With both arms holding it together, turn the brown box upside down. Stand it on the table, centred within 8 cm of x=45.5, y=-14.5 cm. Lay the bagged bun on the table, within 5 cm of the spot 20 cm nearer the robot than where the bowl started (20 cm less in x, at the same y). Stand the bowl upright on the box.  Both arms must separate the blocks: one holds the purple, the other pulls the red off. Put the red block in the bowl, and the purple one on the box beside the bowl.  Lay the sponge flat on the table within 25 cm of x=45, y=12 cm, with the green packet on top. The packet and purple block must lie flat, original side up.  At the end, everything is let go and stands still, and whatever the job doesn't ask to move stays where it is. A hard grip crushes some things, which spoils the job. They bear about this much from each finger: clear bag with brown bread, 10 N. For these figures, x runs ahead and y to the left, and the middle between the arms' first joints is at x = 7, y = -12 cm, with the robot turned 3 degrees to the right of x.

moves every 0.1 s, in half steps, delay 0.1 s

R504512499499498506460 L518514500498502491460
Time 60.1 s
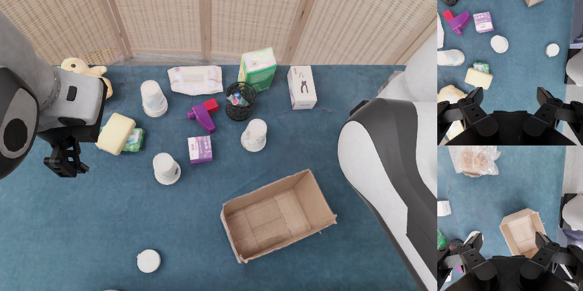C568 R564636298501600499501499400085e562551181 L440635303503600502497502400085e436551183

R508524500497494514460 L535530500497504485460
R515540499497490524460 L558550499496506474460
R517556498495486530460 L572568500493508468460
R517568498494484534460 L580578502492510463460
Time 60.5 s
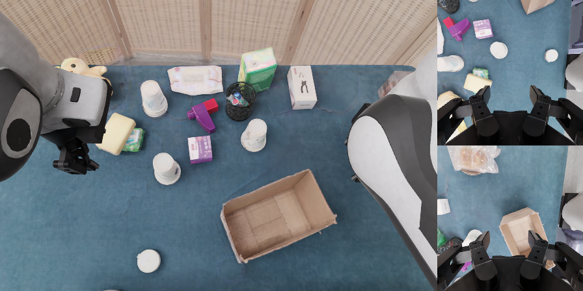C568 R566638298496600498503498400058e563550182 L445637302509600500496501400059e434551184

R513572497492484535460 L582582502492510463460
R511572498492484535460 L581582504494510462460
R510570500494482536467 L581582504494510462464
R505552503496486526476 L557562503496508472473
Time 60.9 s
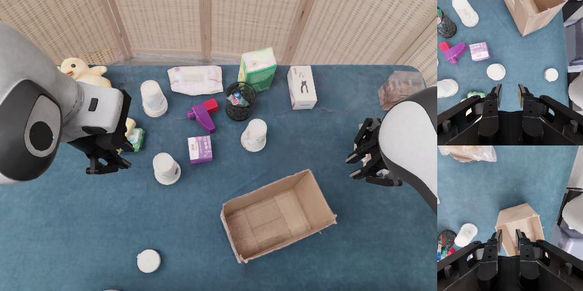C568 R570647297478597494511496401014e567548188 L458648302530595495491498400018e430548192

R507552504496486526486 L557560503496508474482
R507552504496486526500 L563562504496508472491
R509558504495484530500 L573568505495508468500
R509546506495488523500 L554560504495506476500
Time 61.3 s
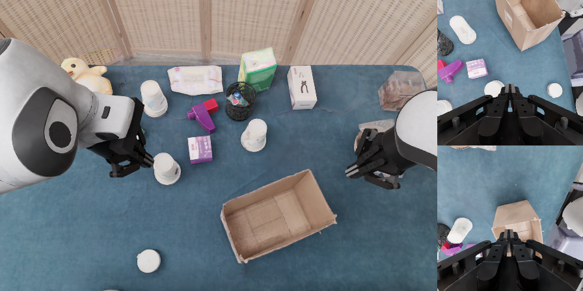C568 R571654296466594490517496402002e570546195 L467655302543590492487497401002e428546200

R513548507494488525500 L553566502495506476500
R514550509494486527499 L557568501496506472499
R517554508495484532499 L566572499495508468499
R521560507492484533499 L558582479495508468499
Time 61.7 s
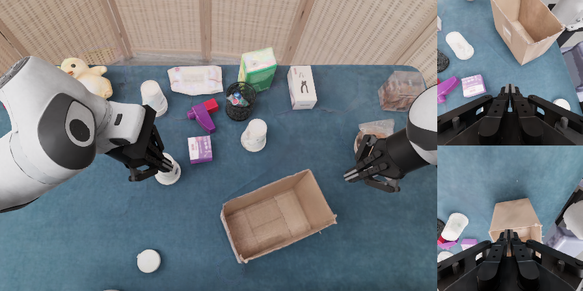C568 R573659296457589488522497402002e572544203 L475661301554584488484496401002e428544209

R521562505490482533499 L547586464495510468499
R523564505490482533499 L540588452495508468499
R519564505491482531499 L532584440495508470499
R517566506491482529499 L530580433493508470499
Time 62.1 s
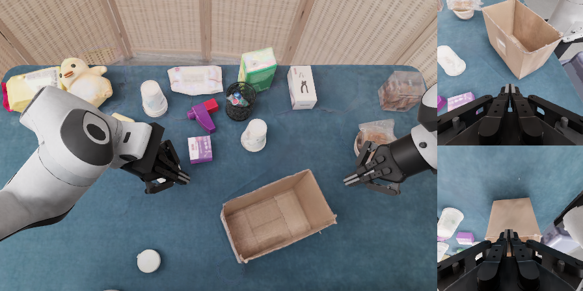C568 R576667296444581483528499404002e573544218 L483671296567573484480497402002e431543221

R514566503492484527499 L531574427493510468499
R509552504491486521499 L523558444496508474499
R498556501492490515499 L523558444496508474499
R488560497495492511499 L526558442496508472499
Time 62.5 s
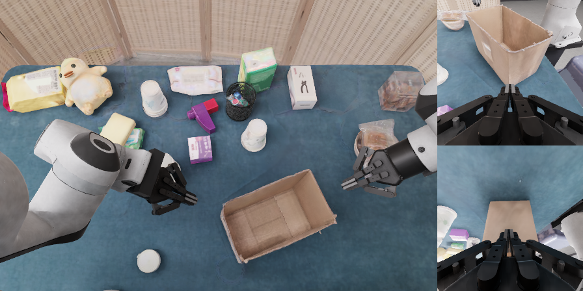C568 R577675296437574477534500406002e572546235 L487680286576562479476497403002e435544232

R477564495498494510499 L532564433495508468499
R479554493498496508499 L523558446495506476499
R477558493 L526560451494506480499
R477560493 L528554459496504483499
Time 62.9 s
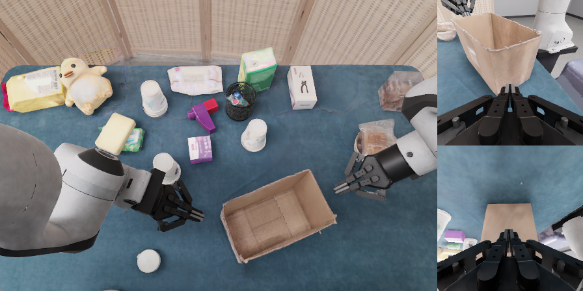C568 R574683295434571474536499407002e571549245 L491688277583550475472498404002e442547244

R475560492 L535548465498504483499
R476556490 L534544469497506485499
R478550489 L531540474497506487499
R484538490 L522532485498504491499
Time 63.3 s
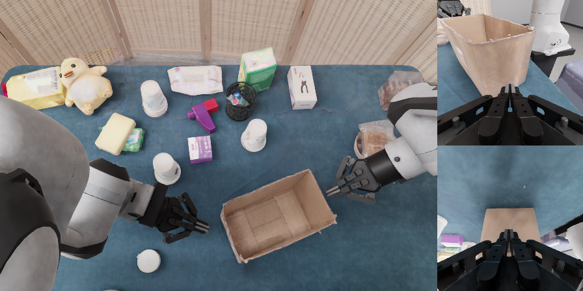C568 R572689294434571474536499407002e570550249 L494692272586544473471499404002e447550252

R486532491 L521528488500502492499
R487528493 L521524490499502494499
R487528493 L521522488500502492499
R488530491 L521522488499502494499
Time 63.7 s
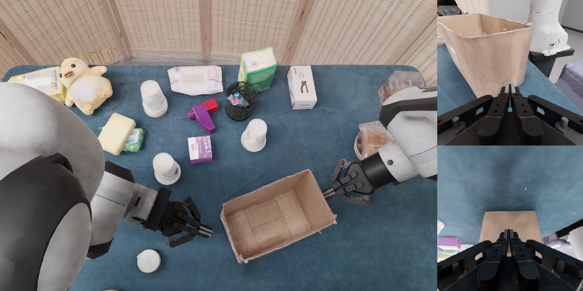C568 R570692294434570474536499407002e569552252 L496694270587541472470499405002e450553257

R486530491 L521522488499502494499
R486532491 L522522487499502494499
R488526491 L519520490499502494499
R492522492 L514518493
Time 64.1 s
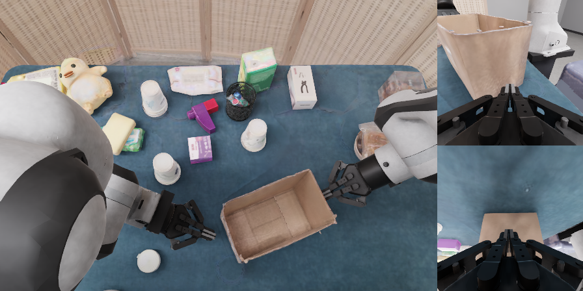C568 R569695293434570474536499407002e569552254 L498696268587539471469499405002e452555259

R494516492 L511514496
R495514495 L509512498
R495512495 L509510498
R495512495 L509508498
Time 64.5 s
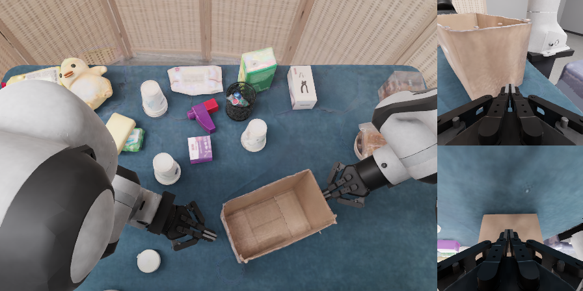C568 R569695293434570474536499407002e569553255 L499697268587539471468499405002e453556261

R495512495 L507508496
R495510495 L505508497
R497506497 L502506499
hold
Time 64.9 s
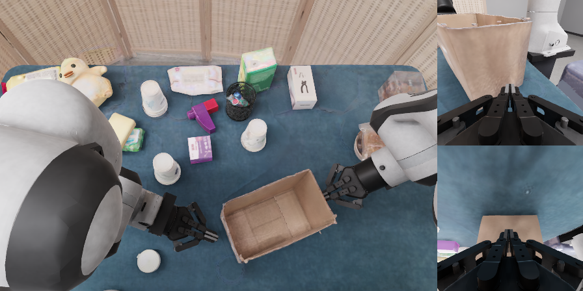C568 R568697292434570474537500407002e568553255 L500698268588538471468500405002e454557262

hold
hold
L500496500
L500496500
L500496500
L500496500
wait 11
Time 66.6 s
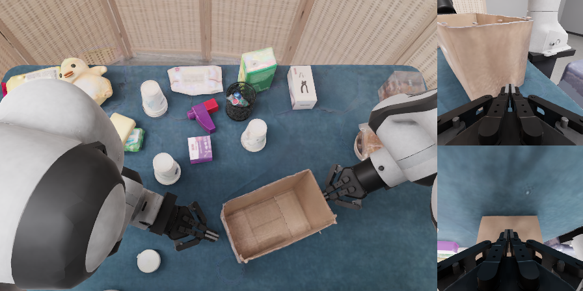C568 R568697292434571474537500407002e568553256 L500698268588537471468500405002e454557263

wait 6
R487500493500498500499 L508500500500498500499
R476500488500496500499 L519500498500496500499
R463498481 L528498504
R454496475 L533496508
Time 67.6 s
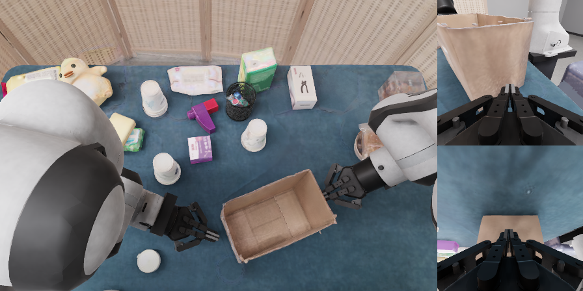C568 R567697292434570474537500407002e568553255 L501698268588537472470500405002e454557262

R450496470 L534490514
R450494468 L532486520
R450492466 L529486525
R442488460 L534482532
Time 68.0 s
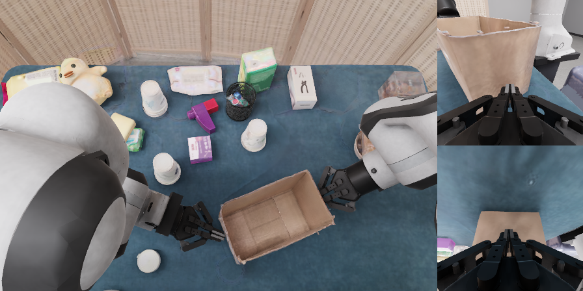C568 R564697291435571474539502408002e567552252 L504697268589537472470500405002e455556261

R440480459493500503499 L531474534
R435470460492500506499 L529464533500498500499
R434456466489504512499 L524446540500494498499
R431446470486506517499 L517432549500490498499
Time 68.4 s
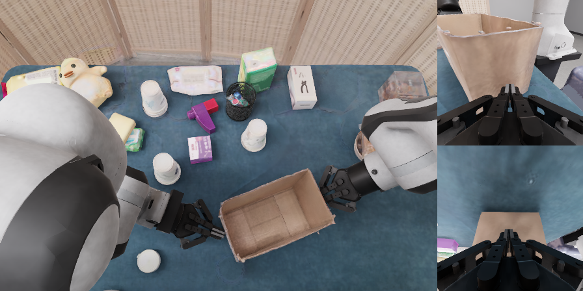C568 R564695292436574478536503407002e568550248 L504696270588539473471499404002e454555259

R428436475480510522499 L508420563499484496499
R425428478475514527499 L499414574496478493499
R421426488470520532499 L495414583492474492499
R419428496467522536499 L494416589486472491499
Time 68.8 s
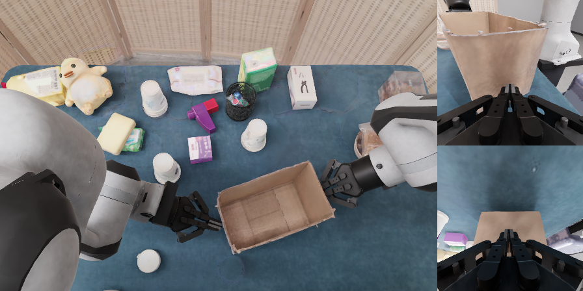C568 R562689294432570481529502404002e569548244 L501689275589539479478497402002e449551252

R419432502459524534499 L496420587477474493499
R421436504454524532499 L499422582471476493499
R424442507448524531499 L505426577464480494499
R425448511446522531499 L508430572460482495499
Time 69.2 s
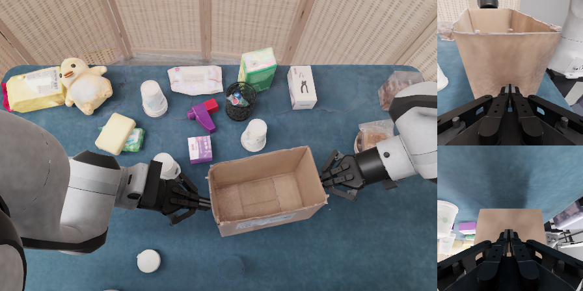C568 R558679298421560483514491401002e570548243 L496682286592538490495487401002e442547246

R430458510442520528499 L514436563454486495499
R434466509438518527499 L519440552451490497499
R442480503452510522499 L525452533464498496499
R448492496465504517499 L531462515477504495499
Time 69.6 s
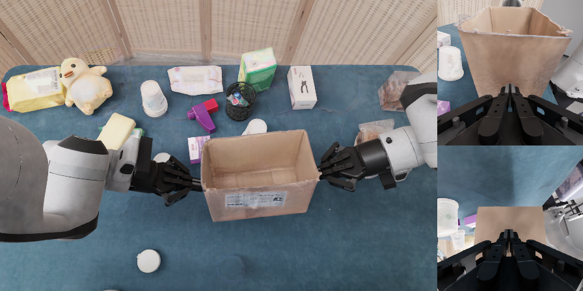C568 R555673301414548483502471404002e570549246 L492676296592538494507467406002e439546243

R449498490476498513499 L534472504487506493499
R450498486483496512499 L535476498492508492499
R450496486485496511499 L536476496494508490499
R450496486487494511499 L536476496496510491499
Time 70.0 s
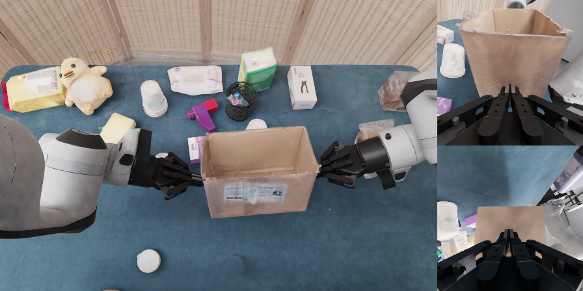C568 R555673302413545482500464407002e570551250 L492674298592538493510461408002e439546243

R450496486487494511499 L536476496496510491499
R450496486487494511499 L536478496496510491499
R449494488472498514499 L533474497480508487499
R449492490455500518499 L529472499465504482499
R445492491444502522499 L525470500454502479499
R444496493437502522499 L520476501448502478499
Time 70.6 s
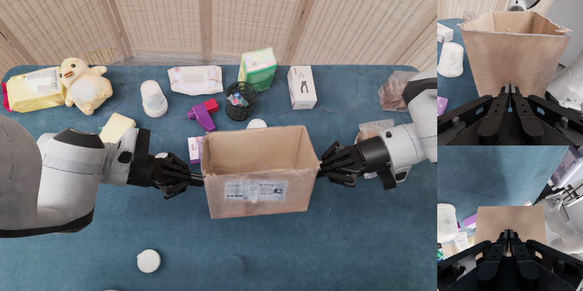C568 R555671302411542481499456410002e571552252 L492672297594534492510453412002e439546244

R440502494435504522499 L516484502443502479499
R437504496433504522499 L512490503443502479499
R437500496433506522499 L506494501443500481499
R435496495433506522499 L504494499443500481499
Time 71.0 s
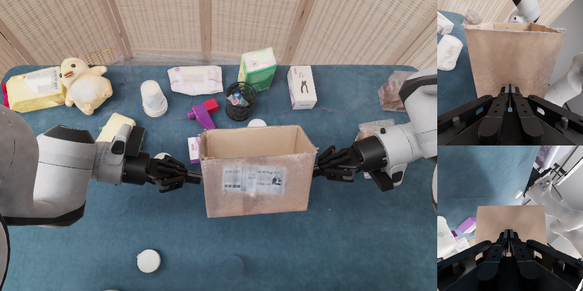C568 R553671302407530477498434425002e571556259 L490669298597523490509432427002e439548249

R435496495436506520499 L500500498442498483499
R435498495436508518499 L499502496442498483499
R438500494437508516499 L499506496442498485499
R440502492435510514499 L497508493442498485499
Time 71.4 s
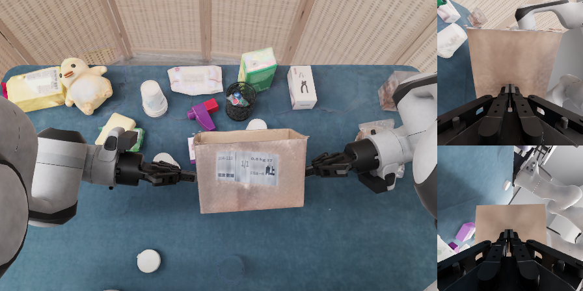C568 R549671302404518477498416446002e571560266 L487668298599513492507415448002e439551255

R443502491435510514499 L499508494444496485499
R443502491436510512499 L499508494443496487499
R445502487438512510499 L501508494443494487499
R448502484438512510499 L503506497443492487499
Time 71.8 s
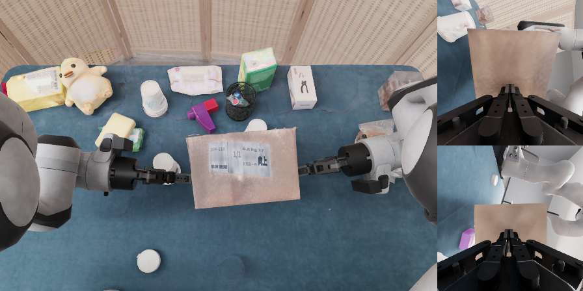C568 R545671302402508482497403474002e571563269 L484669297600506495505403477002e438554261

R453502481437514508499 L507506497443490489499
R457500480437514508499 L511504496443488489499
R461500481437514506499 L513502495443488491499
R466498480437514504499 L518500492445488491499
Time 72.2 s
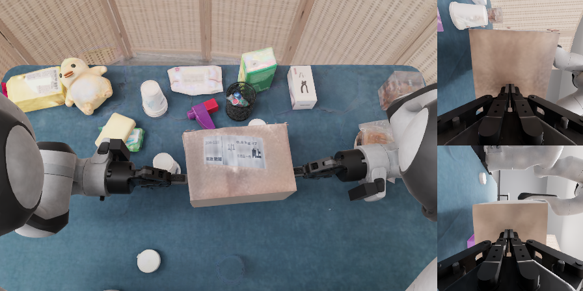C568 R543671302401504489497400498002e571564270 L482670297600503500503400501002e437555263

R468498480438512502499 L518500492444486493499
R468496480438512500499 L518498492444486493499
R467494482441512499499 L519496490444488495499
R467492484442514495499 L519494488445488498499
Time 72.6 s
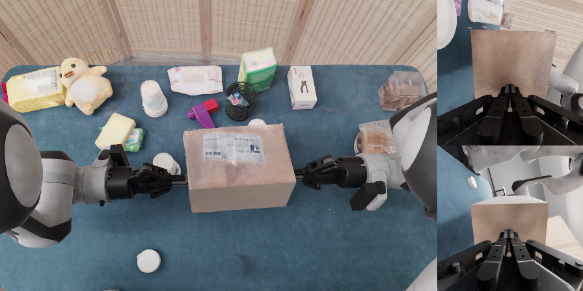C568 R543672301400502496497404526002e572564269 L482670297600501508499404528002e437555262

R465492484440512492499 L517494490446488502499
R465490484441512490499 L517492490446488504499
R463492483441512488499 L519494490445490506499
R463494483441512488499 L519496490445490506499
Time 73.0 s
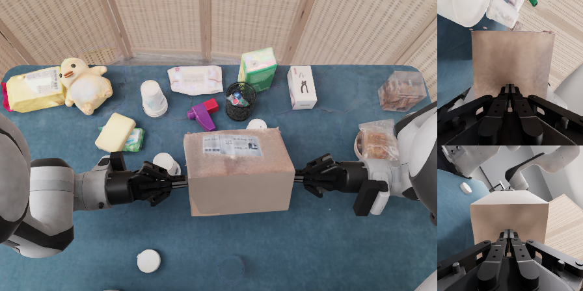C568 R543672301400506503497414552002e571561266 L482670296599505514497416553002e436553258

R461498483441510488499 L520500492445490506499
R461498483441510488499 L522504493445490506499
R459500482442508486499 L522506493445492508499
R457500482442506486499 L524506493445494508499
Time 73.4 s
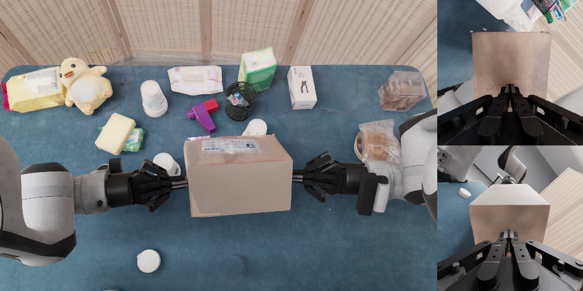C568 R543673301401515508496432573002e570556260 L482671296598512518495433574002e435549251

R457500482442506486499 L524504495445496508499
R455498481442504486499 L526502496447496508499
R455504481442504486499 L528510494447498508499
R455510479442502486499 L530516493444500510499
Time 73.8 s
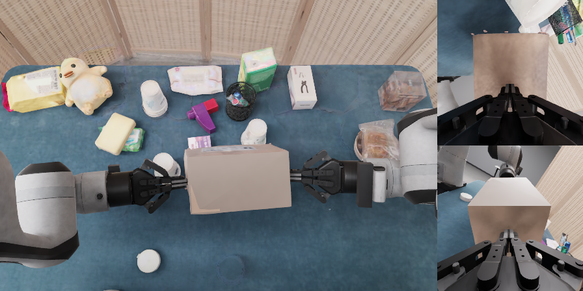C568 R543675302404527509496457590002e569553254 L481673297596522518492459591002e434547245

R454516477442498486499 L532522493444502510499
R455520473442496486499 L535524492444504510499
R453524473440494486499 L536528494444506510499
R453528475440492484499 L538532494444508510499
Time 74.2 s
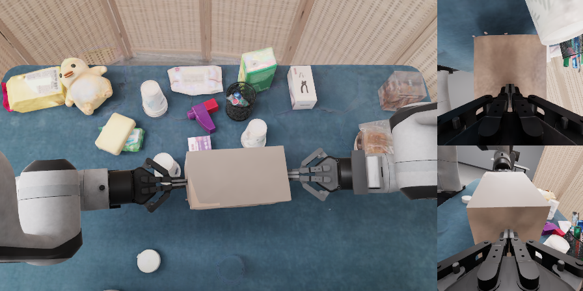C568 R543679303407537506499482598002e567551252 L481677297594531516489485598002e435546243

R450528478454490485499 L538534496459512509499
R448530478470488487499 L540538495473512510499
R450526476480488487499 L536538494486514509499
R453524475486486489499 L535536492489514510499
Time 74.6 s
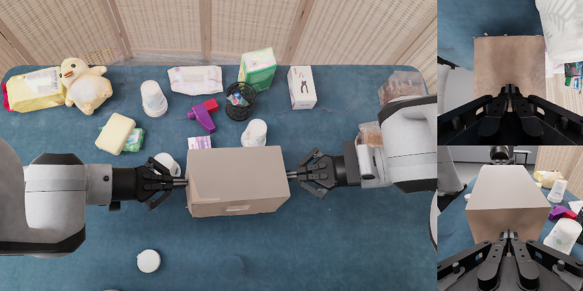C568 R543683303411545501499496600002e565551252 L481680298592537512488498599002e436547244

R468518478488488489499 L523534497492514508499
R480514479488488489499 L514532503494512509499
R486508482490490491499 L509528504494512507499
R495506487492490492499 L501526502494510507499
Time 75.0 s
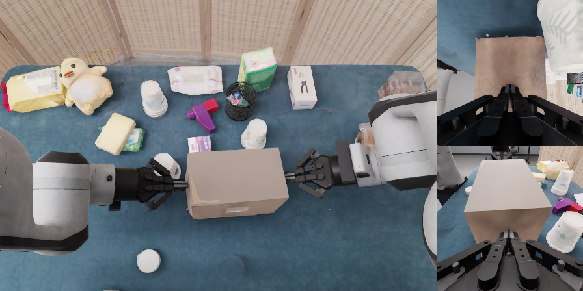C568 R543686303414551499497498600002e564551252 L481683297591541510489500599002e437547246

R502502490494492492499 L495526503494510507499
R508502492494494492499 L489524502496510507499
R513504495494496490499 L485524503496508507499
R517504496494496490499 L480524506496506507499
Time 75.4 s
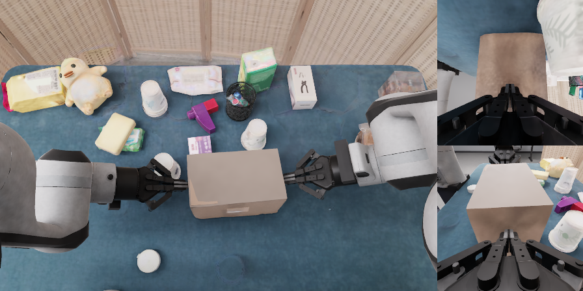C568 R544686302415552497495499600002e564551252 L481684297590542508491500600002e438548247

R521504497494496490499 L474524506496506507499
R523502499494496492499 L470524505496504507499
R519502498494498492499 L472522508496504507499
R515502497495498495499 L476522507496502507499
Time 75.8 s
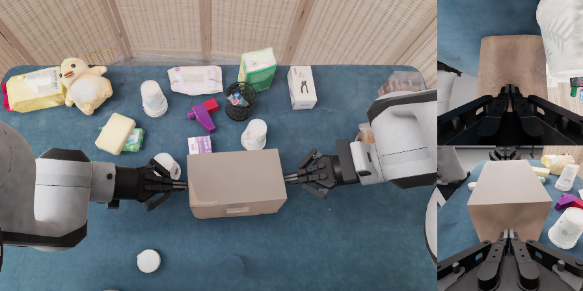C568 R546687303416554496495499600002e564551251 L480685297590543507492500600002e438548248

R512502494495498495499 L480520506497504505499
R508502494495498495499 L482520506497504505499
R508502494495496495499e492500500 L482518506497504505499
R508502494495496497499e492500500 L482518506497502505499
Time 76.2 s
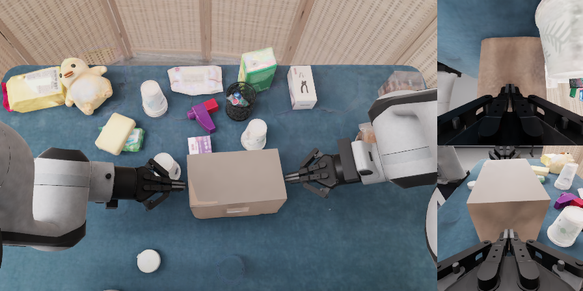C568 R547687303416555496495499600002e564551251 L479685297590543506493500600002e438548248

R505500495495498497499 L484516507
L489514504
L496508501
hold
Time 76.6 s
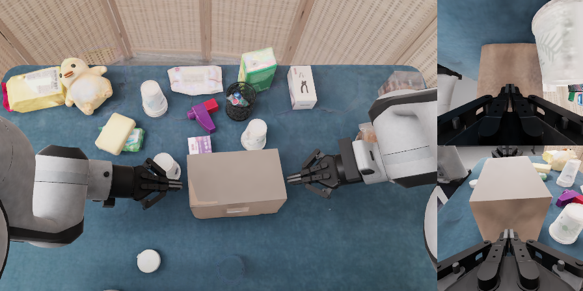C568 R548687302417556494494502600002e564551251 L476687298589545505493502600002e438549250

hold
L504496499
L504496499
L504496499
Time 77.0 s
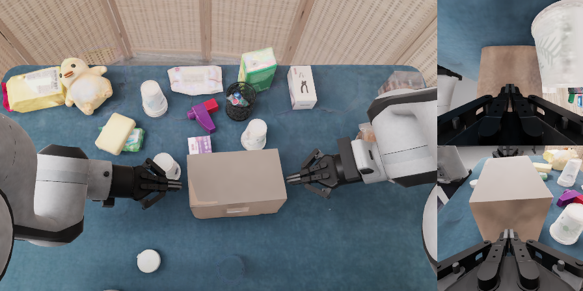C568 R547687302418556494494502600002e564551251 L477688298589546505493502600002e438549251

L504496499
L504496499
L504496499
L502496500
L502496500
L500496500
L500496500
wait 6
R506494501502500499540 L495488503503508503540
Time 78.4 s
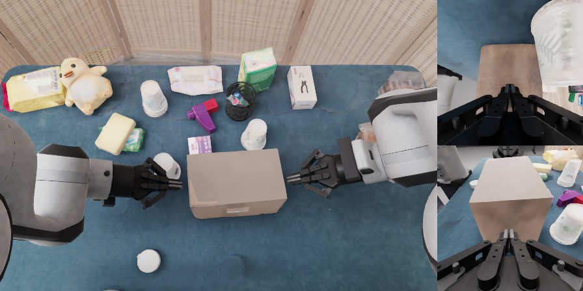C568 R547687302417556494494502600002e564551251 L477687298589545505494501600002e438549250

R512484503504498499540 L490476506507514506540
R526462504511498496540 L479456518516526512540
R540440505515498495538 L468440530521534515540
R552426506522498495529 L458446541527540518540
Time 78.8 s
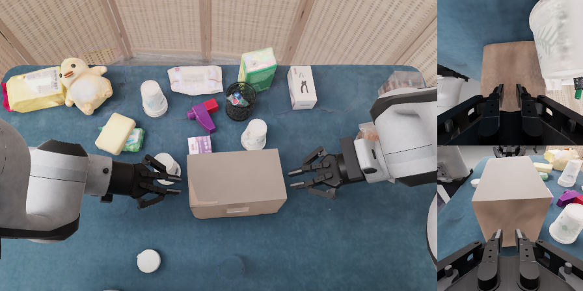C568 R549685302418557493492501600027e565550249 L476684298588548499503497600026e437548247

R560418508526500494519 L450458548528542519540
R570432506529500490510 L447478549528544519540
R577450504531502489500 L446492547526544520538
R582470501534500487500 L446502547526546520529
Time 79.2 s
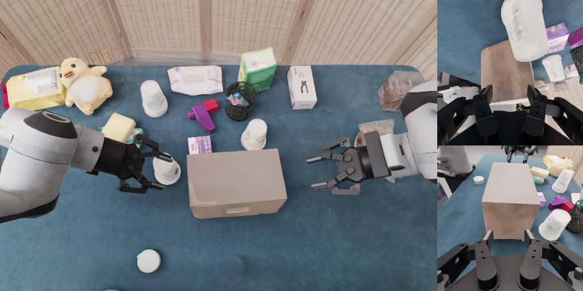C568 R559675304420560498489490599051e570546239 L470677304582557488524485596060e434546241

R584484499538498488500 L444506547528550519521
R585494497538496486500 L444510547528550519512
R587500498540494487500 L442514546528552519500
R588500500540494487500 L444518547527552518500
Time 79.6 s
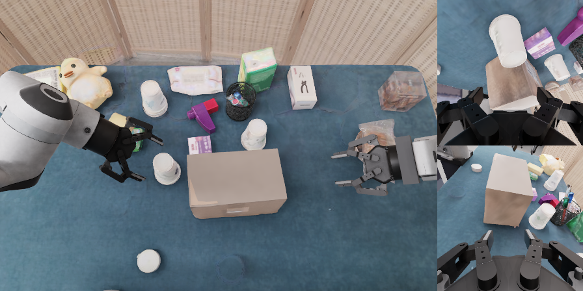C568 R573672305424564507488475596051e574545231 L462675310572567480546476585085e435546241

R592498503540494485500 L444522547527552518500
R593498505539494484500 L448528547526554520500
R593500507539492484500 L450534546526554520500
R589504506539492484500 L454538547526554520500
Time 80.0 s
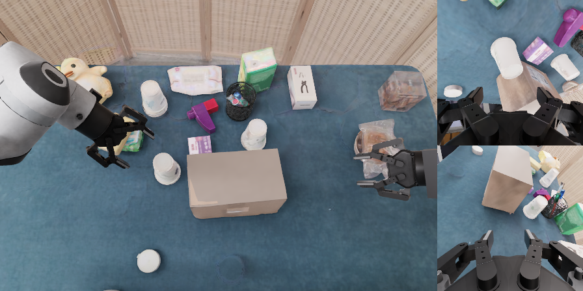C568 R586671305427566517484459590051e576545230 L454674315559577475567470568085e435546243

R586512508537492484500 L457540545526554520500
R584518509537494484500 L457540545526554520500
R584524511537494484500 L457540545526554520500
R583526513537494484500 L457538545526554520500
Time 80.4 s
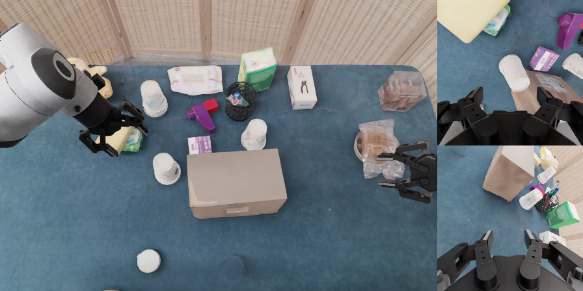C568 R598671305431567527479445581051e577545230 L448677321545585474583470546085e437547246

R583528513537494484500 L457538545526554522500
R583526513536492486500 L457538545526554522500
R584526511534492485500 L459538544526554522500
R586526512534492485500 L459536544526556520500
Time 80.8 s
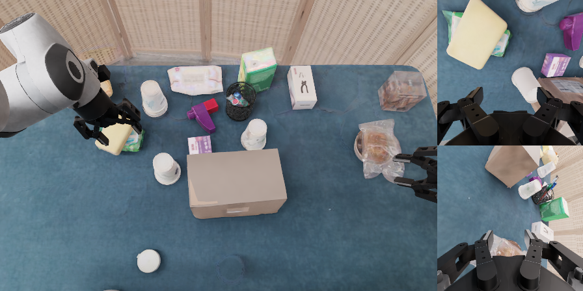C568 R609672306435566537473433569051e578547236 L441679327530593478594475521085e438548247

R586526512534492485500 L457536543524556520500
R584526511534494485500 L458536540524554520500
R577526512532494487500 L461536534520548519500
R561526510527494490500 L469536526517540516500
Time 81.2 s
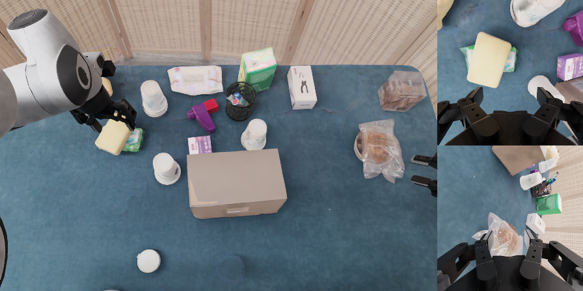C568 R621674306438563546467425557051e580550244 L435681334516598486598483495085e438548248

R551524512523494491500 L475534521513536515500
R542524512519494490500 L477532517511532513500
R538522515516496491500 L480530514509530512500
R534520514516496493500 L481528512508526510500
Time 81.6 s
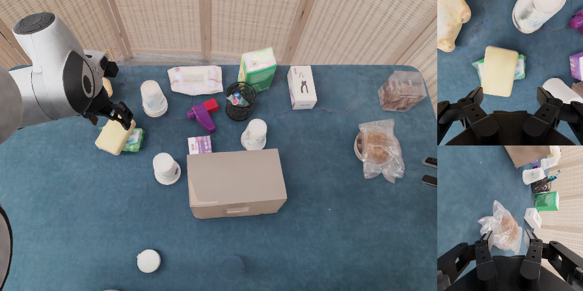C568 R628675306439560551462421548051e583553250 L431683337508599493597491479085e439548249

R530518513513498495500 L483528510508524510500
R524516510512498494500e520516519 L488526507504518507500
R522516509512498494500e521516515 L486526507504520507500
R522514509511498496500 L484526507506520510500
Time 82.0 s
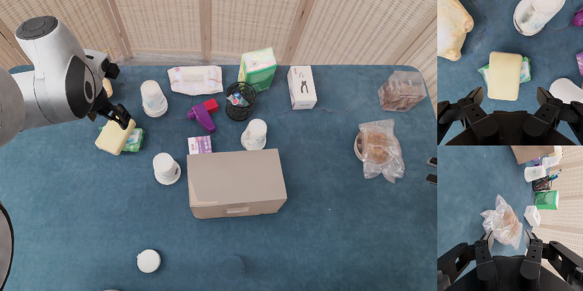C568 R631676307439559553460420544051e585555252 L429684339505600497596495472085e439548249

R522514509511500496500 L481528510506522510500
R518514510511500496500 L487526505504518509500
R514514509509500496500 L489526502501514506500
R510514511507500497500 L492524500499510506500
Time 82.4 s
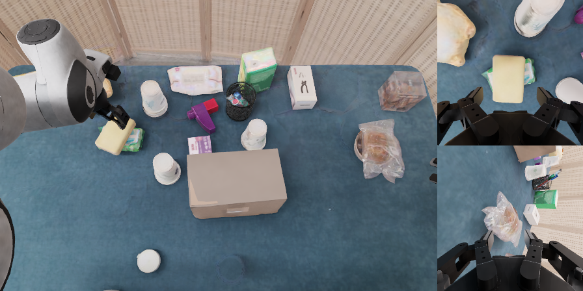C568 R633676307440558555459419542051e587556253 L428684340502600500594498466085e439548249

R508512510 L492522500499508504500
R508512510 L492522500499508504500
R508512510 L492522500499508504500
R507512506 L494520499497506503500
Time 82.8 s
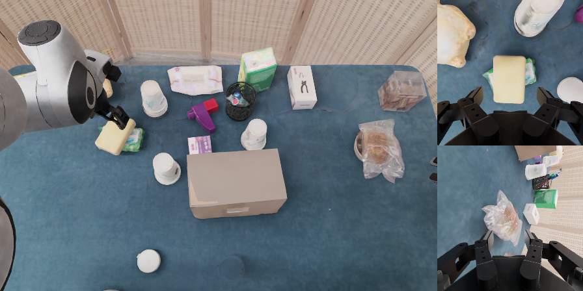C568 R633677308440558556459418540051e587556253 L428685340501600501593499463085e439549250

R503510503 L496516499
R502506500 L498508501
L499500504
L499496506
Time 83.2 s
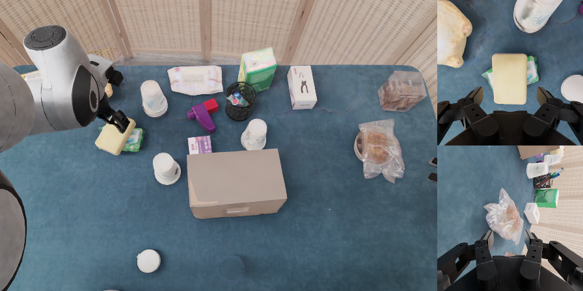C568 R634678308440557556458418539051e588558255 L427688340500600499592500462085e440549252

R500496502 L499494506
R500496500 L499494504
R500496500 L500496502
hold
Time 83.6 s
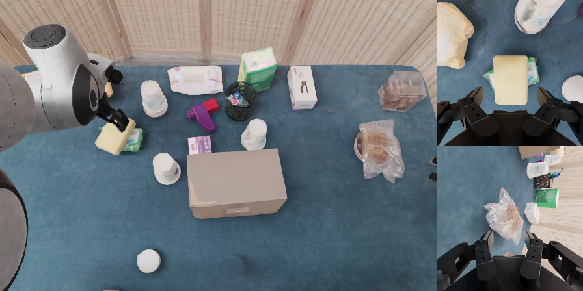C568 R634678308440557556458418539051e588558255 L427687341500600500592500462085e440550252

hold
hold
hold
hold
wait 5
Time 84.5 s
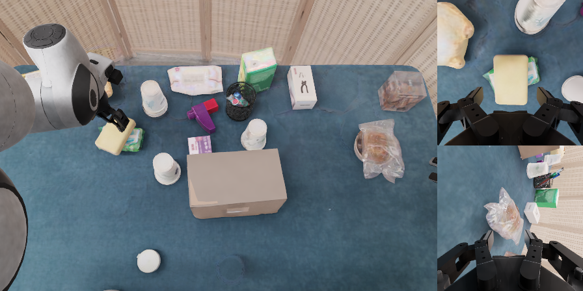C568 R634678308440557556458418539051e588558255 L427687340500600500592500462085e440550252

hold
hold
R497506497505502505500 L500504500
R495516497510506511500 L500510498
R493536494522510520500 L500524498
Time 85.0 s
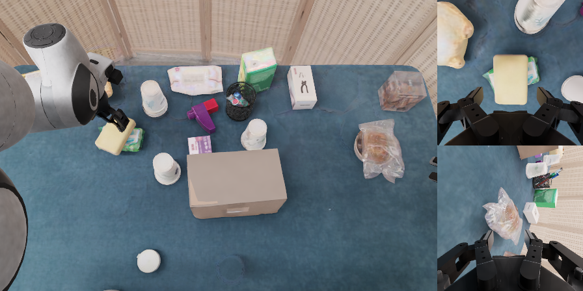C568 R634677308440555558460416538051e590559255 L427687340500600500592500462085e440550252

R492560490529514525500 L501538496
R491582484534516530500 L503554497
R492596482536516533500 L504564501
R484600496536514531500 L505568503
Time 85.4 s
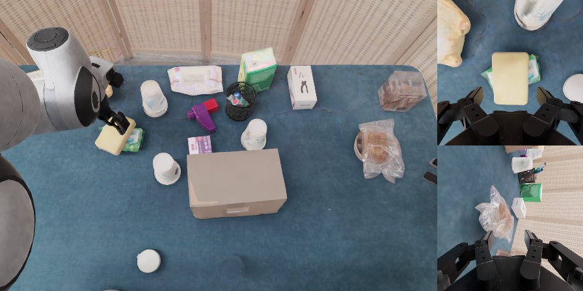C568 R633680308438538569474407528051e596564258 L427691339500600498592499462085e441551254

R481598512534514529500 L503566505
R486576517524508520500 L501550506506498499500
R481558530516502512500 L498538508506498499500
R479540536509498504500 L498528510506498499500
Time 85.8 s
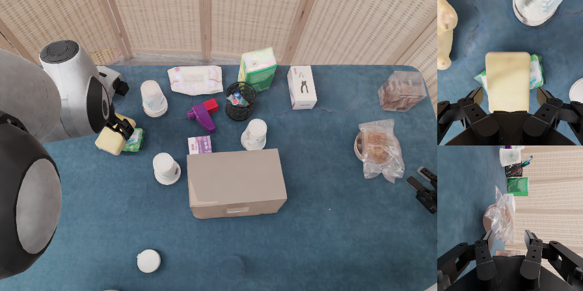C568 R629690308441516579491401514051e608576263 L427698339499600497592500462085e443554260

R480526541506498501500 L498522510507498497500
R479522536 L500520510507498497500
R482522527 L500520510505498497500
R483524521 L500518510505498497500
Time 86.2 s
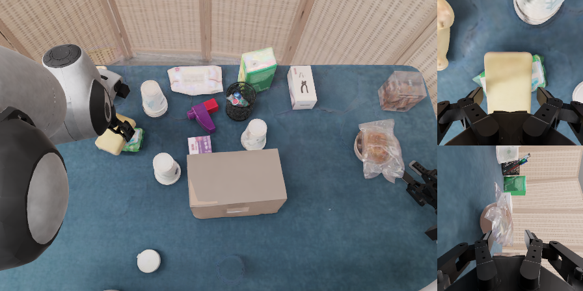C568 R626692314440511580494401509051e609580265 L427701338499600497592500462085e443555261

R483526519 L500516510505498497500
R484526517 L500516510507498497500
R482526516 L500516510506498499500
R482528516 L498514510506498499500
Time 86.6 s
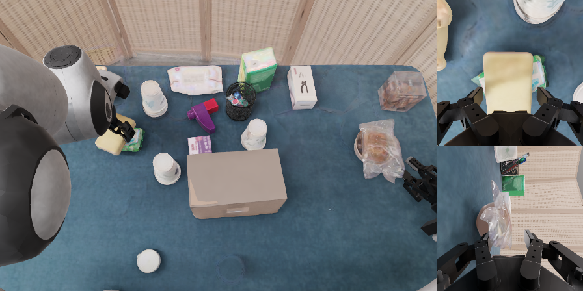C568 R625691316440510580494401508051e608580266 L427701339499600497592500462085e443555262

R485528511 L500514510
R488528507 L500512510506498499500
R491528504 L500510510507498497500
R494528501 L500510508505498497500
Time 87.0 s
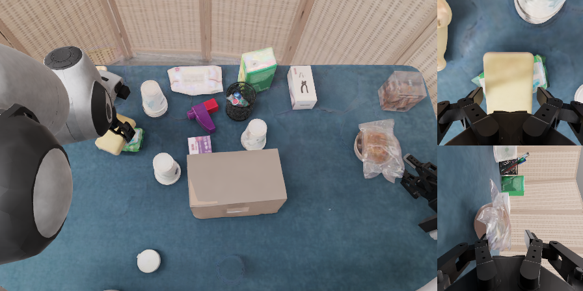C568 R624691317440510579494401508051e608580267 L427702339499600498593500462085e444555263

R492526500 L499510506
R492520498 L497508503
R494512499 L500504502
R499504498
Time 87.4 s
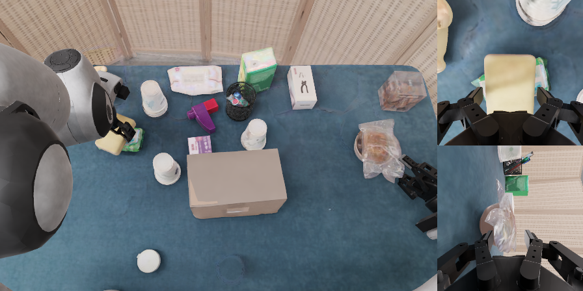C568 R623695318440513579493401510051e607581268 L427703339500600499593500463085e443556264

hold
R502496499
R502496499
R502496499
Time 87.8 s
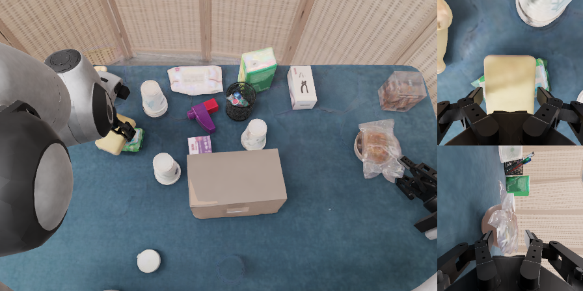C568 R623695318440513579493401511051e607581268 L427703340500600500593500463085e443556264

R502496499
R502496499
R502496499
R502496500
R500496500
R500496500
R500496500
R500496500
R500496500
R500496500
R500496500
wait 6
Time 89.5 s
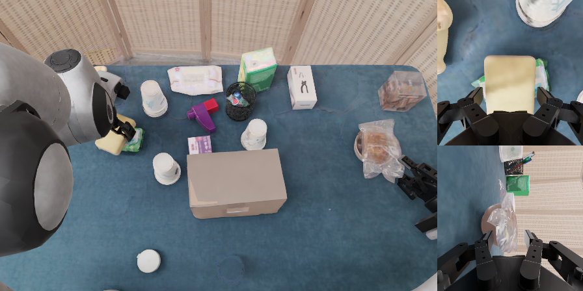C568 R623695318440513579492401510051e607581268 L427703340500600500593500463085e443556264

R498498500501500502460 L500498498500500500460
R498496500501500502460 L500498498500500500460
R498494500501500502461 L500496498500500500460
R498494500500500500470 L500492498500500500460
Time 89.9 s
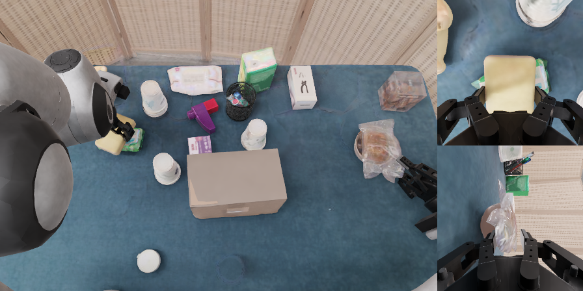C568 R623695318440512579492401510029e607581268 L427703340500600500593500463064e443556264

R500492498500500500480 L499482498500500500460
R500488498500500500490 L499472498500500500460
R501474496501500502500 L487456493500498502460
R501462494 L478444487500496502460
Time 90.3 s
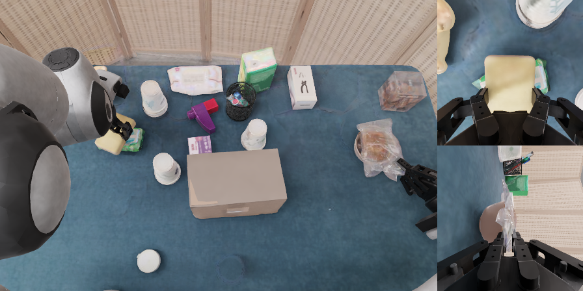C568 R623694318440512579492401509009e607580268 L427702340501600500593499463061e443555263

R502436492503500505500 L454450475500490502490
R503414488504500507500 L437464463500484502490
R500424490503498507500 L447480463500486502490
R499420485503498507500 L438492457500484502490
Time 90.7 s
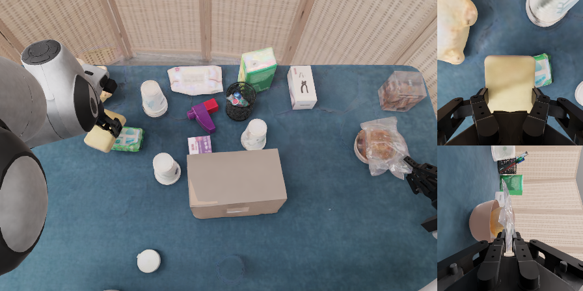C568 R624687317441509580493400506009e606577265 L421696339501600500594499466061e440552258

R498420481503496507500 L432498456500484502490
R496436483501498506500 L443498464500486502490
R491448459500492500500 L436498465501486502490
R486460435499488496500 L434498466501486502490
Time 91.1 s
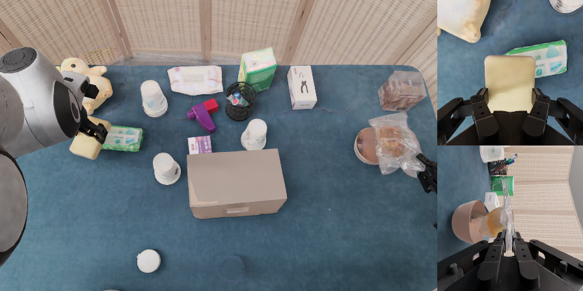C568 R625677315440507580494400504009e604570261 L412696333501600499596498474061e437551256

R486468429497486493500 L437498469501488502490
R486480417499484485500 L433500468501488502490
R483492412502482482500 L433500468503488503490
R483500412503480480500 L437500469503488503490
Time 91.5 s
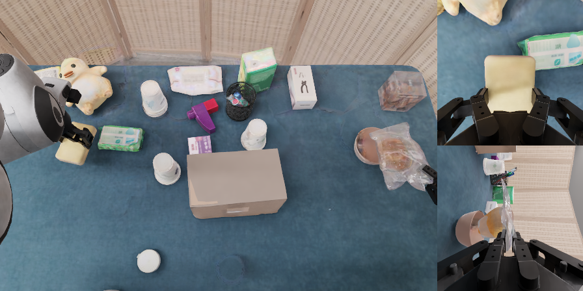C568 R624673304435511575489401505009e603566256 L403696329501600498598498481061e435551255

R484512410501478478500e507486471 L446506475503490503490
R484522410502476476500e508490475 L455514479503492503490
R485530412500474473500 L462518485505494503490
R489538415500474471500 L473532492505496503490
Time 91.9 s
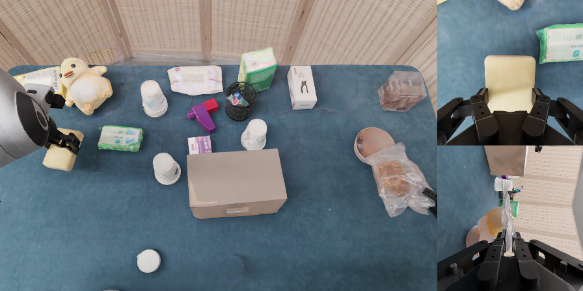C568 R621675291428517568479402502009e604565253 L395696325502600498599498486061e433551255

R489542424500474471500 L481544495503496505490
R491540432500476475500 L486550499
R494530454500484482500 L489544504
R499534471499488485500 L490544506
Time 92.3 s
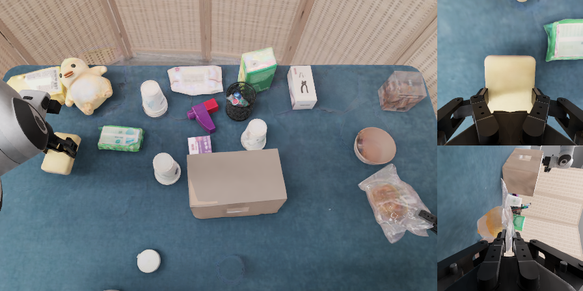C568 R620680280424526559467406499009e604565252 L393700323502600499599498488061e432552257

R500540484499490487500 L490540508
R499544487498490489500 L489538510
R498546489498488491500 L487536511
R498544491497488493500 L487534511
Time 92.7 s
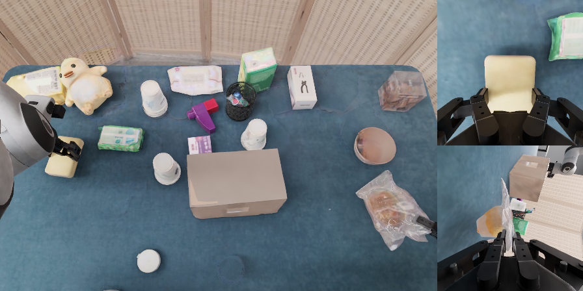C568 R620683277424529557462408497009e604565252 L394704322502600499599498488061e432554261

R500544492497490493500 L487530513
R504542493497490493500 L487526513
R506540493497490493500 L488526516
R507540496497490493500 L488524516
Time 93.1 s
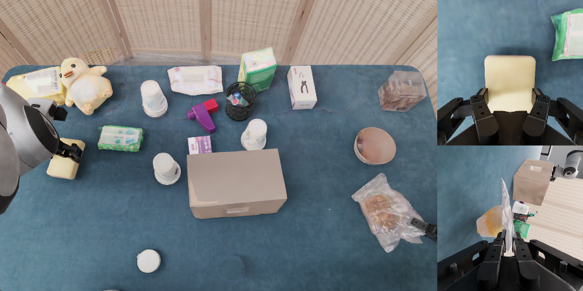C568 R618686277423531556460408496009e605566254 L394707322502600498599498488061e432555263

R509534498497492495500 L489522514
R509528498497492497500 L489518514
R511524498497494497500 L489516514
R511522498497494497500 L489514514
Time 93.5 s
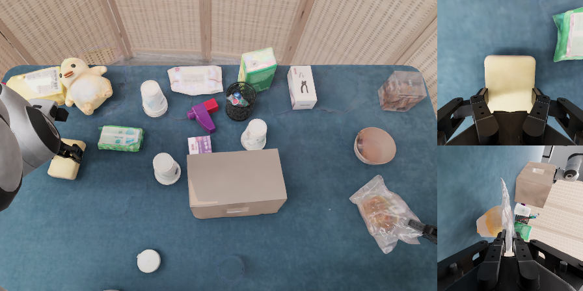C568 R618688276422532554459409496009e606567255 L394708322502600498599498488061e432556264

R511520498497494497500 L489512514
R509520498499494498500 L491512510
R507518497499494498500 L494510507
R505514497 L497506503
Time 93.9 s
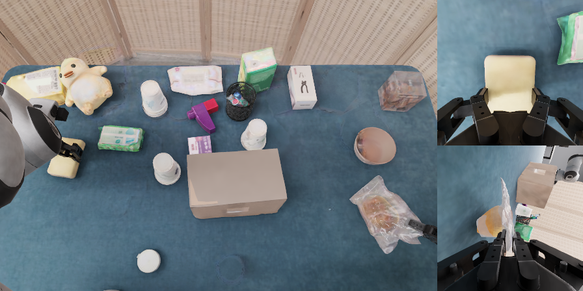C568 R619689277422533553459409496009e606568255 L392709323500600499599500488061e432557265

R502510499
R500502498
hold
R500496500
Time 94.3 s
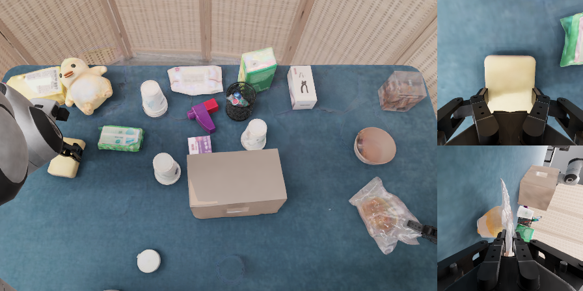C568 R619691276421534552458409495009e607570257 L392710324500600499599500488062e432558266

R500496500
R500496500
R500496500
R500496500
R500496500
R500496500
R500496500
R500496500
R500496500
R498496500
R498496500
R498496500
R498496501
R498496501
R498496501500502500533 L500498498500500498524
R498496501500502500533 L500498498500500498524
R498496500500502500530 L500498498500500500524
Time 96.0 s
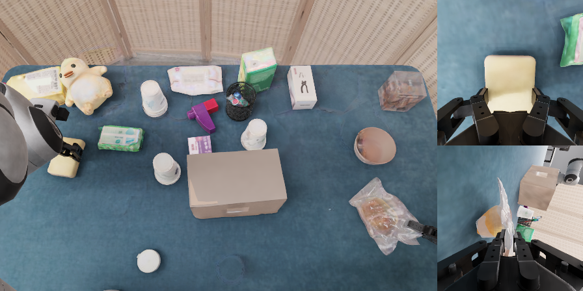C568 R620691276421534552458409495016e607570257 L392710324500600500599500488065e432558266

R498498500500500500521 L502498499500500500517
R498500500500500500512 L502498499500500500509
hold
hold
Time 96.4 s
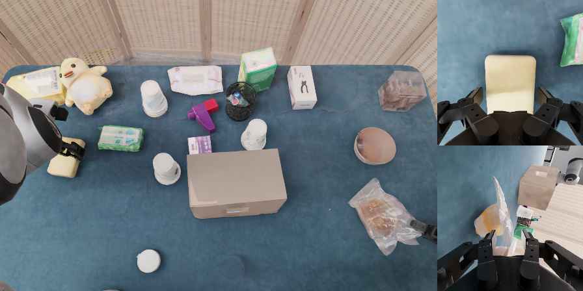C568 R620691276421533552458409495042e607569256 L392710324500600500599500488085e431557266

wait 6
R510496494 L500478500
R520492486 L500456500
R538484476 L504426501500504500500
R555476468 L509406498498506500500
R554476471 L511414496
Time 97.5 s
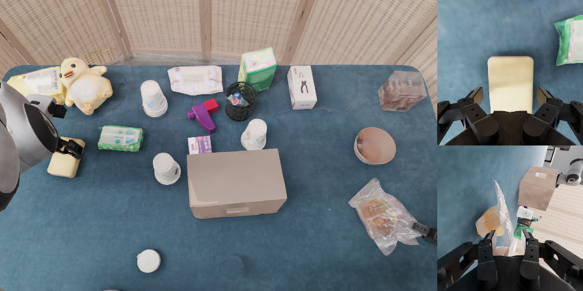C568 R621690274422534552458410495042e607569256 L392704325499600500599501485085e432555262

R555468476497498497500 L525436500499516498500
R551462483494496492500 L535462500499528498500
R536448504490490483500 L542484504496540499500
R523434524485488476500 L546494506496548499500
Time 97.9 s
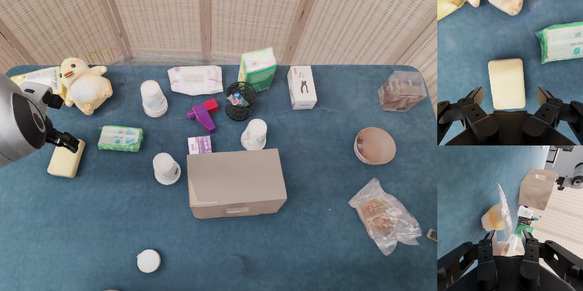C568 R629686269423537551455411495042e608568253 L395694326500600502597501476085e432550253

R510430543481484469500 L547498511496554501500
R501432558478484464500 L546498513496556501500
R491450576478486462500 L546498515496556499500
R484468585480488463500 L543496516496556499500
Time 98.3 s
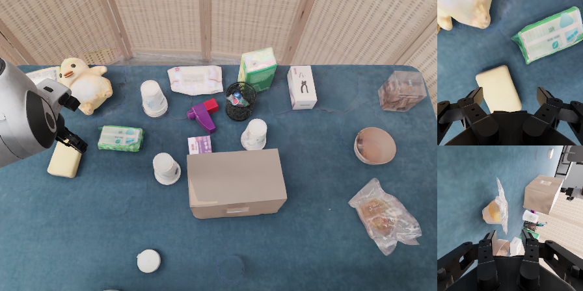C568 R632677274425552541442419498042e598559249 L402694328500600501588501452085e433550252

R481488592480488463500 L542496516496556499500
R482500594479488464500 L541494518498556501500
R486504569485492476500 L527494515498540501500
R488508569485492474500 L527494517498540501500
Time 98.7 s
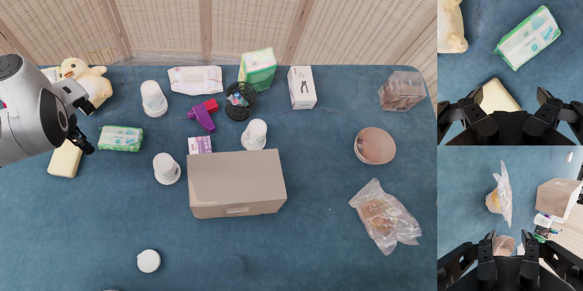C568 R631674287434569530428431499042e587552243 L409694330500600501571501430085e434550252

R493510572484492472500 L528496519496544499500
R498508555487496476500 L521496515496534499500
R494506569485494476500 L527496518496538501500
R494506579484492472500 L528496519496542501500
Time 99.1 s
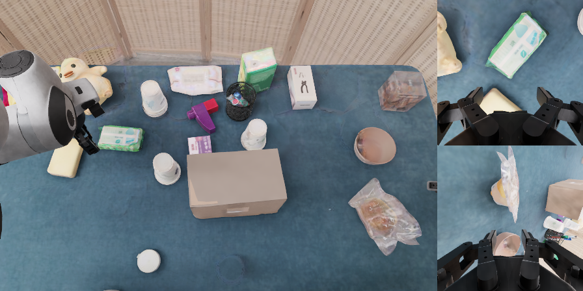C568 R630676297442578523420440499042e582550243 L413693332500600502557501418085e435550252

R498504563485494476500 L523498518496534501500
R499506576485492474500 L527498518496536501500
R501508584484492472500 L528498519496542501500
R505508569487494476500 L521500515496534501500
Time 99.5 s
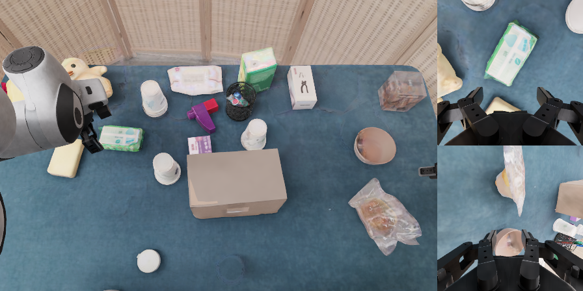C568 R629677307452587514412452497042e579550245 L418693334500600502538501408085e436550252

R503520575485494476500 L523500518496536501500
R506536579485494476500 L525500518496538501500
R510542572485496478500 L521502517496536501500
R510550572484496480500e493536576 L521502517496534501500
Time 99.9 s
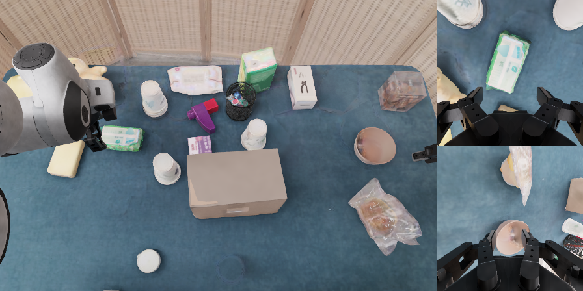C568 R628677316460591510408460495042e577551248 L422692336500600502524502403085e437550252

R509550566484496480500 L517502516496530501500
R511546560486496482500 L515504516496526501500
R512540554487498485500 L511504515495524503500
R514536546489500487500 L507506514495520503500
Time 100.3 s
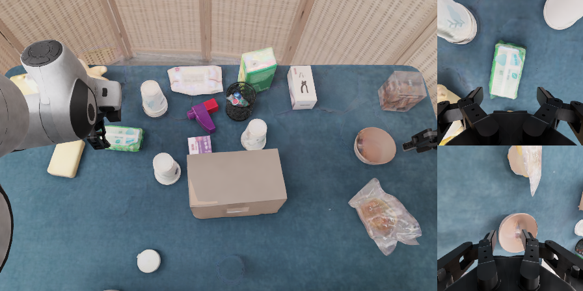C568 R627682324468595504405468493042e575554255 L426691337501600502508502400085e437550252

R514530536492502490500 L504506511495514503500
R511526533492502492500 L504508511496512501500
R509524531492500492500 L504508511494512501500
R507524532492500492500 L504508511494512501500
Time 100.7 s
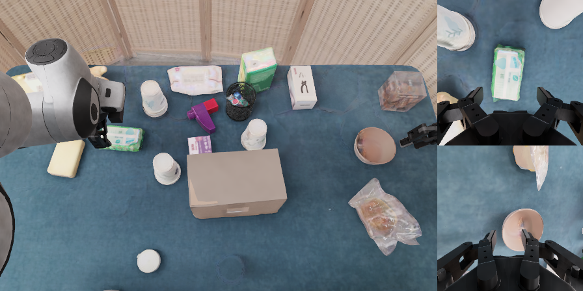C568 R628684327471596502405471493042e575556259 L427691338500600502502502400085e438550252

R504526534494500490500 L503508513496512501500
R503526533494500490500 L503508513496512501500
R503526530494502492500 L501510513496510501500
R503522523493502494500 L500510510496506501500
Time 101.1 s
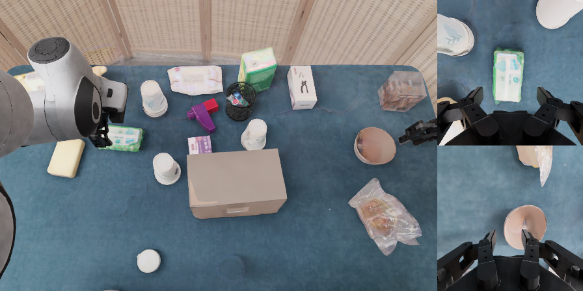C568 R628685330473596501404473492042e574557261 L429691338501600502497502400085e438550252

R506518520493502494500 L498510510496504501500
R504516517495502495500 L496510509496502501500
R504516517495502497500 L496510509496502501500
R503516515495504497500 L496510509496502501500
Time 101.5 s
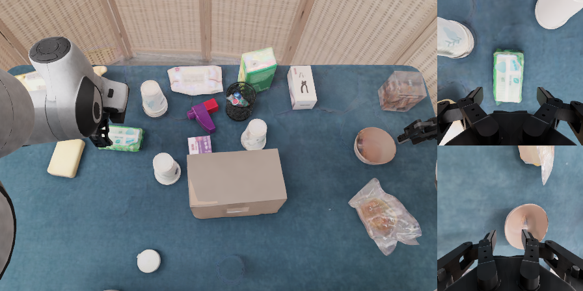C568 R628686331474596500404474492042e574558262 L429691338501600502496502400085e438550253

R503514513495502497500 L496510509
R502512511 L496510507
R501508506 L497506505
L497504503
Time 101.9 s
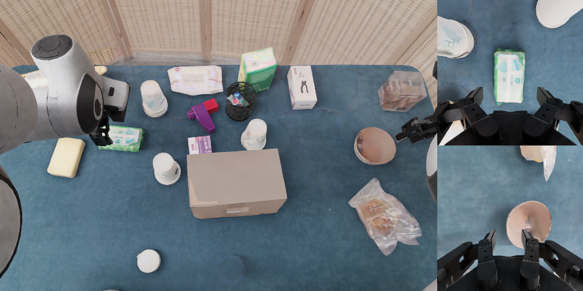C568 R629688332475597498403475493042e574560264 L429692339500600501495501400085e438550254

hold
R501494496
R499494496 L499496498
R499494496 L499496498
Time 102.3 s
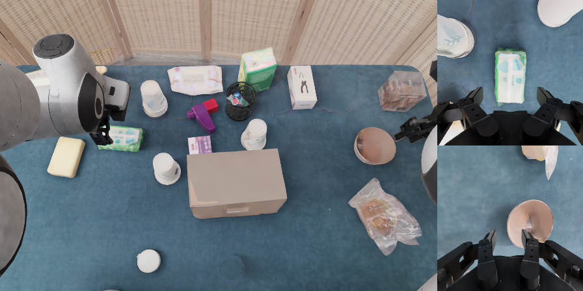C568 R629689333476597497403475494042e573561265 L429693340500600500495500400085e438551255

R499494496 L499496498
R499494496 L499496498
R499494496 L499496498
R497494497 L499496498
R497494497 L499496498
R495494497 L499496498
R495496497 L499496496
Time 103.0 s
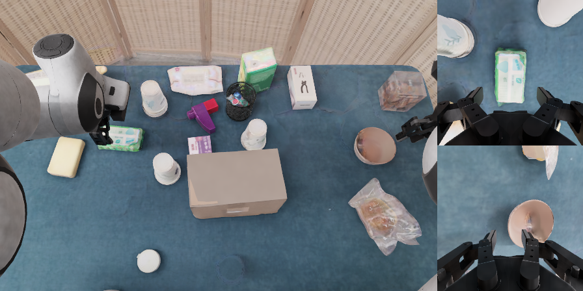C568 R629688333476597498403475494042e574560265 L428693340500600500495500400085e438551255

R495498495 L499496496
R497500495 L501496496
R497502495 L501498496
R497502495 L501500496
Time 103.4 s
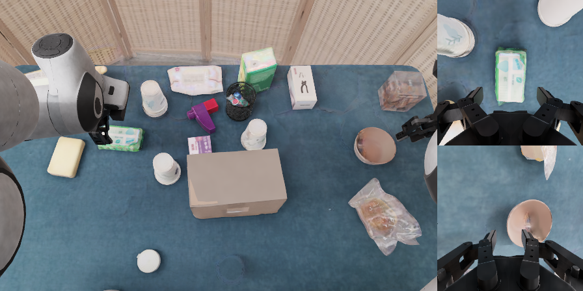C568 R629688333475597498403475494042e574560265 L428692340500600500495500400085e438551255

R499502498 L501500496
L501502496
L501502496
hold
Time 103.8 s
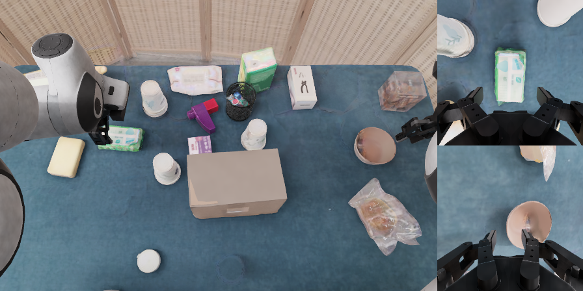C568 R629688332475597498403475494042e574560265 L428692340500600500495500400085e438551255

hold
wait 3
R498518501 L501522502500502500500
R495534503 L501544502500506500500
R493548503 L503562505
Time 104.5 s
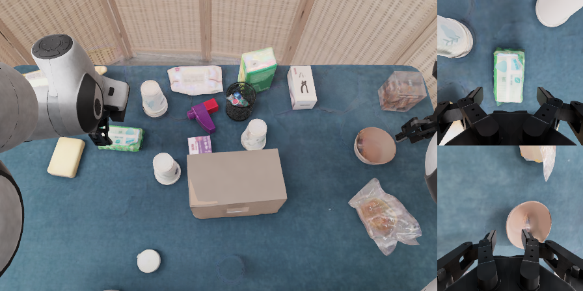C568 R628688332475597497404474494042e574560265 L428692339500600500494500400085e438551255

R495556505 L502574509
R498558508 L506576512
R502556509 L505570513502502500500
R504550511 L507558516
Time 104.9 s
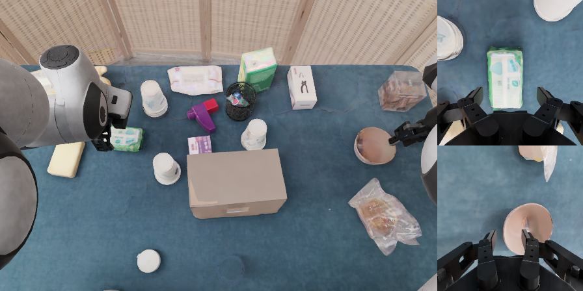C568 R626693331474597496404474494042e574561266 L428699338499600499491499400085e439553259

R507540512 L506544518
R507536512 L506538520
R507532512 L505534522
R507532512 L505536522
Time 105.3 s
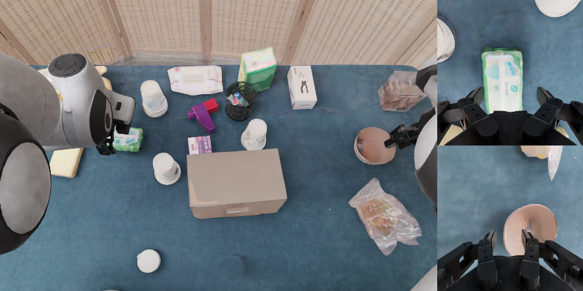C568 R625696331474597496404474494042e574563268 L428704337499600499490498401085e439555263

R506532512 L505538522
R506532510 L505538522
R508530510 L505532524
R508526510 L505528524
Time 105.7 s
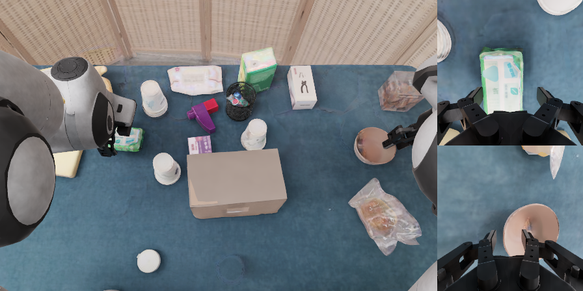C568 R625698331474597496404474494042e574563269 L428707337499600499490499401085e439556265

R510522511 L505522524
R510520511 L505520522
R510520511 L505518522
R508518508 L505518522
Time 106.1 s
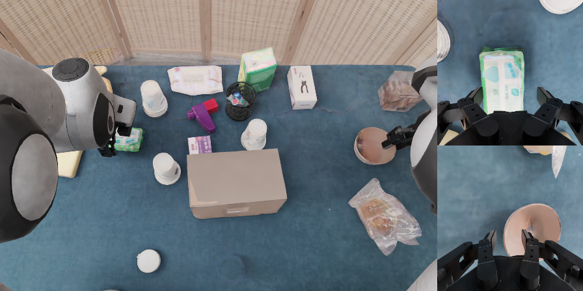C568 R625699332474597497404474494042e574564269 L428707337499600499490499401085e439557266

R506514508 L504518517
R504508507 L501514513
R504500509 L501510506
R503496507 L499502504
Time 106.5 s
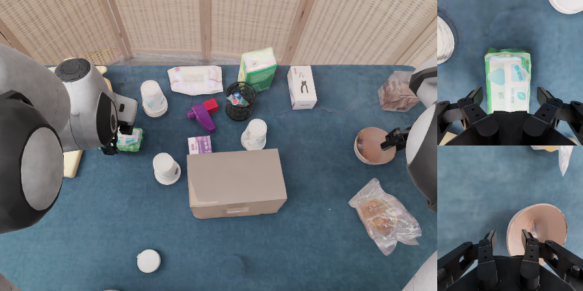C568 R626702332475597498403475494042e574565271 L429710339499600500491500400085e439559268

R501494504
R500496500 L500494500
L500494498
R499498498 L501496496
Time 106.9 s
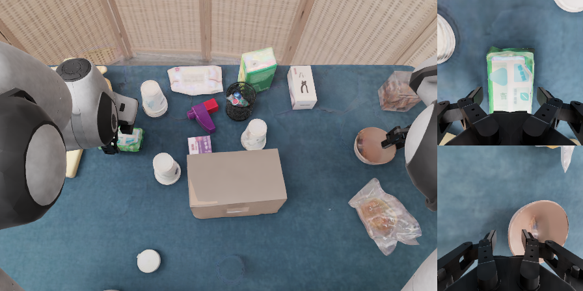C568 R626701333475597498403475493042e574566271 L429710340499600500491500400085e439559269

R497498497 L501496496
R497498497 L501496496
R497498497 L501496496
R497498497 L501496496
R497498497 L501496496
R497498497 L501496496
L501496496
L501496496
L501496494
L501498494
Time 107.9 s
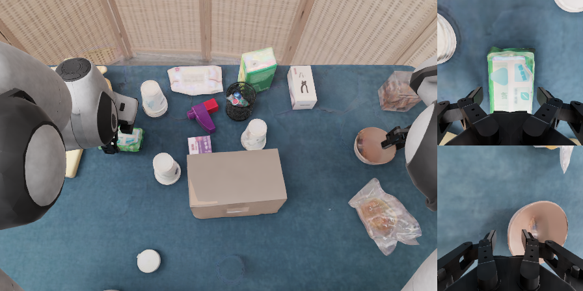C568 R626701333475597498403475493042e574566271 L429710340499600500491500400085e439559269

L501498494
L501500496
hold
hold
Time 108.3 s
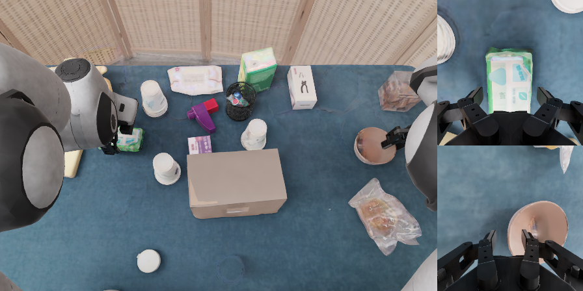C568 R626701333475597498403475493042e574566271 L429710340500600500491500400085e439559268

hold
hold
R500498500500500500460 L500500500500500500460
R500498500500500500460 L500500500500500500460
R500498500500500500461 L500500500500500500460
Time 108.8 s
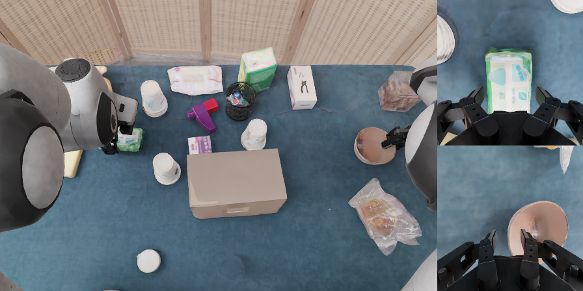C568 R626701333475597498403475493034e574566271 L429710340500600500491500400077e439559268

R500498500500500500471 L500500500500500500460
R500498500500500500481 L500502500498500500460
R500498500500500500490 L500504498498500500460
R500498500500500500495 L500502500498500500460
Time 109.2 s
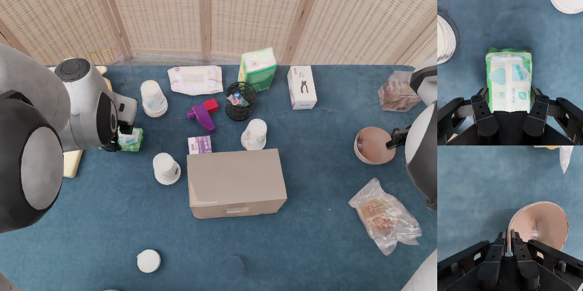C568 R626701333475597498403475493006e574566271 L429709340500600500491500400060e439559268

R500498500500500500495 L500502500498500500460
R500498500500500500495
hold
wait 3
L498500501
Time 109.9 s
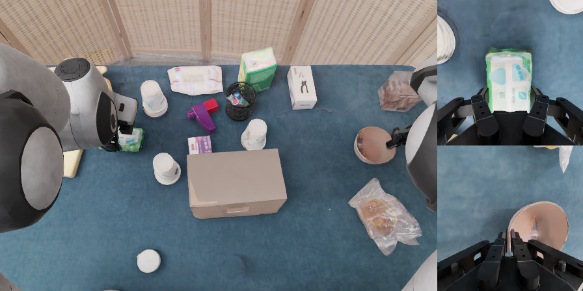C568 R626701333475597498403475493006e574566271 L429709340500600500491500400060e439559268

L498496501
L498474501
L498450501
R500480498 L492426500502492500490
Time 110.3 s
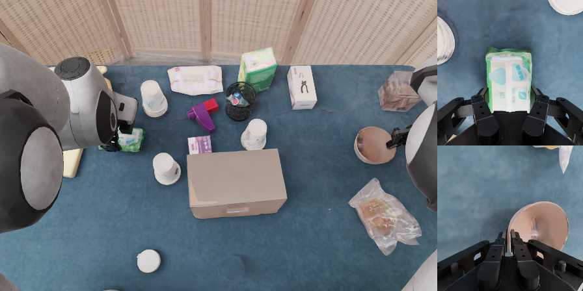C568 R626701333475597498403475493006e574565271 L429709339500600499491499400060e439558267

R500460498 L482406500504484501490
R497432497 L472420496503472503490
R492410500 L466442486503464503490
R488404499 L470466481503462505490
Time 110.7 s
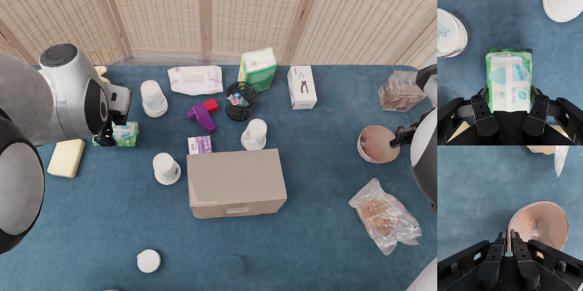C568 R627696332475597497404475493006e574563268 L427700340502600498498499400060e438554262

R464412494502498499495 L469484476503460505490
R442424485500494500495 L470490477503458505490
R431440478500492500495 L473490482503460505490
R418450475500490500495 L473486485503460505490
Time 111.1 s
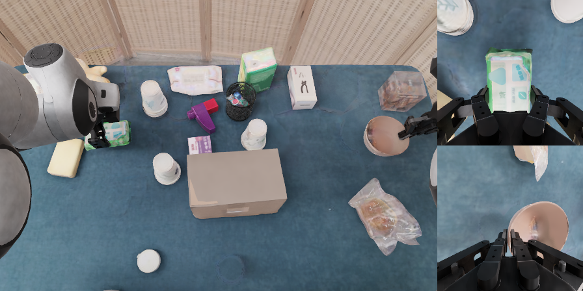C568 R622682332475597497404475490006e572556259 L421698337502600498518497402060e437553259

R412456471500488500495 L472484487505460503490
R408458471500488500495 L474484488505460503490
R406456470502488499495 L473484485505458503490
R406454470502488499495 L475486486505456503490
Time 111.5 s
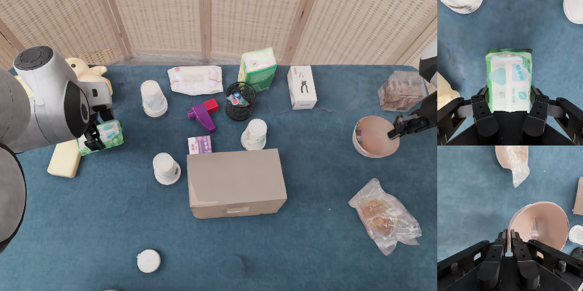C568 R612676329475597494405474484006e570551250 L417698335501600497533497406060e436553258

R408452471504488499495 L475486486505456503490
R410452471504488499495 L476486488505456503490
R408452472504486501495 L476486488506456501490
R408454472504486501495 L476486488506458501490
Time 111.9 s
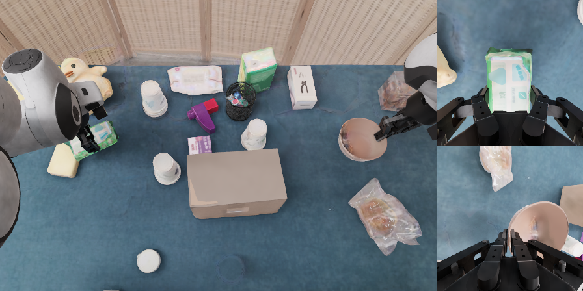C568 R600670326476597492406475478006e570546239 L413698333501600497551497414060e435552258

R405454474504486501495 L476486488506458501490
R406454472504488501495 L474486488505456503490
R408454472502488499495 L474486488505456503490
R406454472502488499495 L474486488505456503490
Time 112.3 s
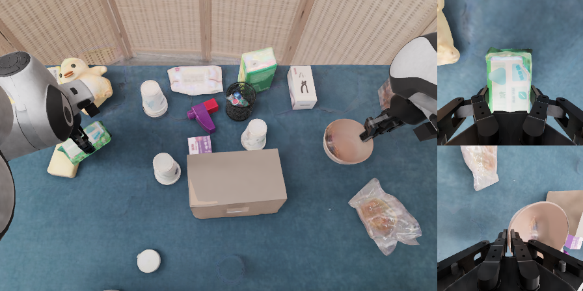C568 R585663322476597491408474469006e571544227 L408698331501600497568497427060e434552257

R406456472502486499495 L474486488505456503490
R408458472502486500495 L476486488505456503490
R406470472502488500495 L476486488505456503490
R404480472502488500495 L476486488506456501490
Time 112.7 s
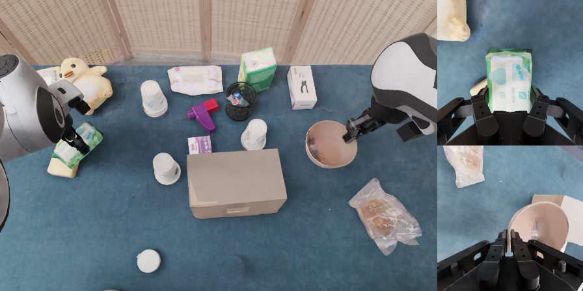C568 R573657319477597489411474463006e572543219 L403698329501600497579498439060e434552257

R406490472502490499495 L478486489506458501490
R404498472502490499495 L476486488506458501490
R404502472502490499495 L476486488505456503490
R403504474502490499495 L476488488505456503490
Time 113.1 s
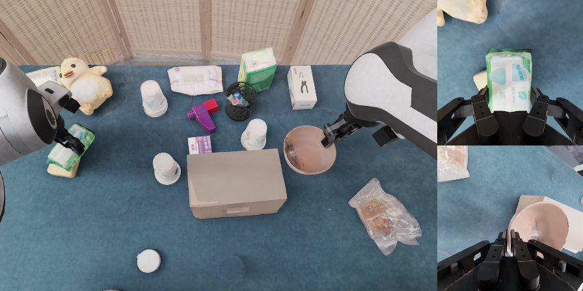C568 R560655315477597487413474458006e572543214 L399697327501600497589498455060e433552256

R403506475504490499495 L476488488505456503490
R406508480506492501495 L478488491505458503490
R413508484506494501495 L479490491505462503490
R429506490505496503495 L485490494505468503490
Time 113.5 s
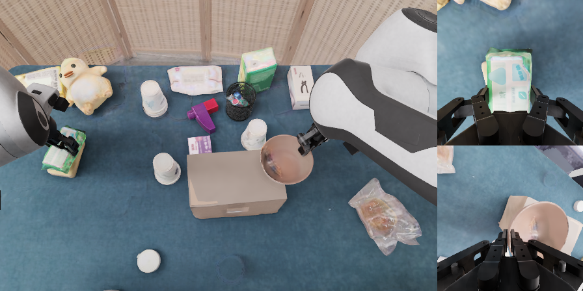C568 R545656310480597485416475451006e572543212 L394697325501600497597498474060e432551256

R442514495505498503495 L489500495505476503490
R453520497505500503495 L494508499505480503490
R459524499505502503495 L494516499505484503490
R463524500 L491520502505486503490
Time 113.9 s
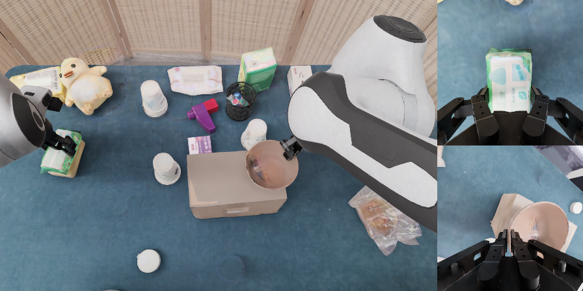C568 R539657308480597485418476449006e571543211 L394698324502600497598497483060e432552256

R469520503 L489520504505488505490
R476520507 L488520507504492507490
R479522510 L489522510506494508490
R483524510 L491522510506494508490
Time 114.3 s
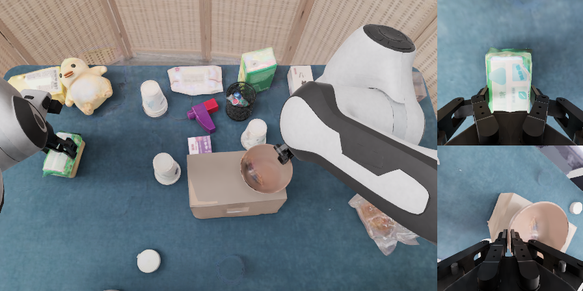C568 R537659307480597486418476449006e571543211 L393700323503600497599497486060e432552258

R483526510 L491524510507496506490
R483524510 L489518510505498505490
R485520513 L488512509505498505490
R485516513 L485506511506498508490
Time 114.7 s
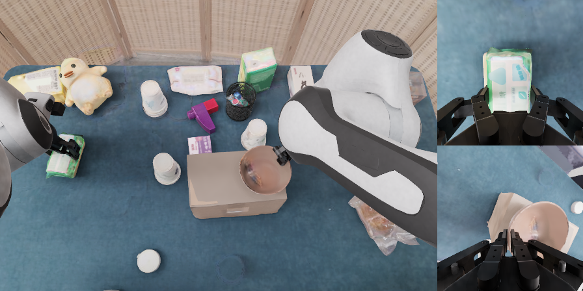C568 R537661306480597486417476449006e571543212 L394703323503600497599497487060e432554260

R485512513 L485504513507498506490
R485510513 L487502513507500506490
R485510513 L487502511507500506490
R487510511 L489502510505500505490
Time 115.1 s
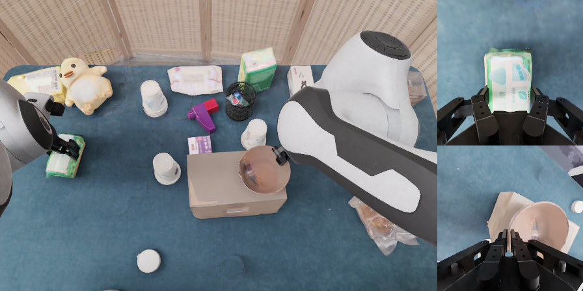C568 R537661307479597487417475449006e571543213 L393703323502600498599498488060e432554260

R492508506 L495502505
R495506505
hold
hold
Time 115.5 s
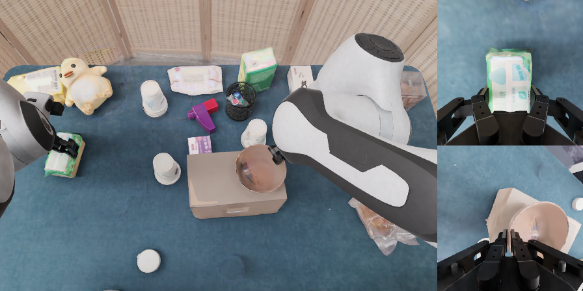C568 R535663308479597487417475450006e570543214 L392703324500600500599500488060e432554261

R501496502
R501496502
R501496502
R502496500
R502496500
R502496500
R502496500
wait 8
R503498497498498501540 L500500500500500500525
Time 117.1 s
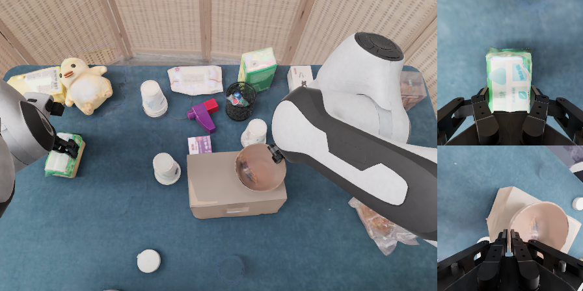C568 R535663308479597488417476450006e570543214 L392703324500600500599500488060e432554261

R501498496498498501540 L500500500500500500525
R500498498500500500540 L500500500500500500525
R500500500500500500536 L500500500500500500519
R500500500500500500527 L500500500500500500510
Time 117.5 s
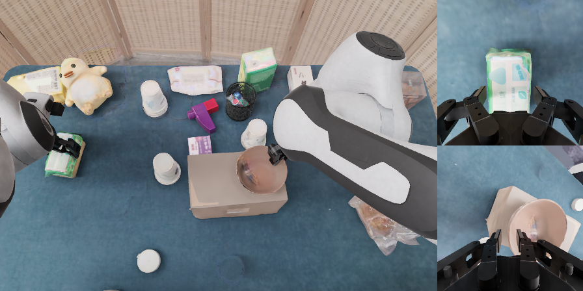C568 R535663308479597487418475449030e570543214 L392703324500600500599500488079e432554261

R500502500500500500517
R500502500500500500508
hold
hold
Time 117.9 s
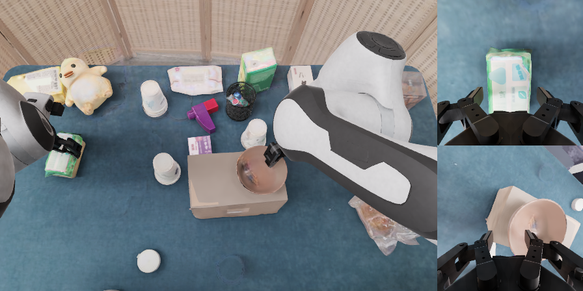C568 R535662308479597487418475449052e570543214 L392703324500600500599500488085e432554260

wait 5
R502492500 L500474500
R504484501 L500450500
R507462504 L517420506498496500500
R512440509 L537396507494492499500
R509434512500500502500 L565410511491488496500
R507436512497500503500 L583430515489486495500
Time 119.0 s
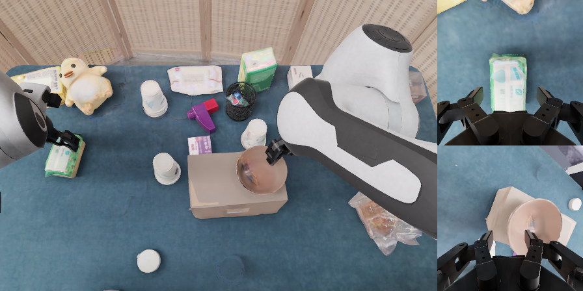C568 R536658309477596486418474449052e570543213 L394694327499600500599501489085e433551254

R504446511497500503500 L591456517486484497500
R502464509 L563478511485486501500
R494474509494500507500 L560484516485486503500
R486478509491500510500 L561484520485484503500
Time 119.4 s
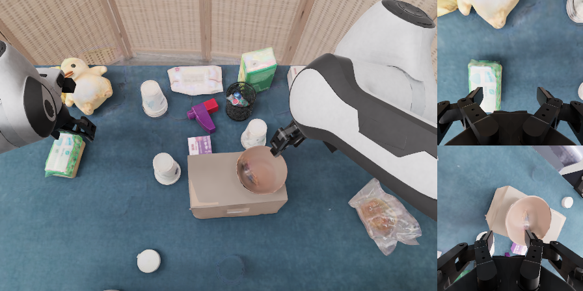C568 R536651310475596485418471450052e572543211 L408687330503600498600497495085e434548247

R481480512491498514500 L570482526483482502500
R484484515491498510500 L556484523485486503500
R481488518489498510500 L560484526485486503500
R477492519489498512500 L561484529485484503500
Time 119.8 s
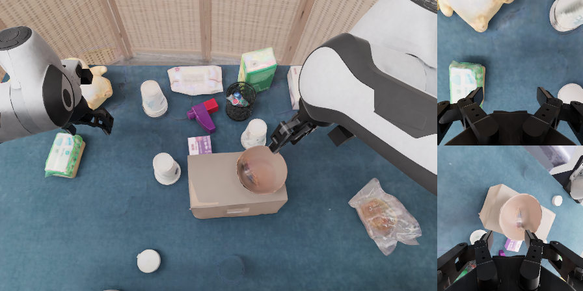C568 R534647310468593482421464451052e572543212 L419685333504600494600496501085e437548248

R472492522487498513500 L568484532483482502500
R477496521489498510500 L555490529485486503500
R477494521489498510500 L560492532485484503500
R475492521488498509500 L566494534485482503500
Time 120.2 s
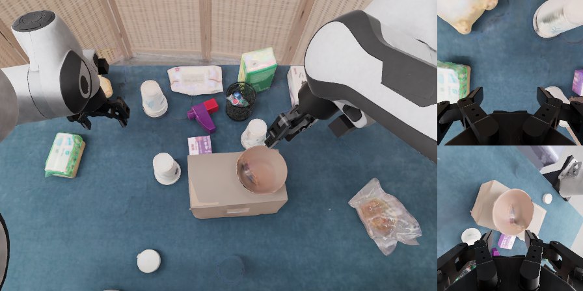C568 R531645312461589478424455453052e571543216 L431681337505599490600495508085e439548249

R472490522487498513500 L574494536483480502500
R477494521489498510500 L560496532485484503500
R479496522489498510500 L564500535485484505500
R477494521488498509500 L565504538483484504500
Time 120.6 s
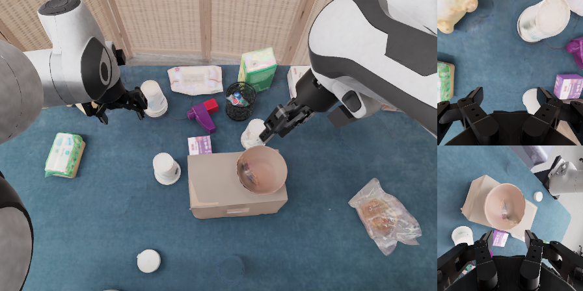C568 R528642313455585474428448454052e569543219 L441680340507599487599495514085e442549251

R473492520487498511500 L574504542483482502500
R479496522489498510500 L559506538485484503500
R479496522489498510500 L562508541485484503500
R477496521488496509500 L564510542483482502500
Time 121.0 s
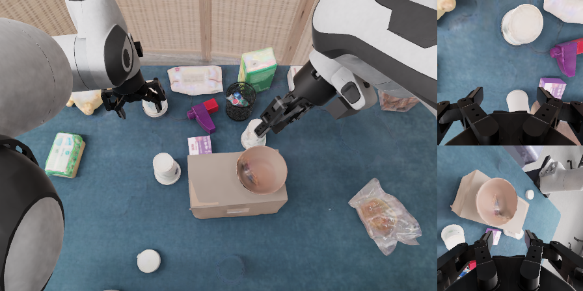C568 R525640315449581470432441457052e568543223 L452679344509598483598495521085e446552255

R475494521487496511500 L574510546483482502500
R479498520490498508500 L560512541485484505500
R479498522489498510500 L564512544485484505500
R477496521488498509500 L568512544483484504500
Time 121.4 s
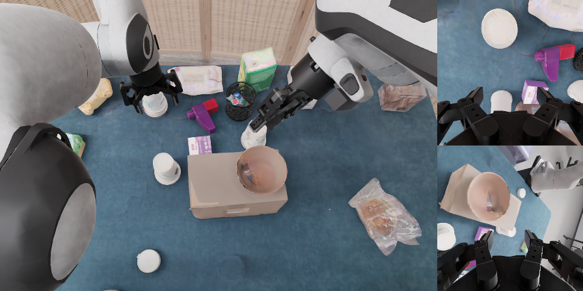C568 R522638316443575467437434459052e566544227 L463679349511597479596495527085e450555260

R475494521487498511500 L575512548483482502500
R479498520488498507500 L560512543485486503500
R479500520490496508500 L561520539485486503500
R481500518490496508500 L556526533485486505500
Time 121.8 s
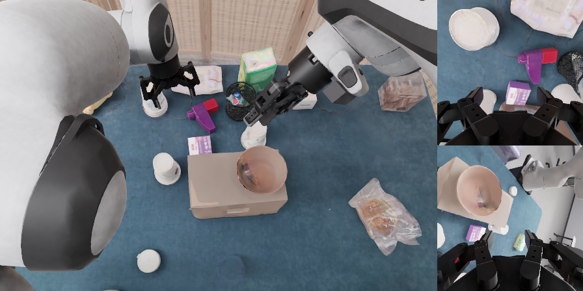C568 R519636318438569463442428462052e564544231 L474680354513596476594496534085e454559266

R481502518490498508500 L554530531487486503500
R486502517490498506500 L549528528487488503500
R488506516491498502500 L538524523489490504500
R491506512494498501500 L527524518489492504500
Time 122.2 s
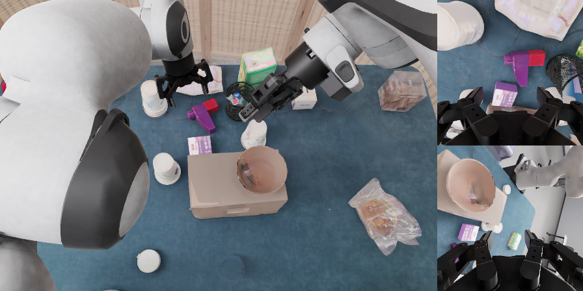C568 R516634319434564460447423464052e562545235 L483684357515595473592496539085e458564271

R493508511494498501500 L517522514491494504500
R496508509494498499500 L512522509491494504500
R496508509494498499500 L511520507491494504500
R496508509 L511520507491494504500
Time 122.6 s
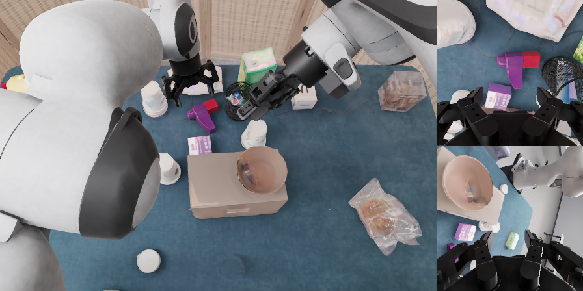C568 R515633320433563459448422465052e562545236 L486686358515595472591497540085e459567273

R496508509 L511520507493496504500
R496510509494498499500 L511520507493496504500
R498510508 L509516506493496504500
R498512508 L504512507493496503500
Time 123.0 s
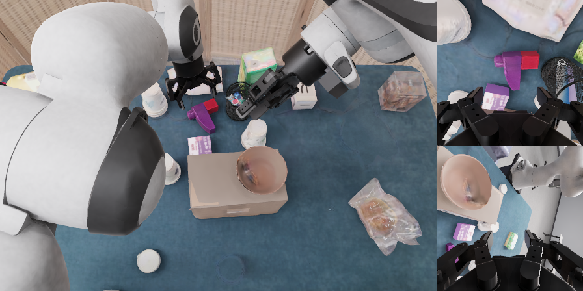C568 R514633320433562459449421466052e561546237 L488688358515594471591498541085e460568274

R500512508 L501508506493496503500
R500512508 L499504506495496503500
R501510506 L497504505495496503500
R499508506 L497504505495496503500
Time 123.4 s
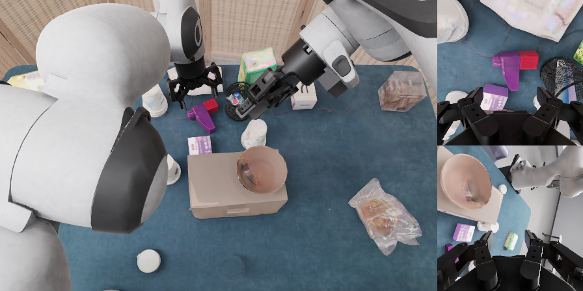C568 R515634321433561458449421466052e561546239 L488689358516594471591498542085e461569275

R500504502 L497504505495498503500
L497504505
L495502505
R499496498 L493502503
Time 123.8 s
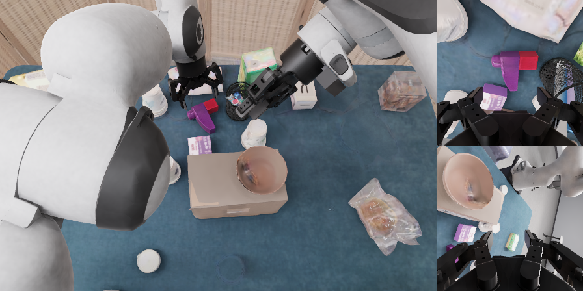C568 R514635321434561457448421467052e560547240 L489690359515594469590499543085e461570275

L494500501
L494498499
L496496499
L499496498
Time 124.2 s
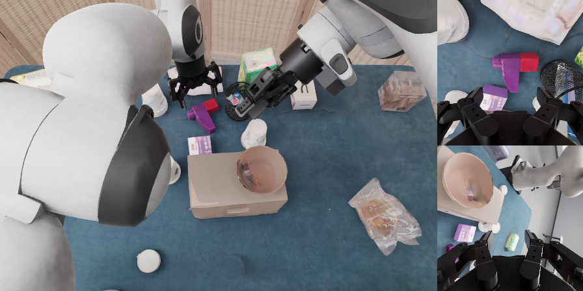C568 R514635321434561457449421467052e560547240 L488690359515594469590500543085e461571276

hold
L499498498
hold
hold
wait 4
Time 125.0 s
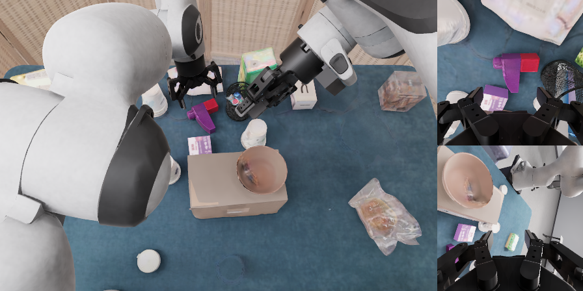C568 R514634321434561457448421467052e560546240 L488690359515594469591500542085e461571276

hold
R501502496
R501504496
R501504496
R501504496 L503512495500498500471
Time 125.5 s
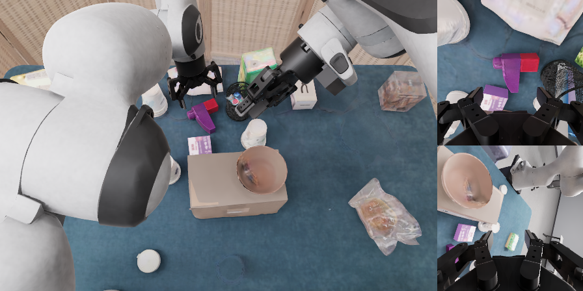C568 R514634321434561457448421467052e560546240 L488690359515594469591500542085e461571276

L506528491500498500471
L510552484500498500474
L512570482500496500483
L516578485502496500493
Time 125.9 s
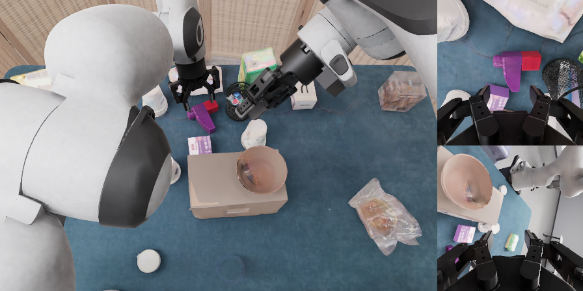C568 R514634321434561457448421467052e560546240 L488692357514594468591501542056e462571276

L516578491
L515568495503494497500
L515556499503494497500
L512546501505494497500
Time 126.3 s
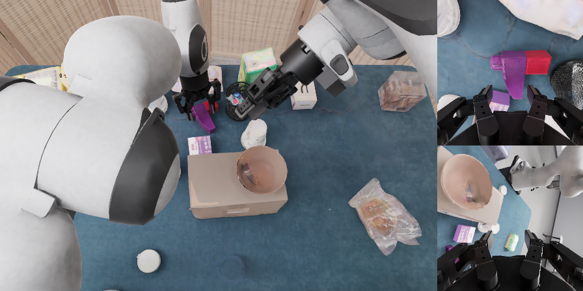C568 R514634321434561457448421467052e560546240 L489700354513594467591503542056e463573277

L512540503505496495500
L511534505505496495500
L511532505505496495500
L511534505505496495500
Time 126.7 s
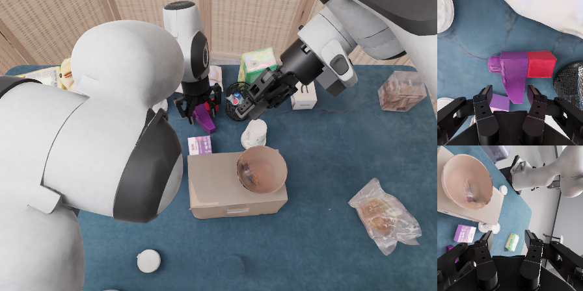C568 R514634321434561457448421467052e560546240 L490703353513594467591503542056e464574278

L512536503503496495500
L512534503503496497500
L509530506503496497500
L508526508505496495500
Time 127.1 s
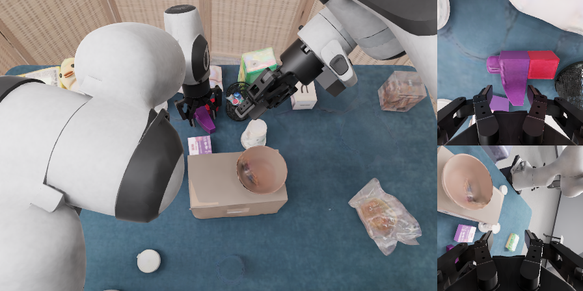C568 R514634321434561457448421467052e560546240 L490705352513593467590503543056e464575278

L510522511505496495500
L510520511505496495500
L508520508505498495500
L507518506
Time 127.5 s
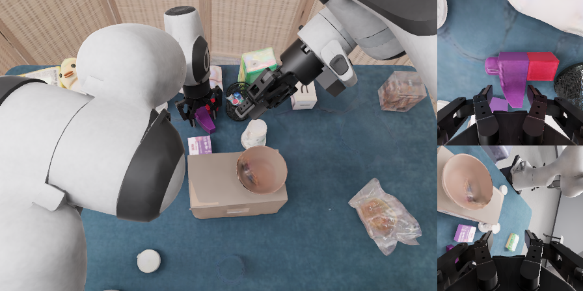C568 R514634321434561457448421467052e560546240 L491706353514594468590502544056e464575279

L503514503
L501508502
hold
hold
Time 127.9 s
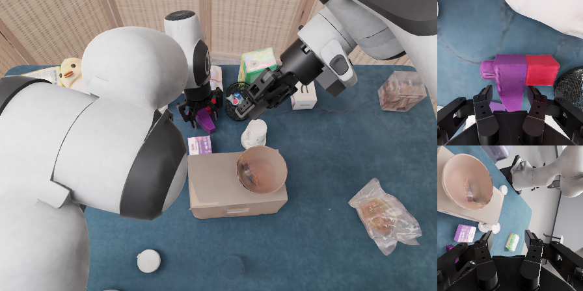C568 R514634321434561457448421467052e560546240 L492709353515594469590500544056e465576279

L500496502
L498496501
L498496501
L498496501
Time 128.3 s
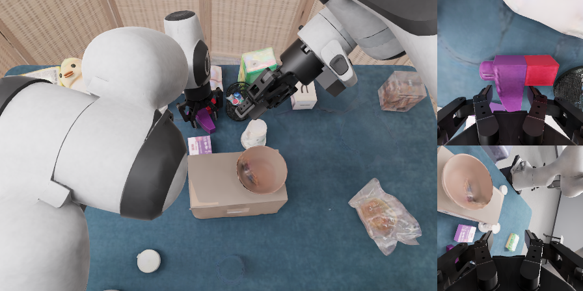C568 R514634321434561457448421467052e560546240 L491709354515594469590500544056e465576279

L498496501
L500496500
L500496500
L500496500
L500496500
L500496500
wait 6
L500500498498500501460
L500500498498500501460
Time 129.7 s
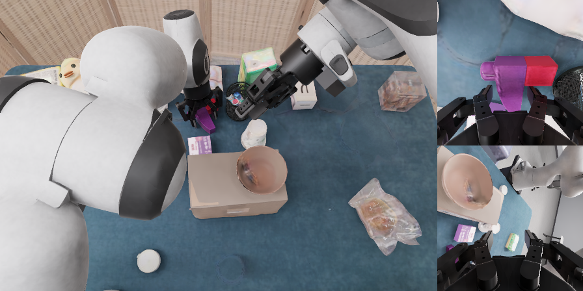C568 R514634321434561457448421467052e560546240 L491708354515594470590500544054e465576279

L500500498498500501460
L500500498498500501460
L500500498498500501465
L500500498500500502465
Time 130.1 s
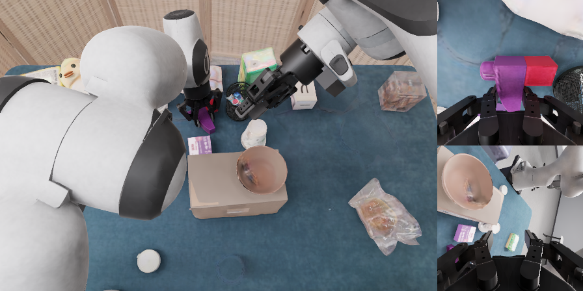C568 R514635321434561457448421467052e560546240 L491708354515594469590500544035e465576279

L500500500500500500465
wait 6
L495480503
L491458504
L483416504
L474378504
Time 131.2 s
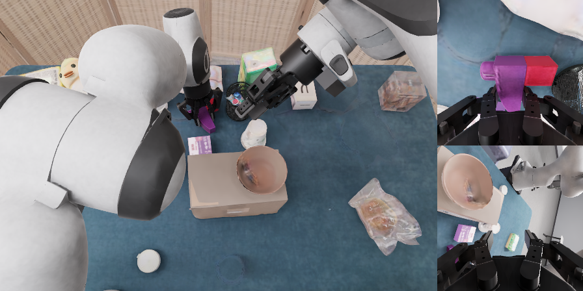C568 R514635321434561457448421467052e560546240 L491705354516594469590499543035e463574278

L473352494508506494490
L474340480515512489490
L477340458523520483490
L478346435525526479490
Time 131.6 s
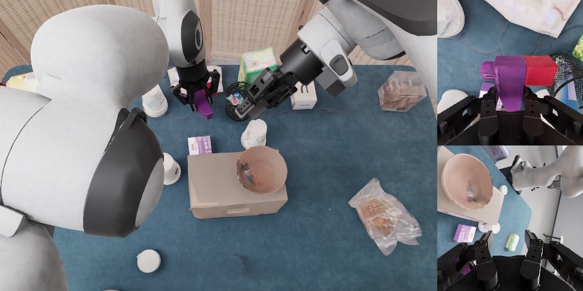C568 R514635321434561457448421467052e560546240 L490686356518594473591494540035e459566271

L483362416526528475490
L487374405529530474490
L495412396531526474490
L507442389528524476490
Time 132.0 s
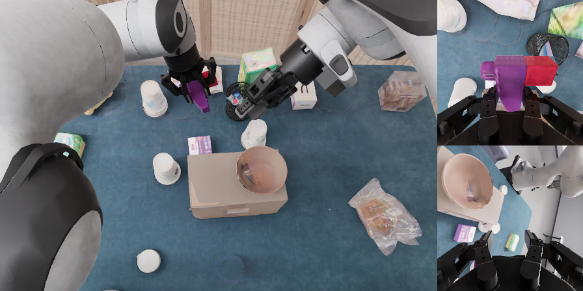C568 R514635321434561457448421467052e560546240 L489665349526595480594480526035e451553256

L516468385526522475490
L523480382526520475490
L523484384526520477490
L522482386526518477490
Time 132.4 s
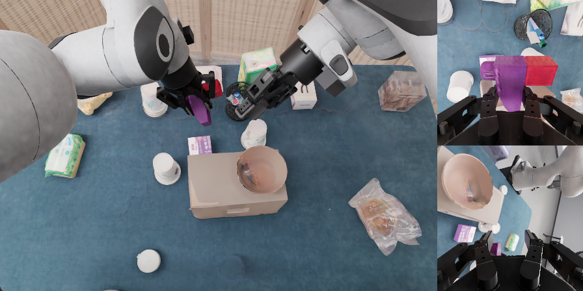C568 R514635321434561457448421467052e560546240 L491658335534593487594468512035e443546239

L516486413521514482490
L515486417521512482490
L513486425521512482490
L515488427521512482490
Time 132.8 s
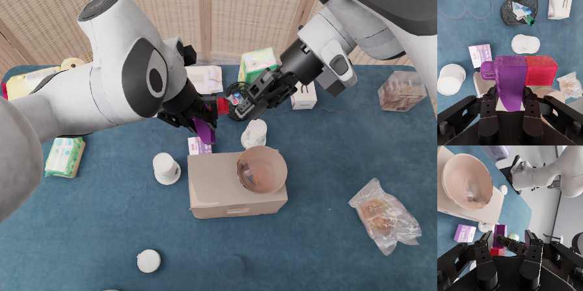C568 R514635321434561457448421467052e560546240 L494655322540591491591460502035e437543227

L514490431520510484490
L514490442518508486490
L510494457512504491490
L508496465512504491490
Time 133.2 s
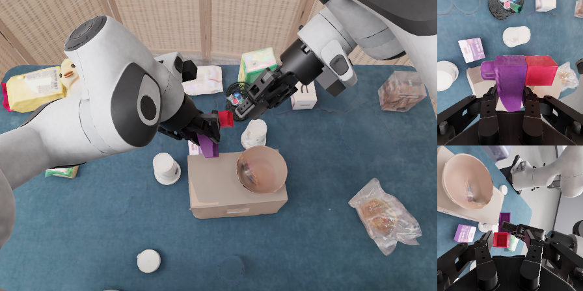C568 R514635321434561457448421467052e560546240 L496652313546589495589454493035e432543217

L507498471510504492490
L508500473510504492490
L508502473510504492490
L510502474510502492490
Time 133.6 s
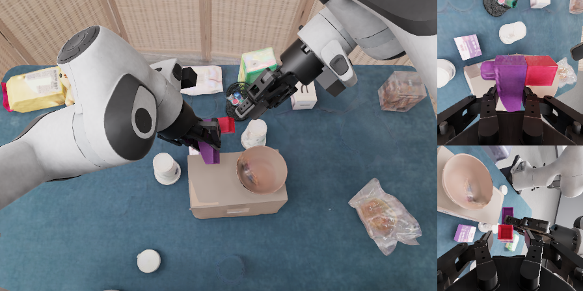C568 R514635321434561457448421467052e560546240 L496652310547588496587453490035e430543213

L510500474510502492490
L510500476510502492490
L506502481508502494490
L505502487508500494490
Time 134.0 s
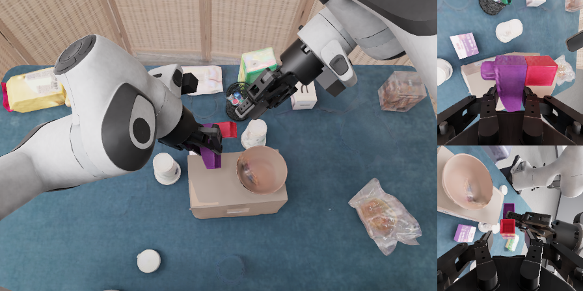C568 R514635321434561457448421467052e560546240 L497651308549587497587451488035e429544211

L504504491505500495490
L506506493505498495490
L505506495505498495490
L505506495505500495490
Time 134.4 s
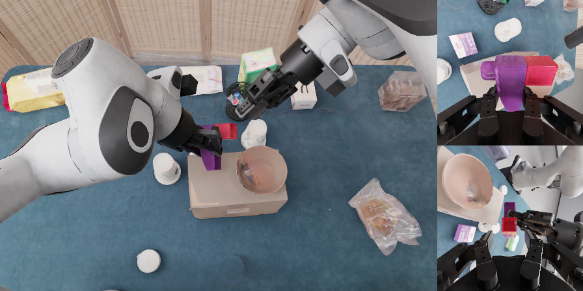C568 R514635321434561457448421467052e560546240 L497651307549587497586451487035e428544210

L504506493
L501502494
hold
hold
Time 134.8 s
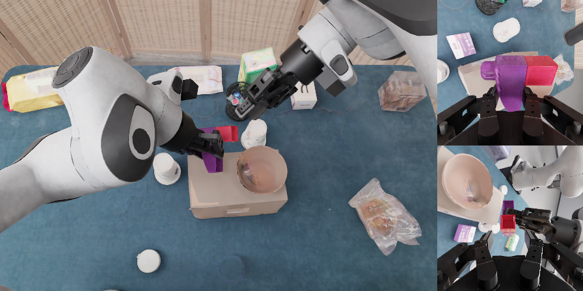C568 R514635321434561457448421467052e560546240 L498652306550586499585450486035e427544209

L497498503
hold
hold
hold
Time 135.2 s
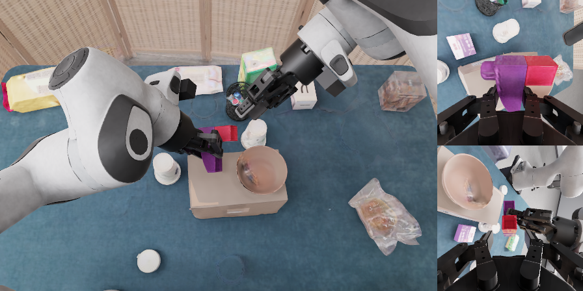C568 R514635321434561457448421467052e560546240 L497651306551586499585449486035e427544209

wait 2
R487510493502500500495
R473522483502500500495
R473520482
R468522478
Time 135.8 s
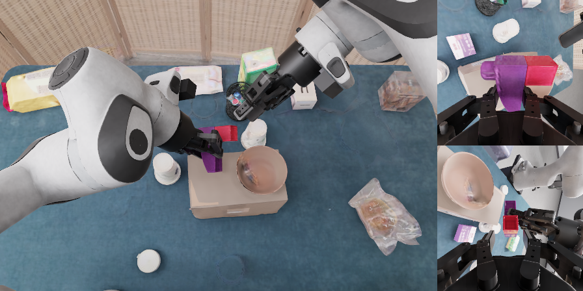C568 R513636320434562457448422466047e560546240 L497651306551586499585449486035e427544209

R468518478
R468514480
R467510482
R469506485
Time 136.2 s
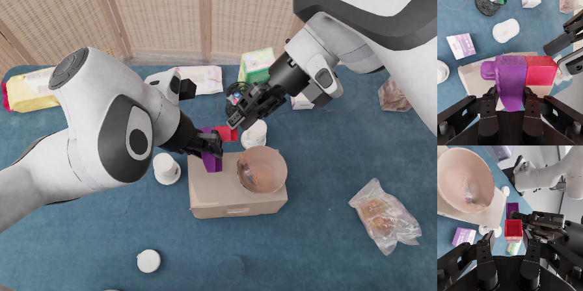C568 R510641318436563456447422466047e559546239 L497651306551586499585449486035e427544209

R474502488
R476500488501504502500
R476500490501506502500
R476500490501506504500
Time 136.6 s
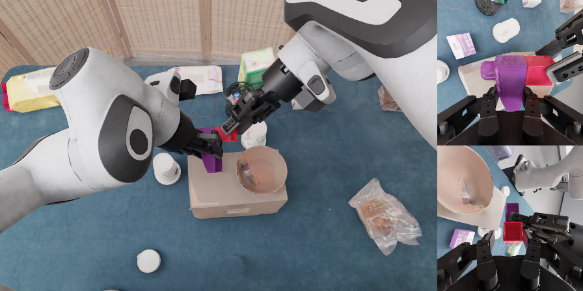C568 R508643316436563456447422466047e559546239 L497652306551586499585449486035e427544209

R476500488501504504500
R479496491
R483494494
R486492497
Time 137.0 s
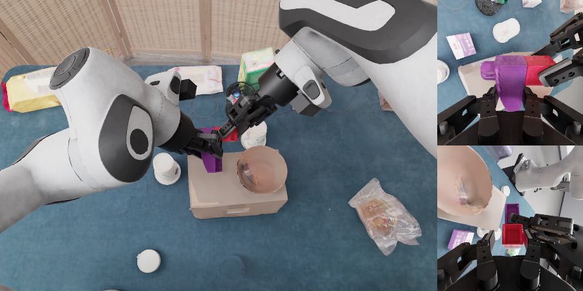C568 R506644315436563456447422466047e559546238 L497652306551586499585449486035e427544209

R488490499501504504500
R488490499501504504500
R490490498
R494494499
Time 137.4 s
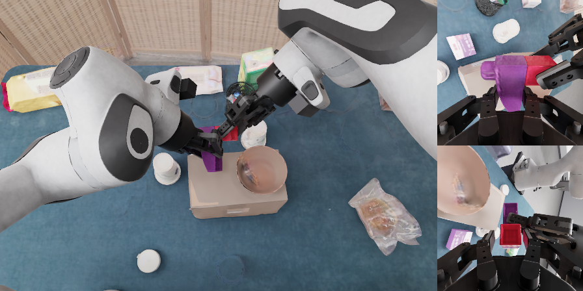C568 R505644315435563457448422466047e559546238 L497651307551586499585449486035e427544209

R498496500
hold
hold
hold
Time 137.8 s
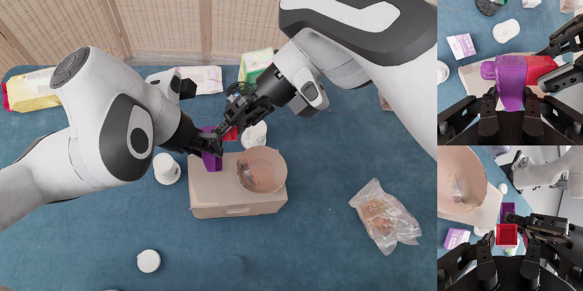C568 R504643314434562458448422466047e559546237 L497652307551586499585449486035e427544209

hold
hold
hold
R500502500498500500460
R500502500498502500460
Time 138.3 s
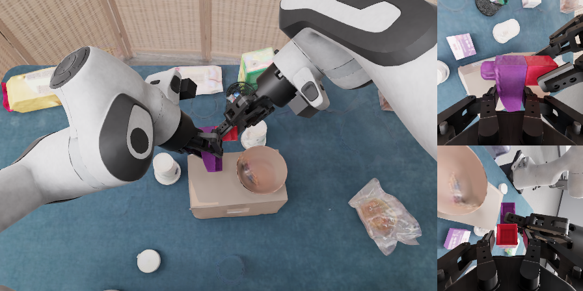C568 R504643314434562458448422466045e559546237 L497652307551586499585449486035e427544209

R500502500498502500460
R500500500498500500466
R499498498498500500470
R499498498498500500470
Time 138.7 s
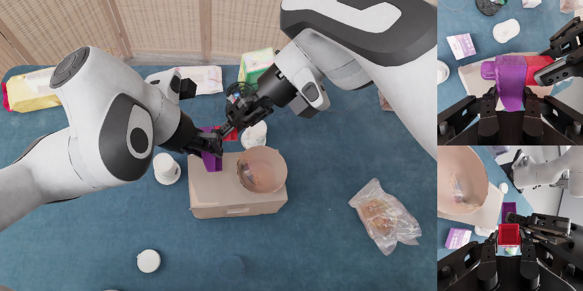C568 R505644315434562459448422466030e559546237 L497652307551586499585449486035e427544209

R499498498498500500470
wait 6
R502496499 L498502500
R507492497 L496502499
R515488495 L492506500
R522484495 L487508501
R530480495 L483510502
R534476494 L481512504
R539474493 L476514505
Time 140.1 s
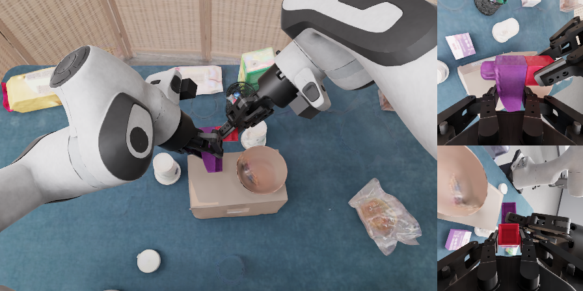C568 R505643314433562458448421467030e559546237 L497651306551586498585449485035e427544209

R536474494 L476516505
R540474495 L472518506
R540474495 L470520505
R540480497 L474518504
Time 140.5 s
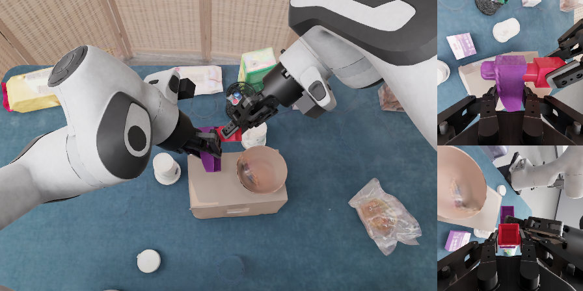C568 R507641313433561457449421468030e560545236 L496652307551586498585449486035e427544210

R537486498 L479516501
R531494499 L484512500
R527498500 L485510501
R522500501 L487510501
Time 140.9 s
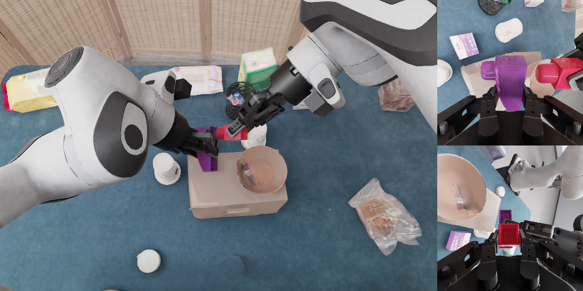C568 R509639313433560458449420468030e562545234 L495653307551586498585449486035e427544210

R520502501 L487510501
R520502501 L487510501
R518500502 L487508501
R512498501 L491506502
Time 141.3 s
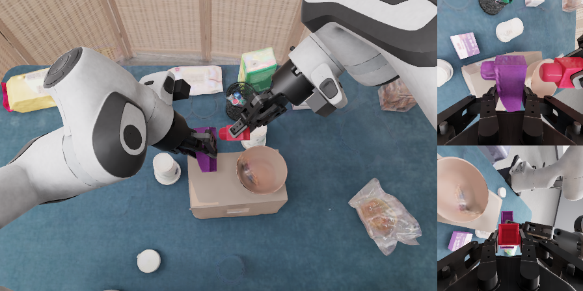C568 R511639313434562458448421467030e562545234 L494654307551586498585449486035e427544210

R506498499 L495504503
hold
hold
hold
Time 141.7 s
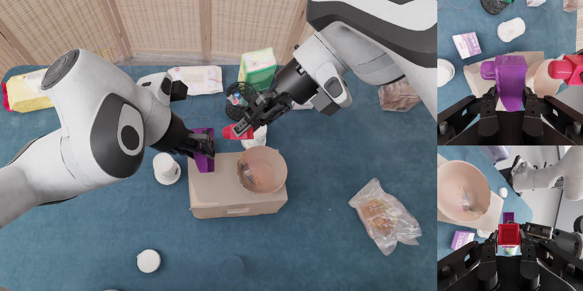C568 R512638313434562458447422467030e563545233 L493654307551586498585449486035e427544210

hold
hold
hold
hold
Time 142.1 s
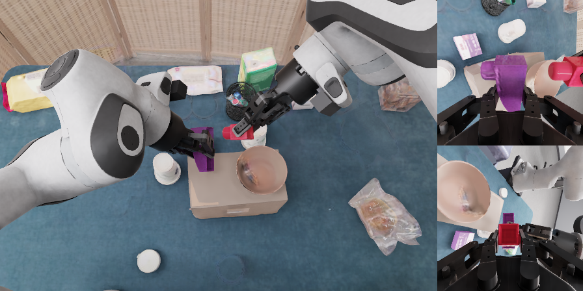C568 R512638313434562458448422467030e563545233 L493654307551586499585449486035e427544210

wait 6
R502504499508494500490 L503500497497498503490
R505506497514488501490 L503502495497498505490
R510512492525480500490 L502506490491496512490
R513516489535474500490 L503508486486492517490
R516520485541470501490 L504512484480490522490
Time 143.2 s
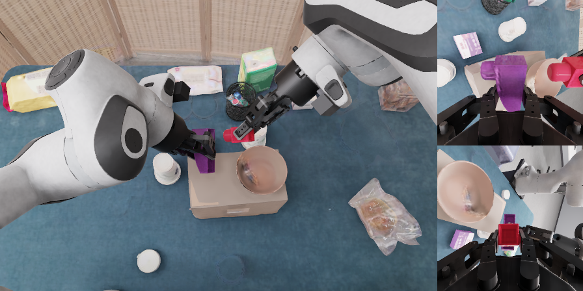C568 R513640312436564457450424459030e563544233 L494655306548587498586452486035e428544210

R517520481545470502490 L504512484478490526490
R519520480547468503490 L502510484475490527490
R519520480547468503490 L501508488473490529490
R519518480547468503490 L501508488473488529490
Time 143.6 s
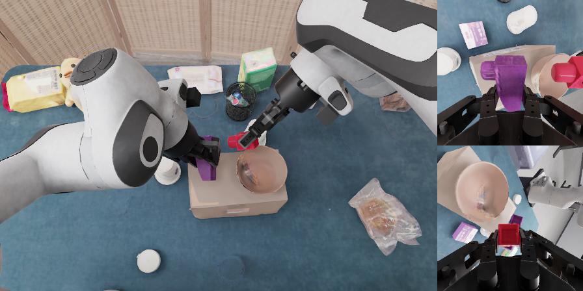C568 R516643310443572461460434437030e565544228 L495657303538592493592462492035e430543211

R517518479547468503490 L500508490473488529490
R517518479549468503490 L500510490473488529490
R517518479549468503490 L500510490473488529490
R518518477549468503490 L500510490473488529490
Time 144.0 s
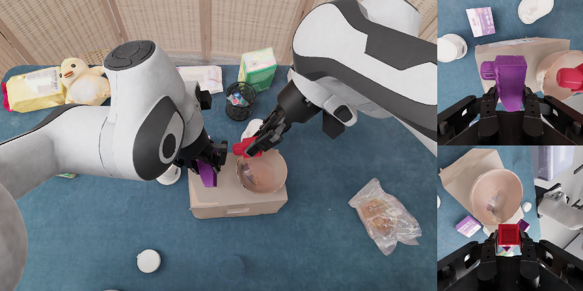C568 R518646307448579469473450418030e569543220 L495659300526595485596473498035e434543214

R518518477547466503490 L500510490472488531490
R518518477547466503490 L500508490474488531490
R517518479547466503490 L500508492474488531490
R517516479549468503490 L499512494477488528490
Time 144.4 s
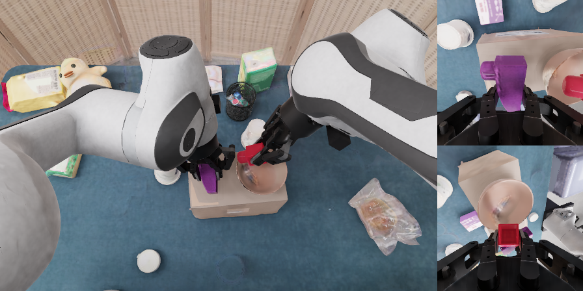C568 R521649305452585478489469405030e573544212 L496661297514596476599487503035e438543219

R517516479549468503490 L497514495478488524490
R517524479542470504490 L496520501483490519490
R515530481538474503490 L493526503487492513490
R509542488526482502490 L492524506489494510490
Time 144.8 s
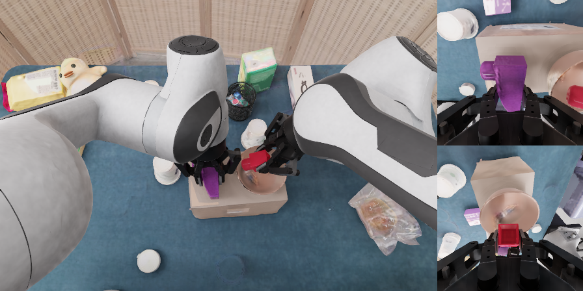C568 R523652302454588489506490401030e577545205 L497664295506595469600496507035e442543225

R506546493518490502490 L492518506492494506490
R504544499510496502490 L494512509495494505490
R501538504505500503490 L495508511497494505490
R500532510 L495506513499494504490
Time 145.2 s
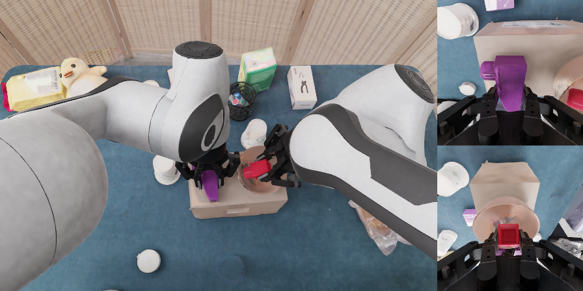C568 R524658299455589493512499401030e579545203 L497668294504594466600498507035e443543228

R499528512 L497504514499494504490
R499528514 L497504514499494504490
R499528514 L495504511499494504490
R499528514 L495504511499494504490
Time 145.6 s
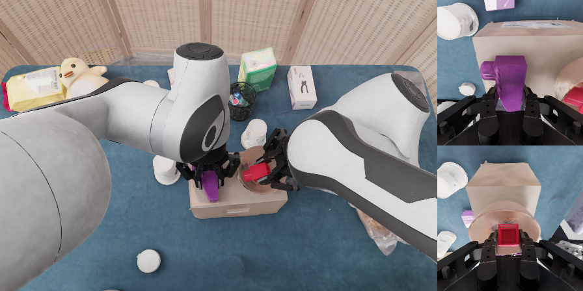C568 R524662299454589493513499401030e579545205 L497669294504594466600498507035e444544229

R499526514 L495504511499494504490
R499520514 L495502511499494504490
R501516515 L495502511499494504490
R501510515 L495500511499494504490
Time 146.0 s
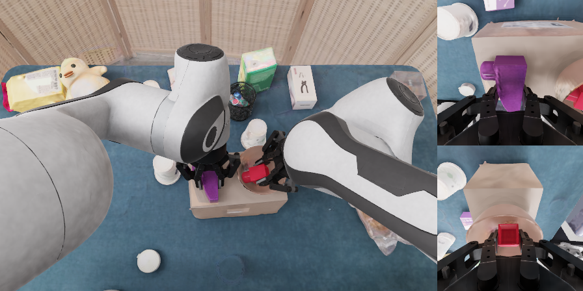C568 R524664299454589493513499401030e578545206 L497670294504594466600498507035e444544229

R501508515 L495500511499494504490
R501506515 L495500511
R499506514 L498498508
R499506512 L499498504
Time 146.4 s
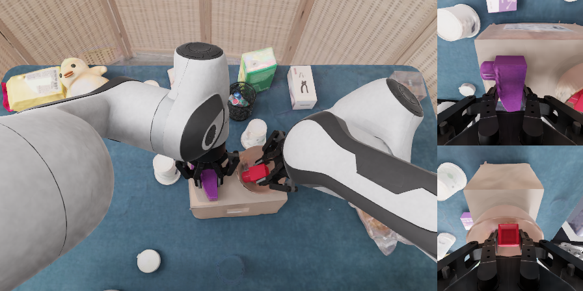C568 R524664300454588494512500401030e578545207 L496670295503594467600500509035e444544230

R500506508
R501504506
R499500506 L499498496
R499496506 L499498496
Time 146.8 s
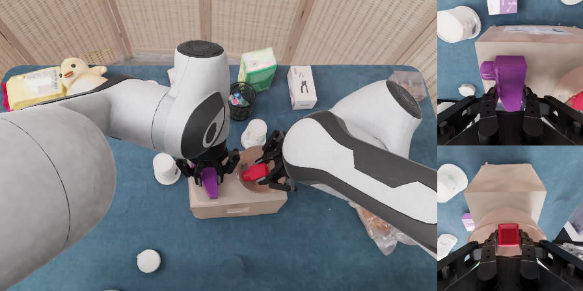C568 R524666300453588494511500401030e577544208 L496670296503594467600500510035e445544230

R499494504 L499498496
R500496502 L499498496
L499498498
hold
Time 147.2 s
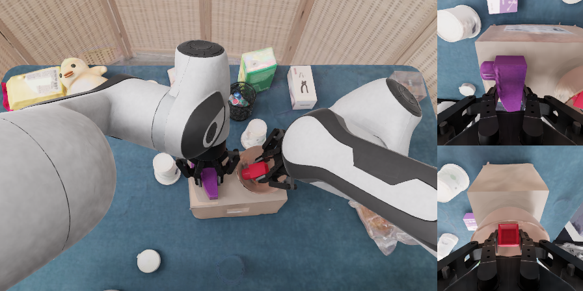C568 R524665301453588495511500401030e577544209 L496670296503594466600500510035e445544230

hold
hold
R500500498500500500514 L498500500500500500514
R500500498500500500509 L498500500500500500511
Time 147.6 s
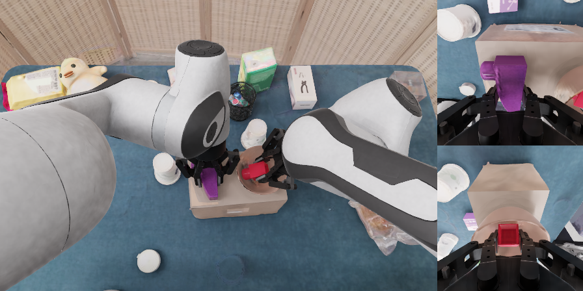C568 R524665301453588495511500401030e577544209 L496670296503594466600500510035e445544230

R500500498500500500509 L498500500500500500511
L500500500500500500506
hold
hold
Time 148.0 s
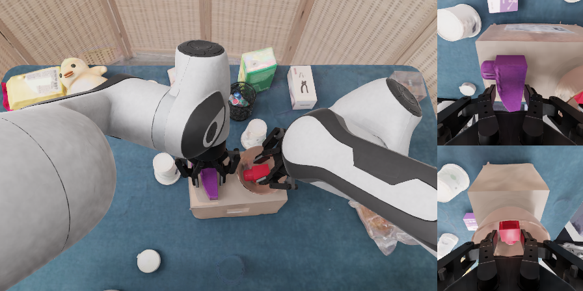C568 R524665301453588495511500401039e577544209 L496670296503594466600500510046e445544230

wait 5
R500484498 L499486506
R500468498 L498474510
R500432498 L493444521
R504398499 L489416530
R518376500 L473398535
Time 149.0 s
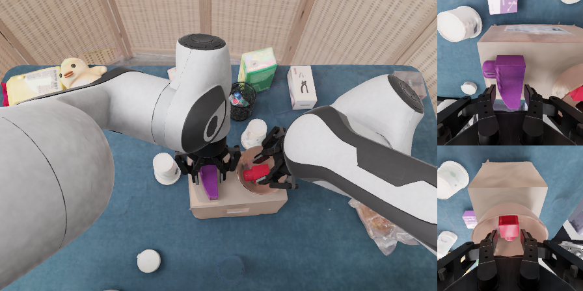C568 R524662301453588494513500401039e578545206 L496666297502594465600501509046e444544230

R531366501 L461390536
R537386498 L459408525
R538412496 L463430518
R528448494499504496500 L476460505
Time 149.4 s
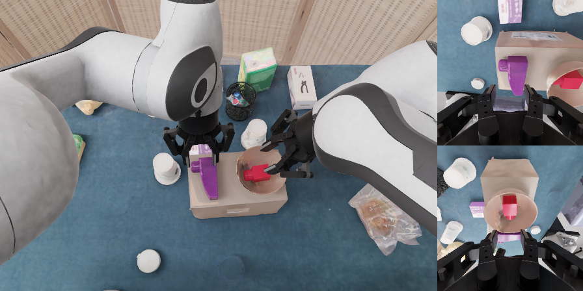C568 R526645302451587494513501401039e582547197 L491652303502594466599502510046e442543227

R520476494497504493500 L488480499
R513492497497504493500 L495492495
R509498498497502493500 L497496493
R509498498497502493500 L497496495
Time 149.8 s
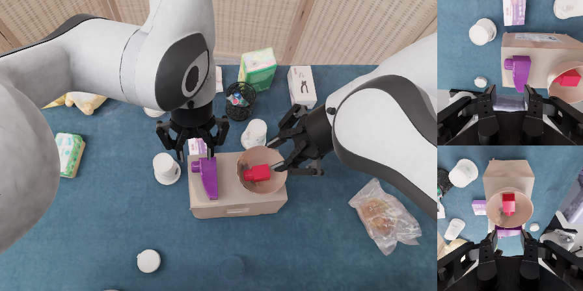C568 R528640301451587495513501401039e583549193 L489649304502594466599502511046e441543225

R509498498497502493500 L499496496
R508496500499504494500 L499496496
R506496501 L499496496
R504496501 L499496496
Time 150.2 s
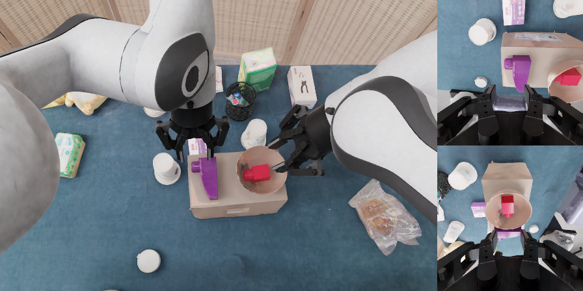C568 R529641301453588494512500401039e583549193 L489649304502594466599501510046e441543225

L499498496
hold
L501502496
L501504496
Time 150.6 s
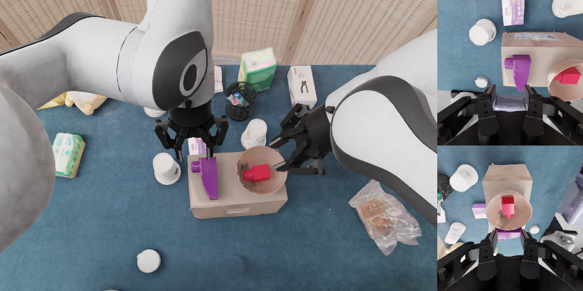C568 R529640301454588495511500401039e582549193 L489648304503594466600501509046e440543224

L503504497
L502502499
hold
hold
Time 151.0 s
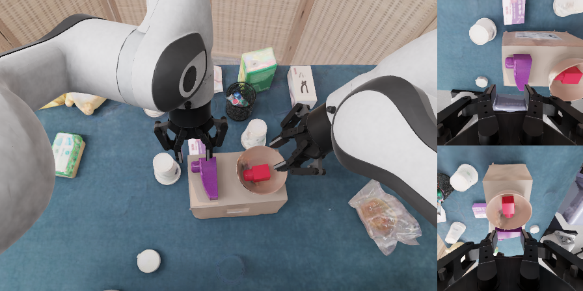C568 R529640301453588495511500401039e582549192 L489648303502594466600501509046e440543224

hold
hold
hold
hold
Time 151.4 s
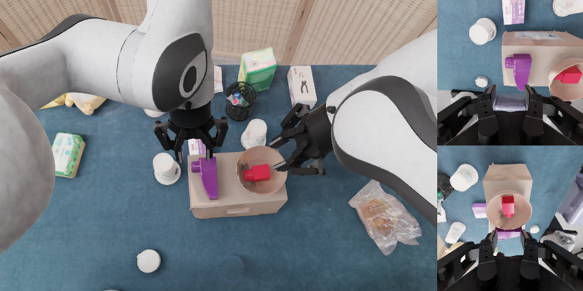C568 R529640301453588495511500401039e582549192 L489648303502594466600501509046e440543224

hold
hold
hold
hold
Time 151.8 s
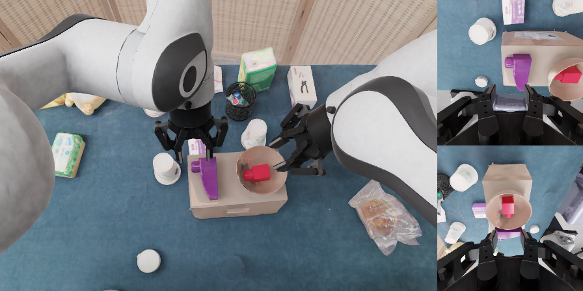C568 R529640301453588495511500401039e582549192 L489648303503594466600501509046e440543224

hold
hold
hold
hold
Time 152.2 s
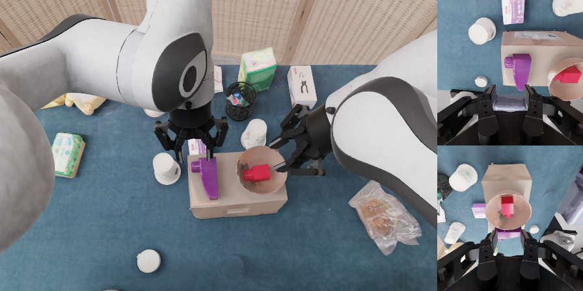C568 R529640301453588494511500401039e582549192 L489648303503594465600500509046e440543224

done
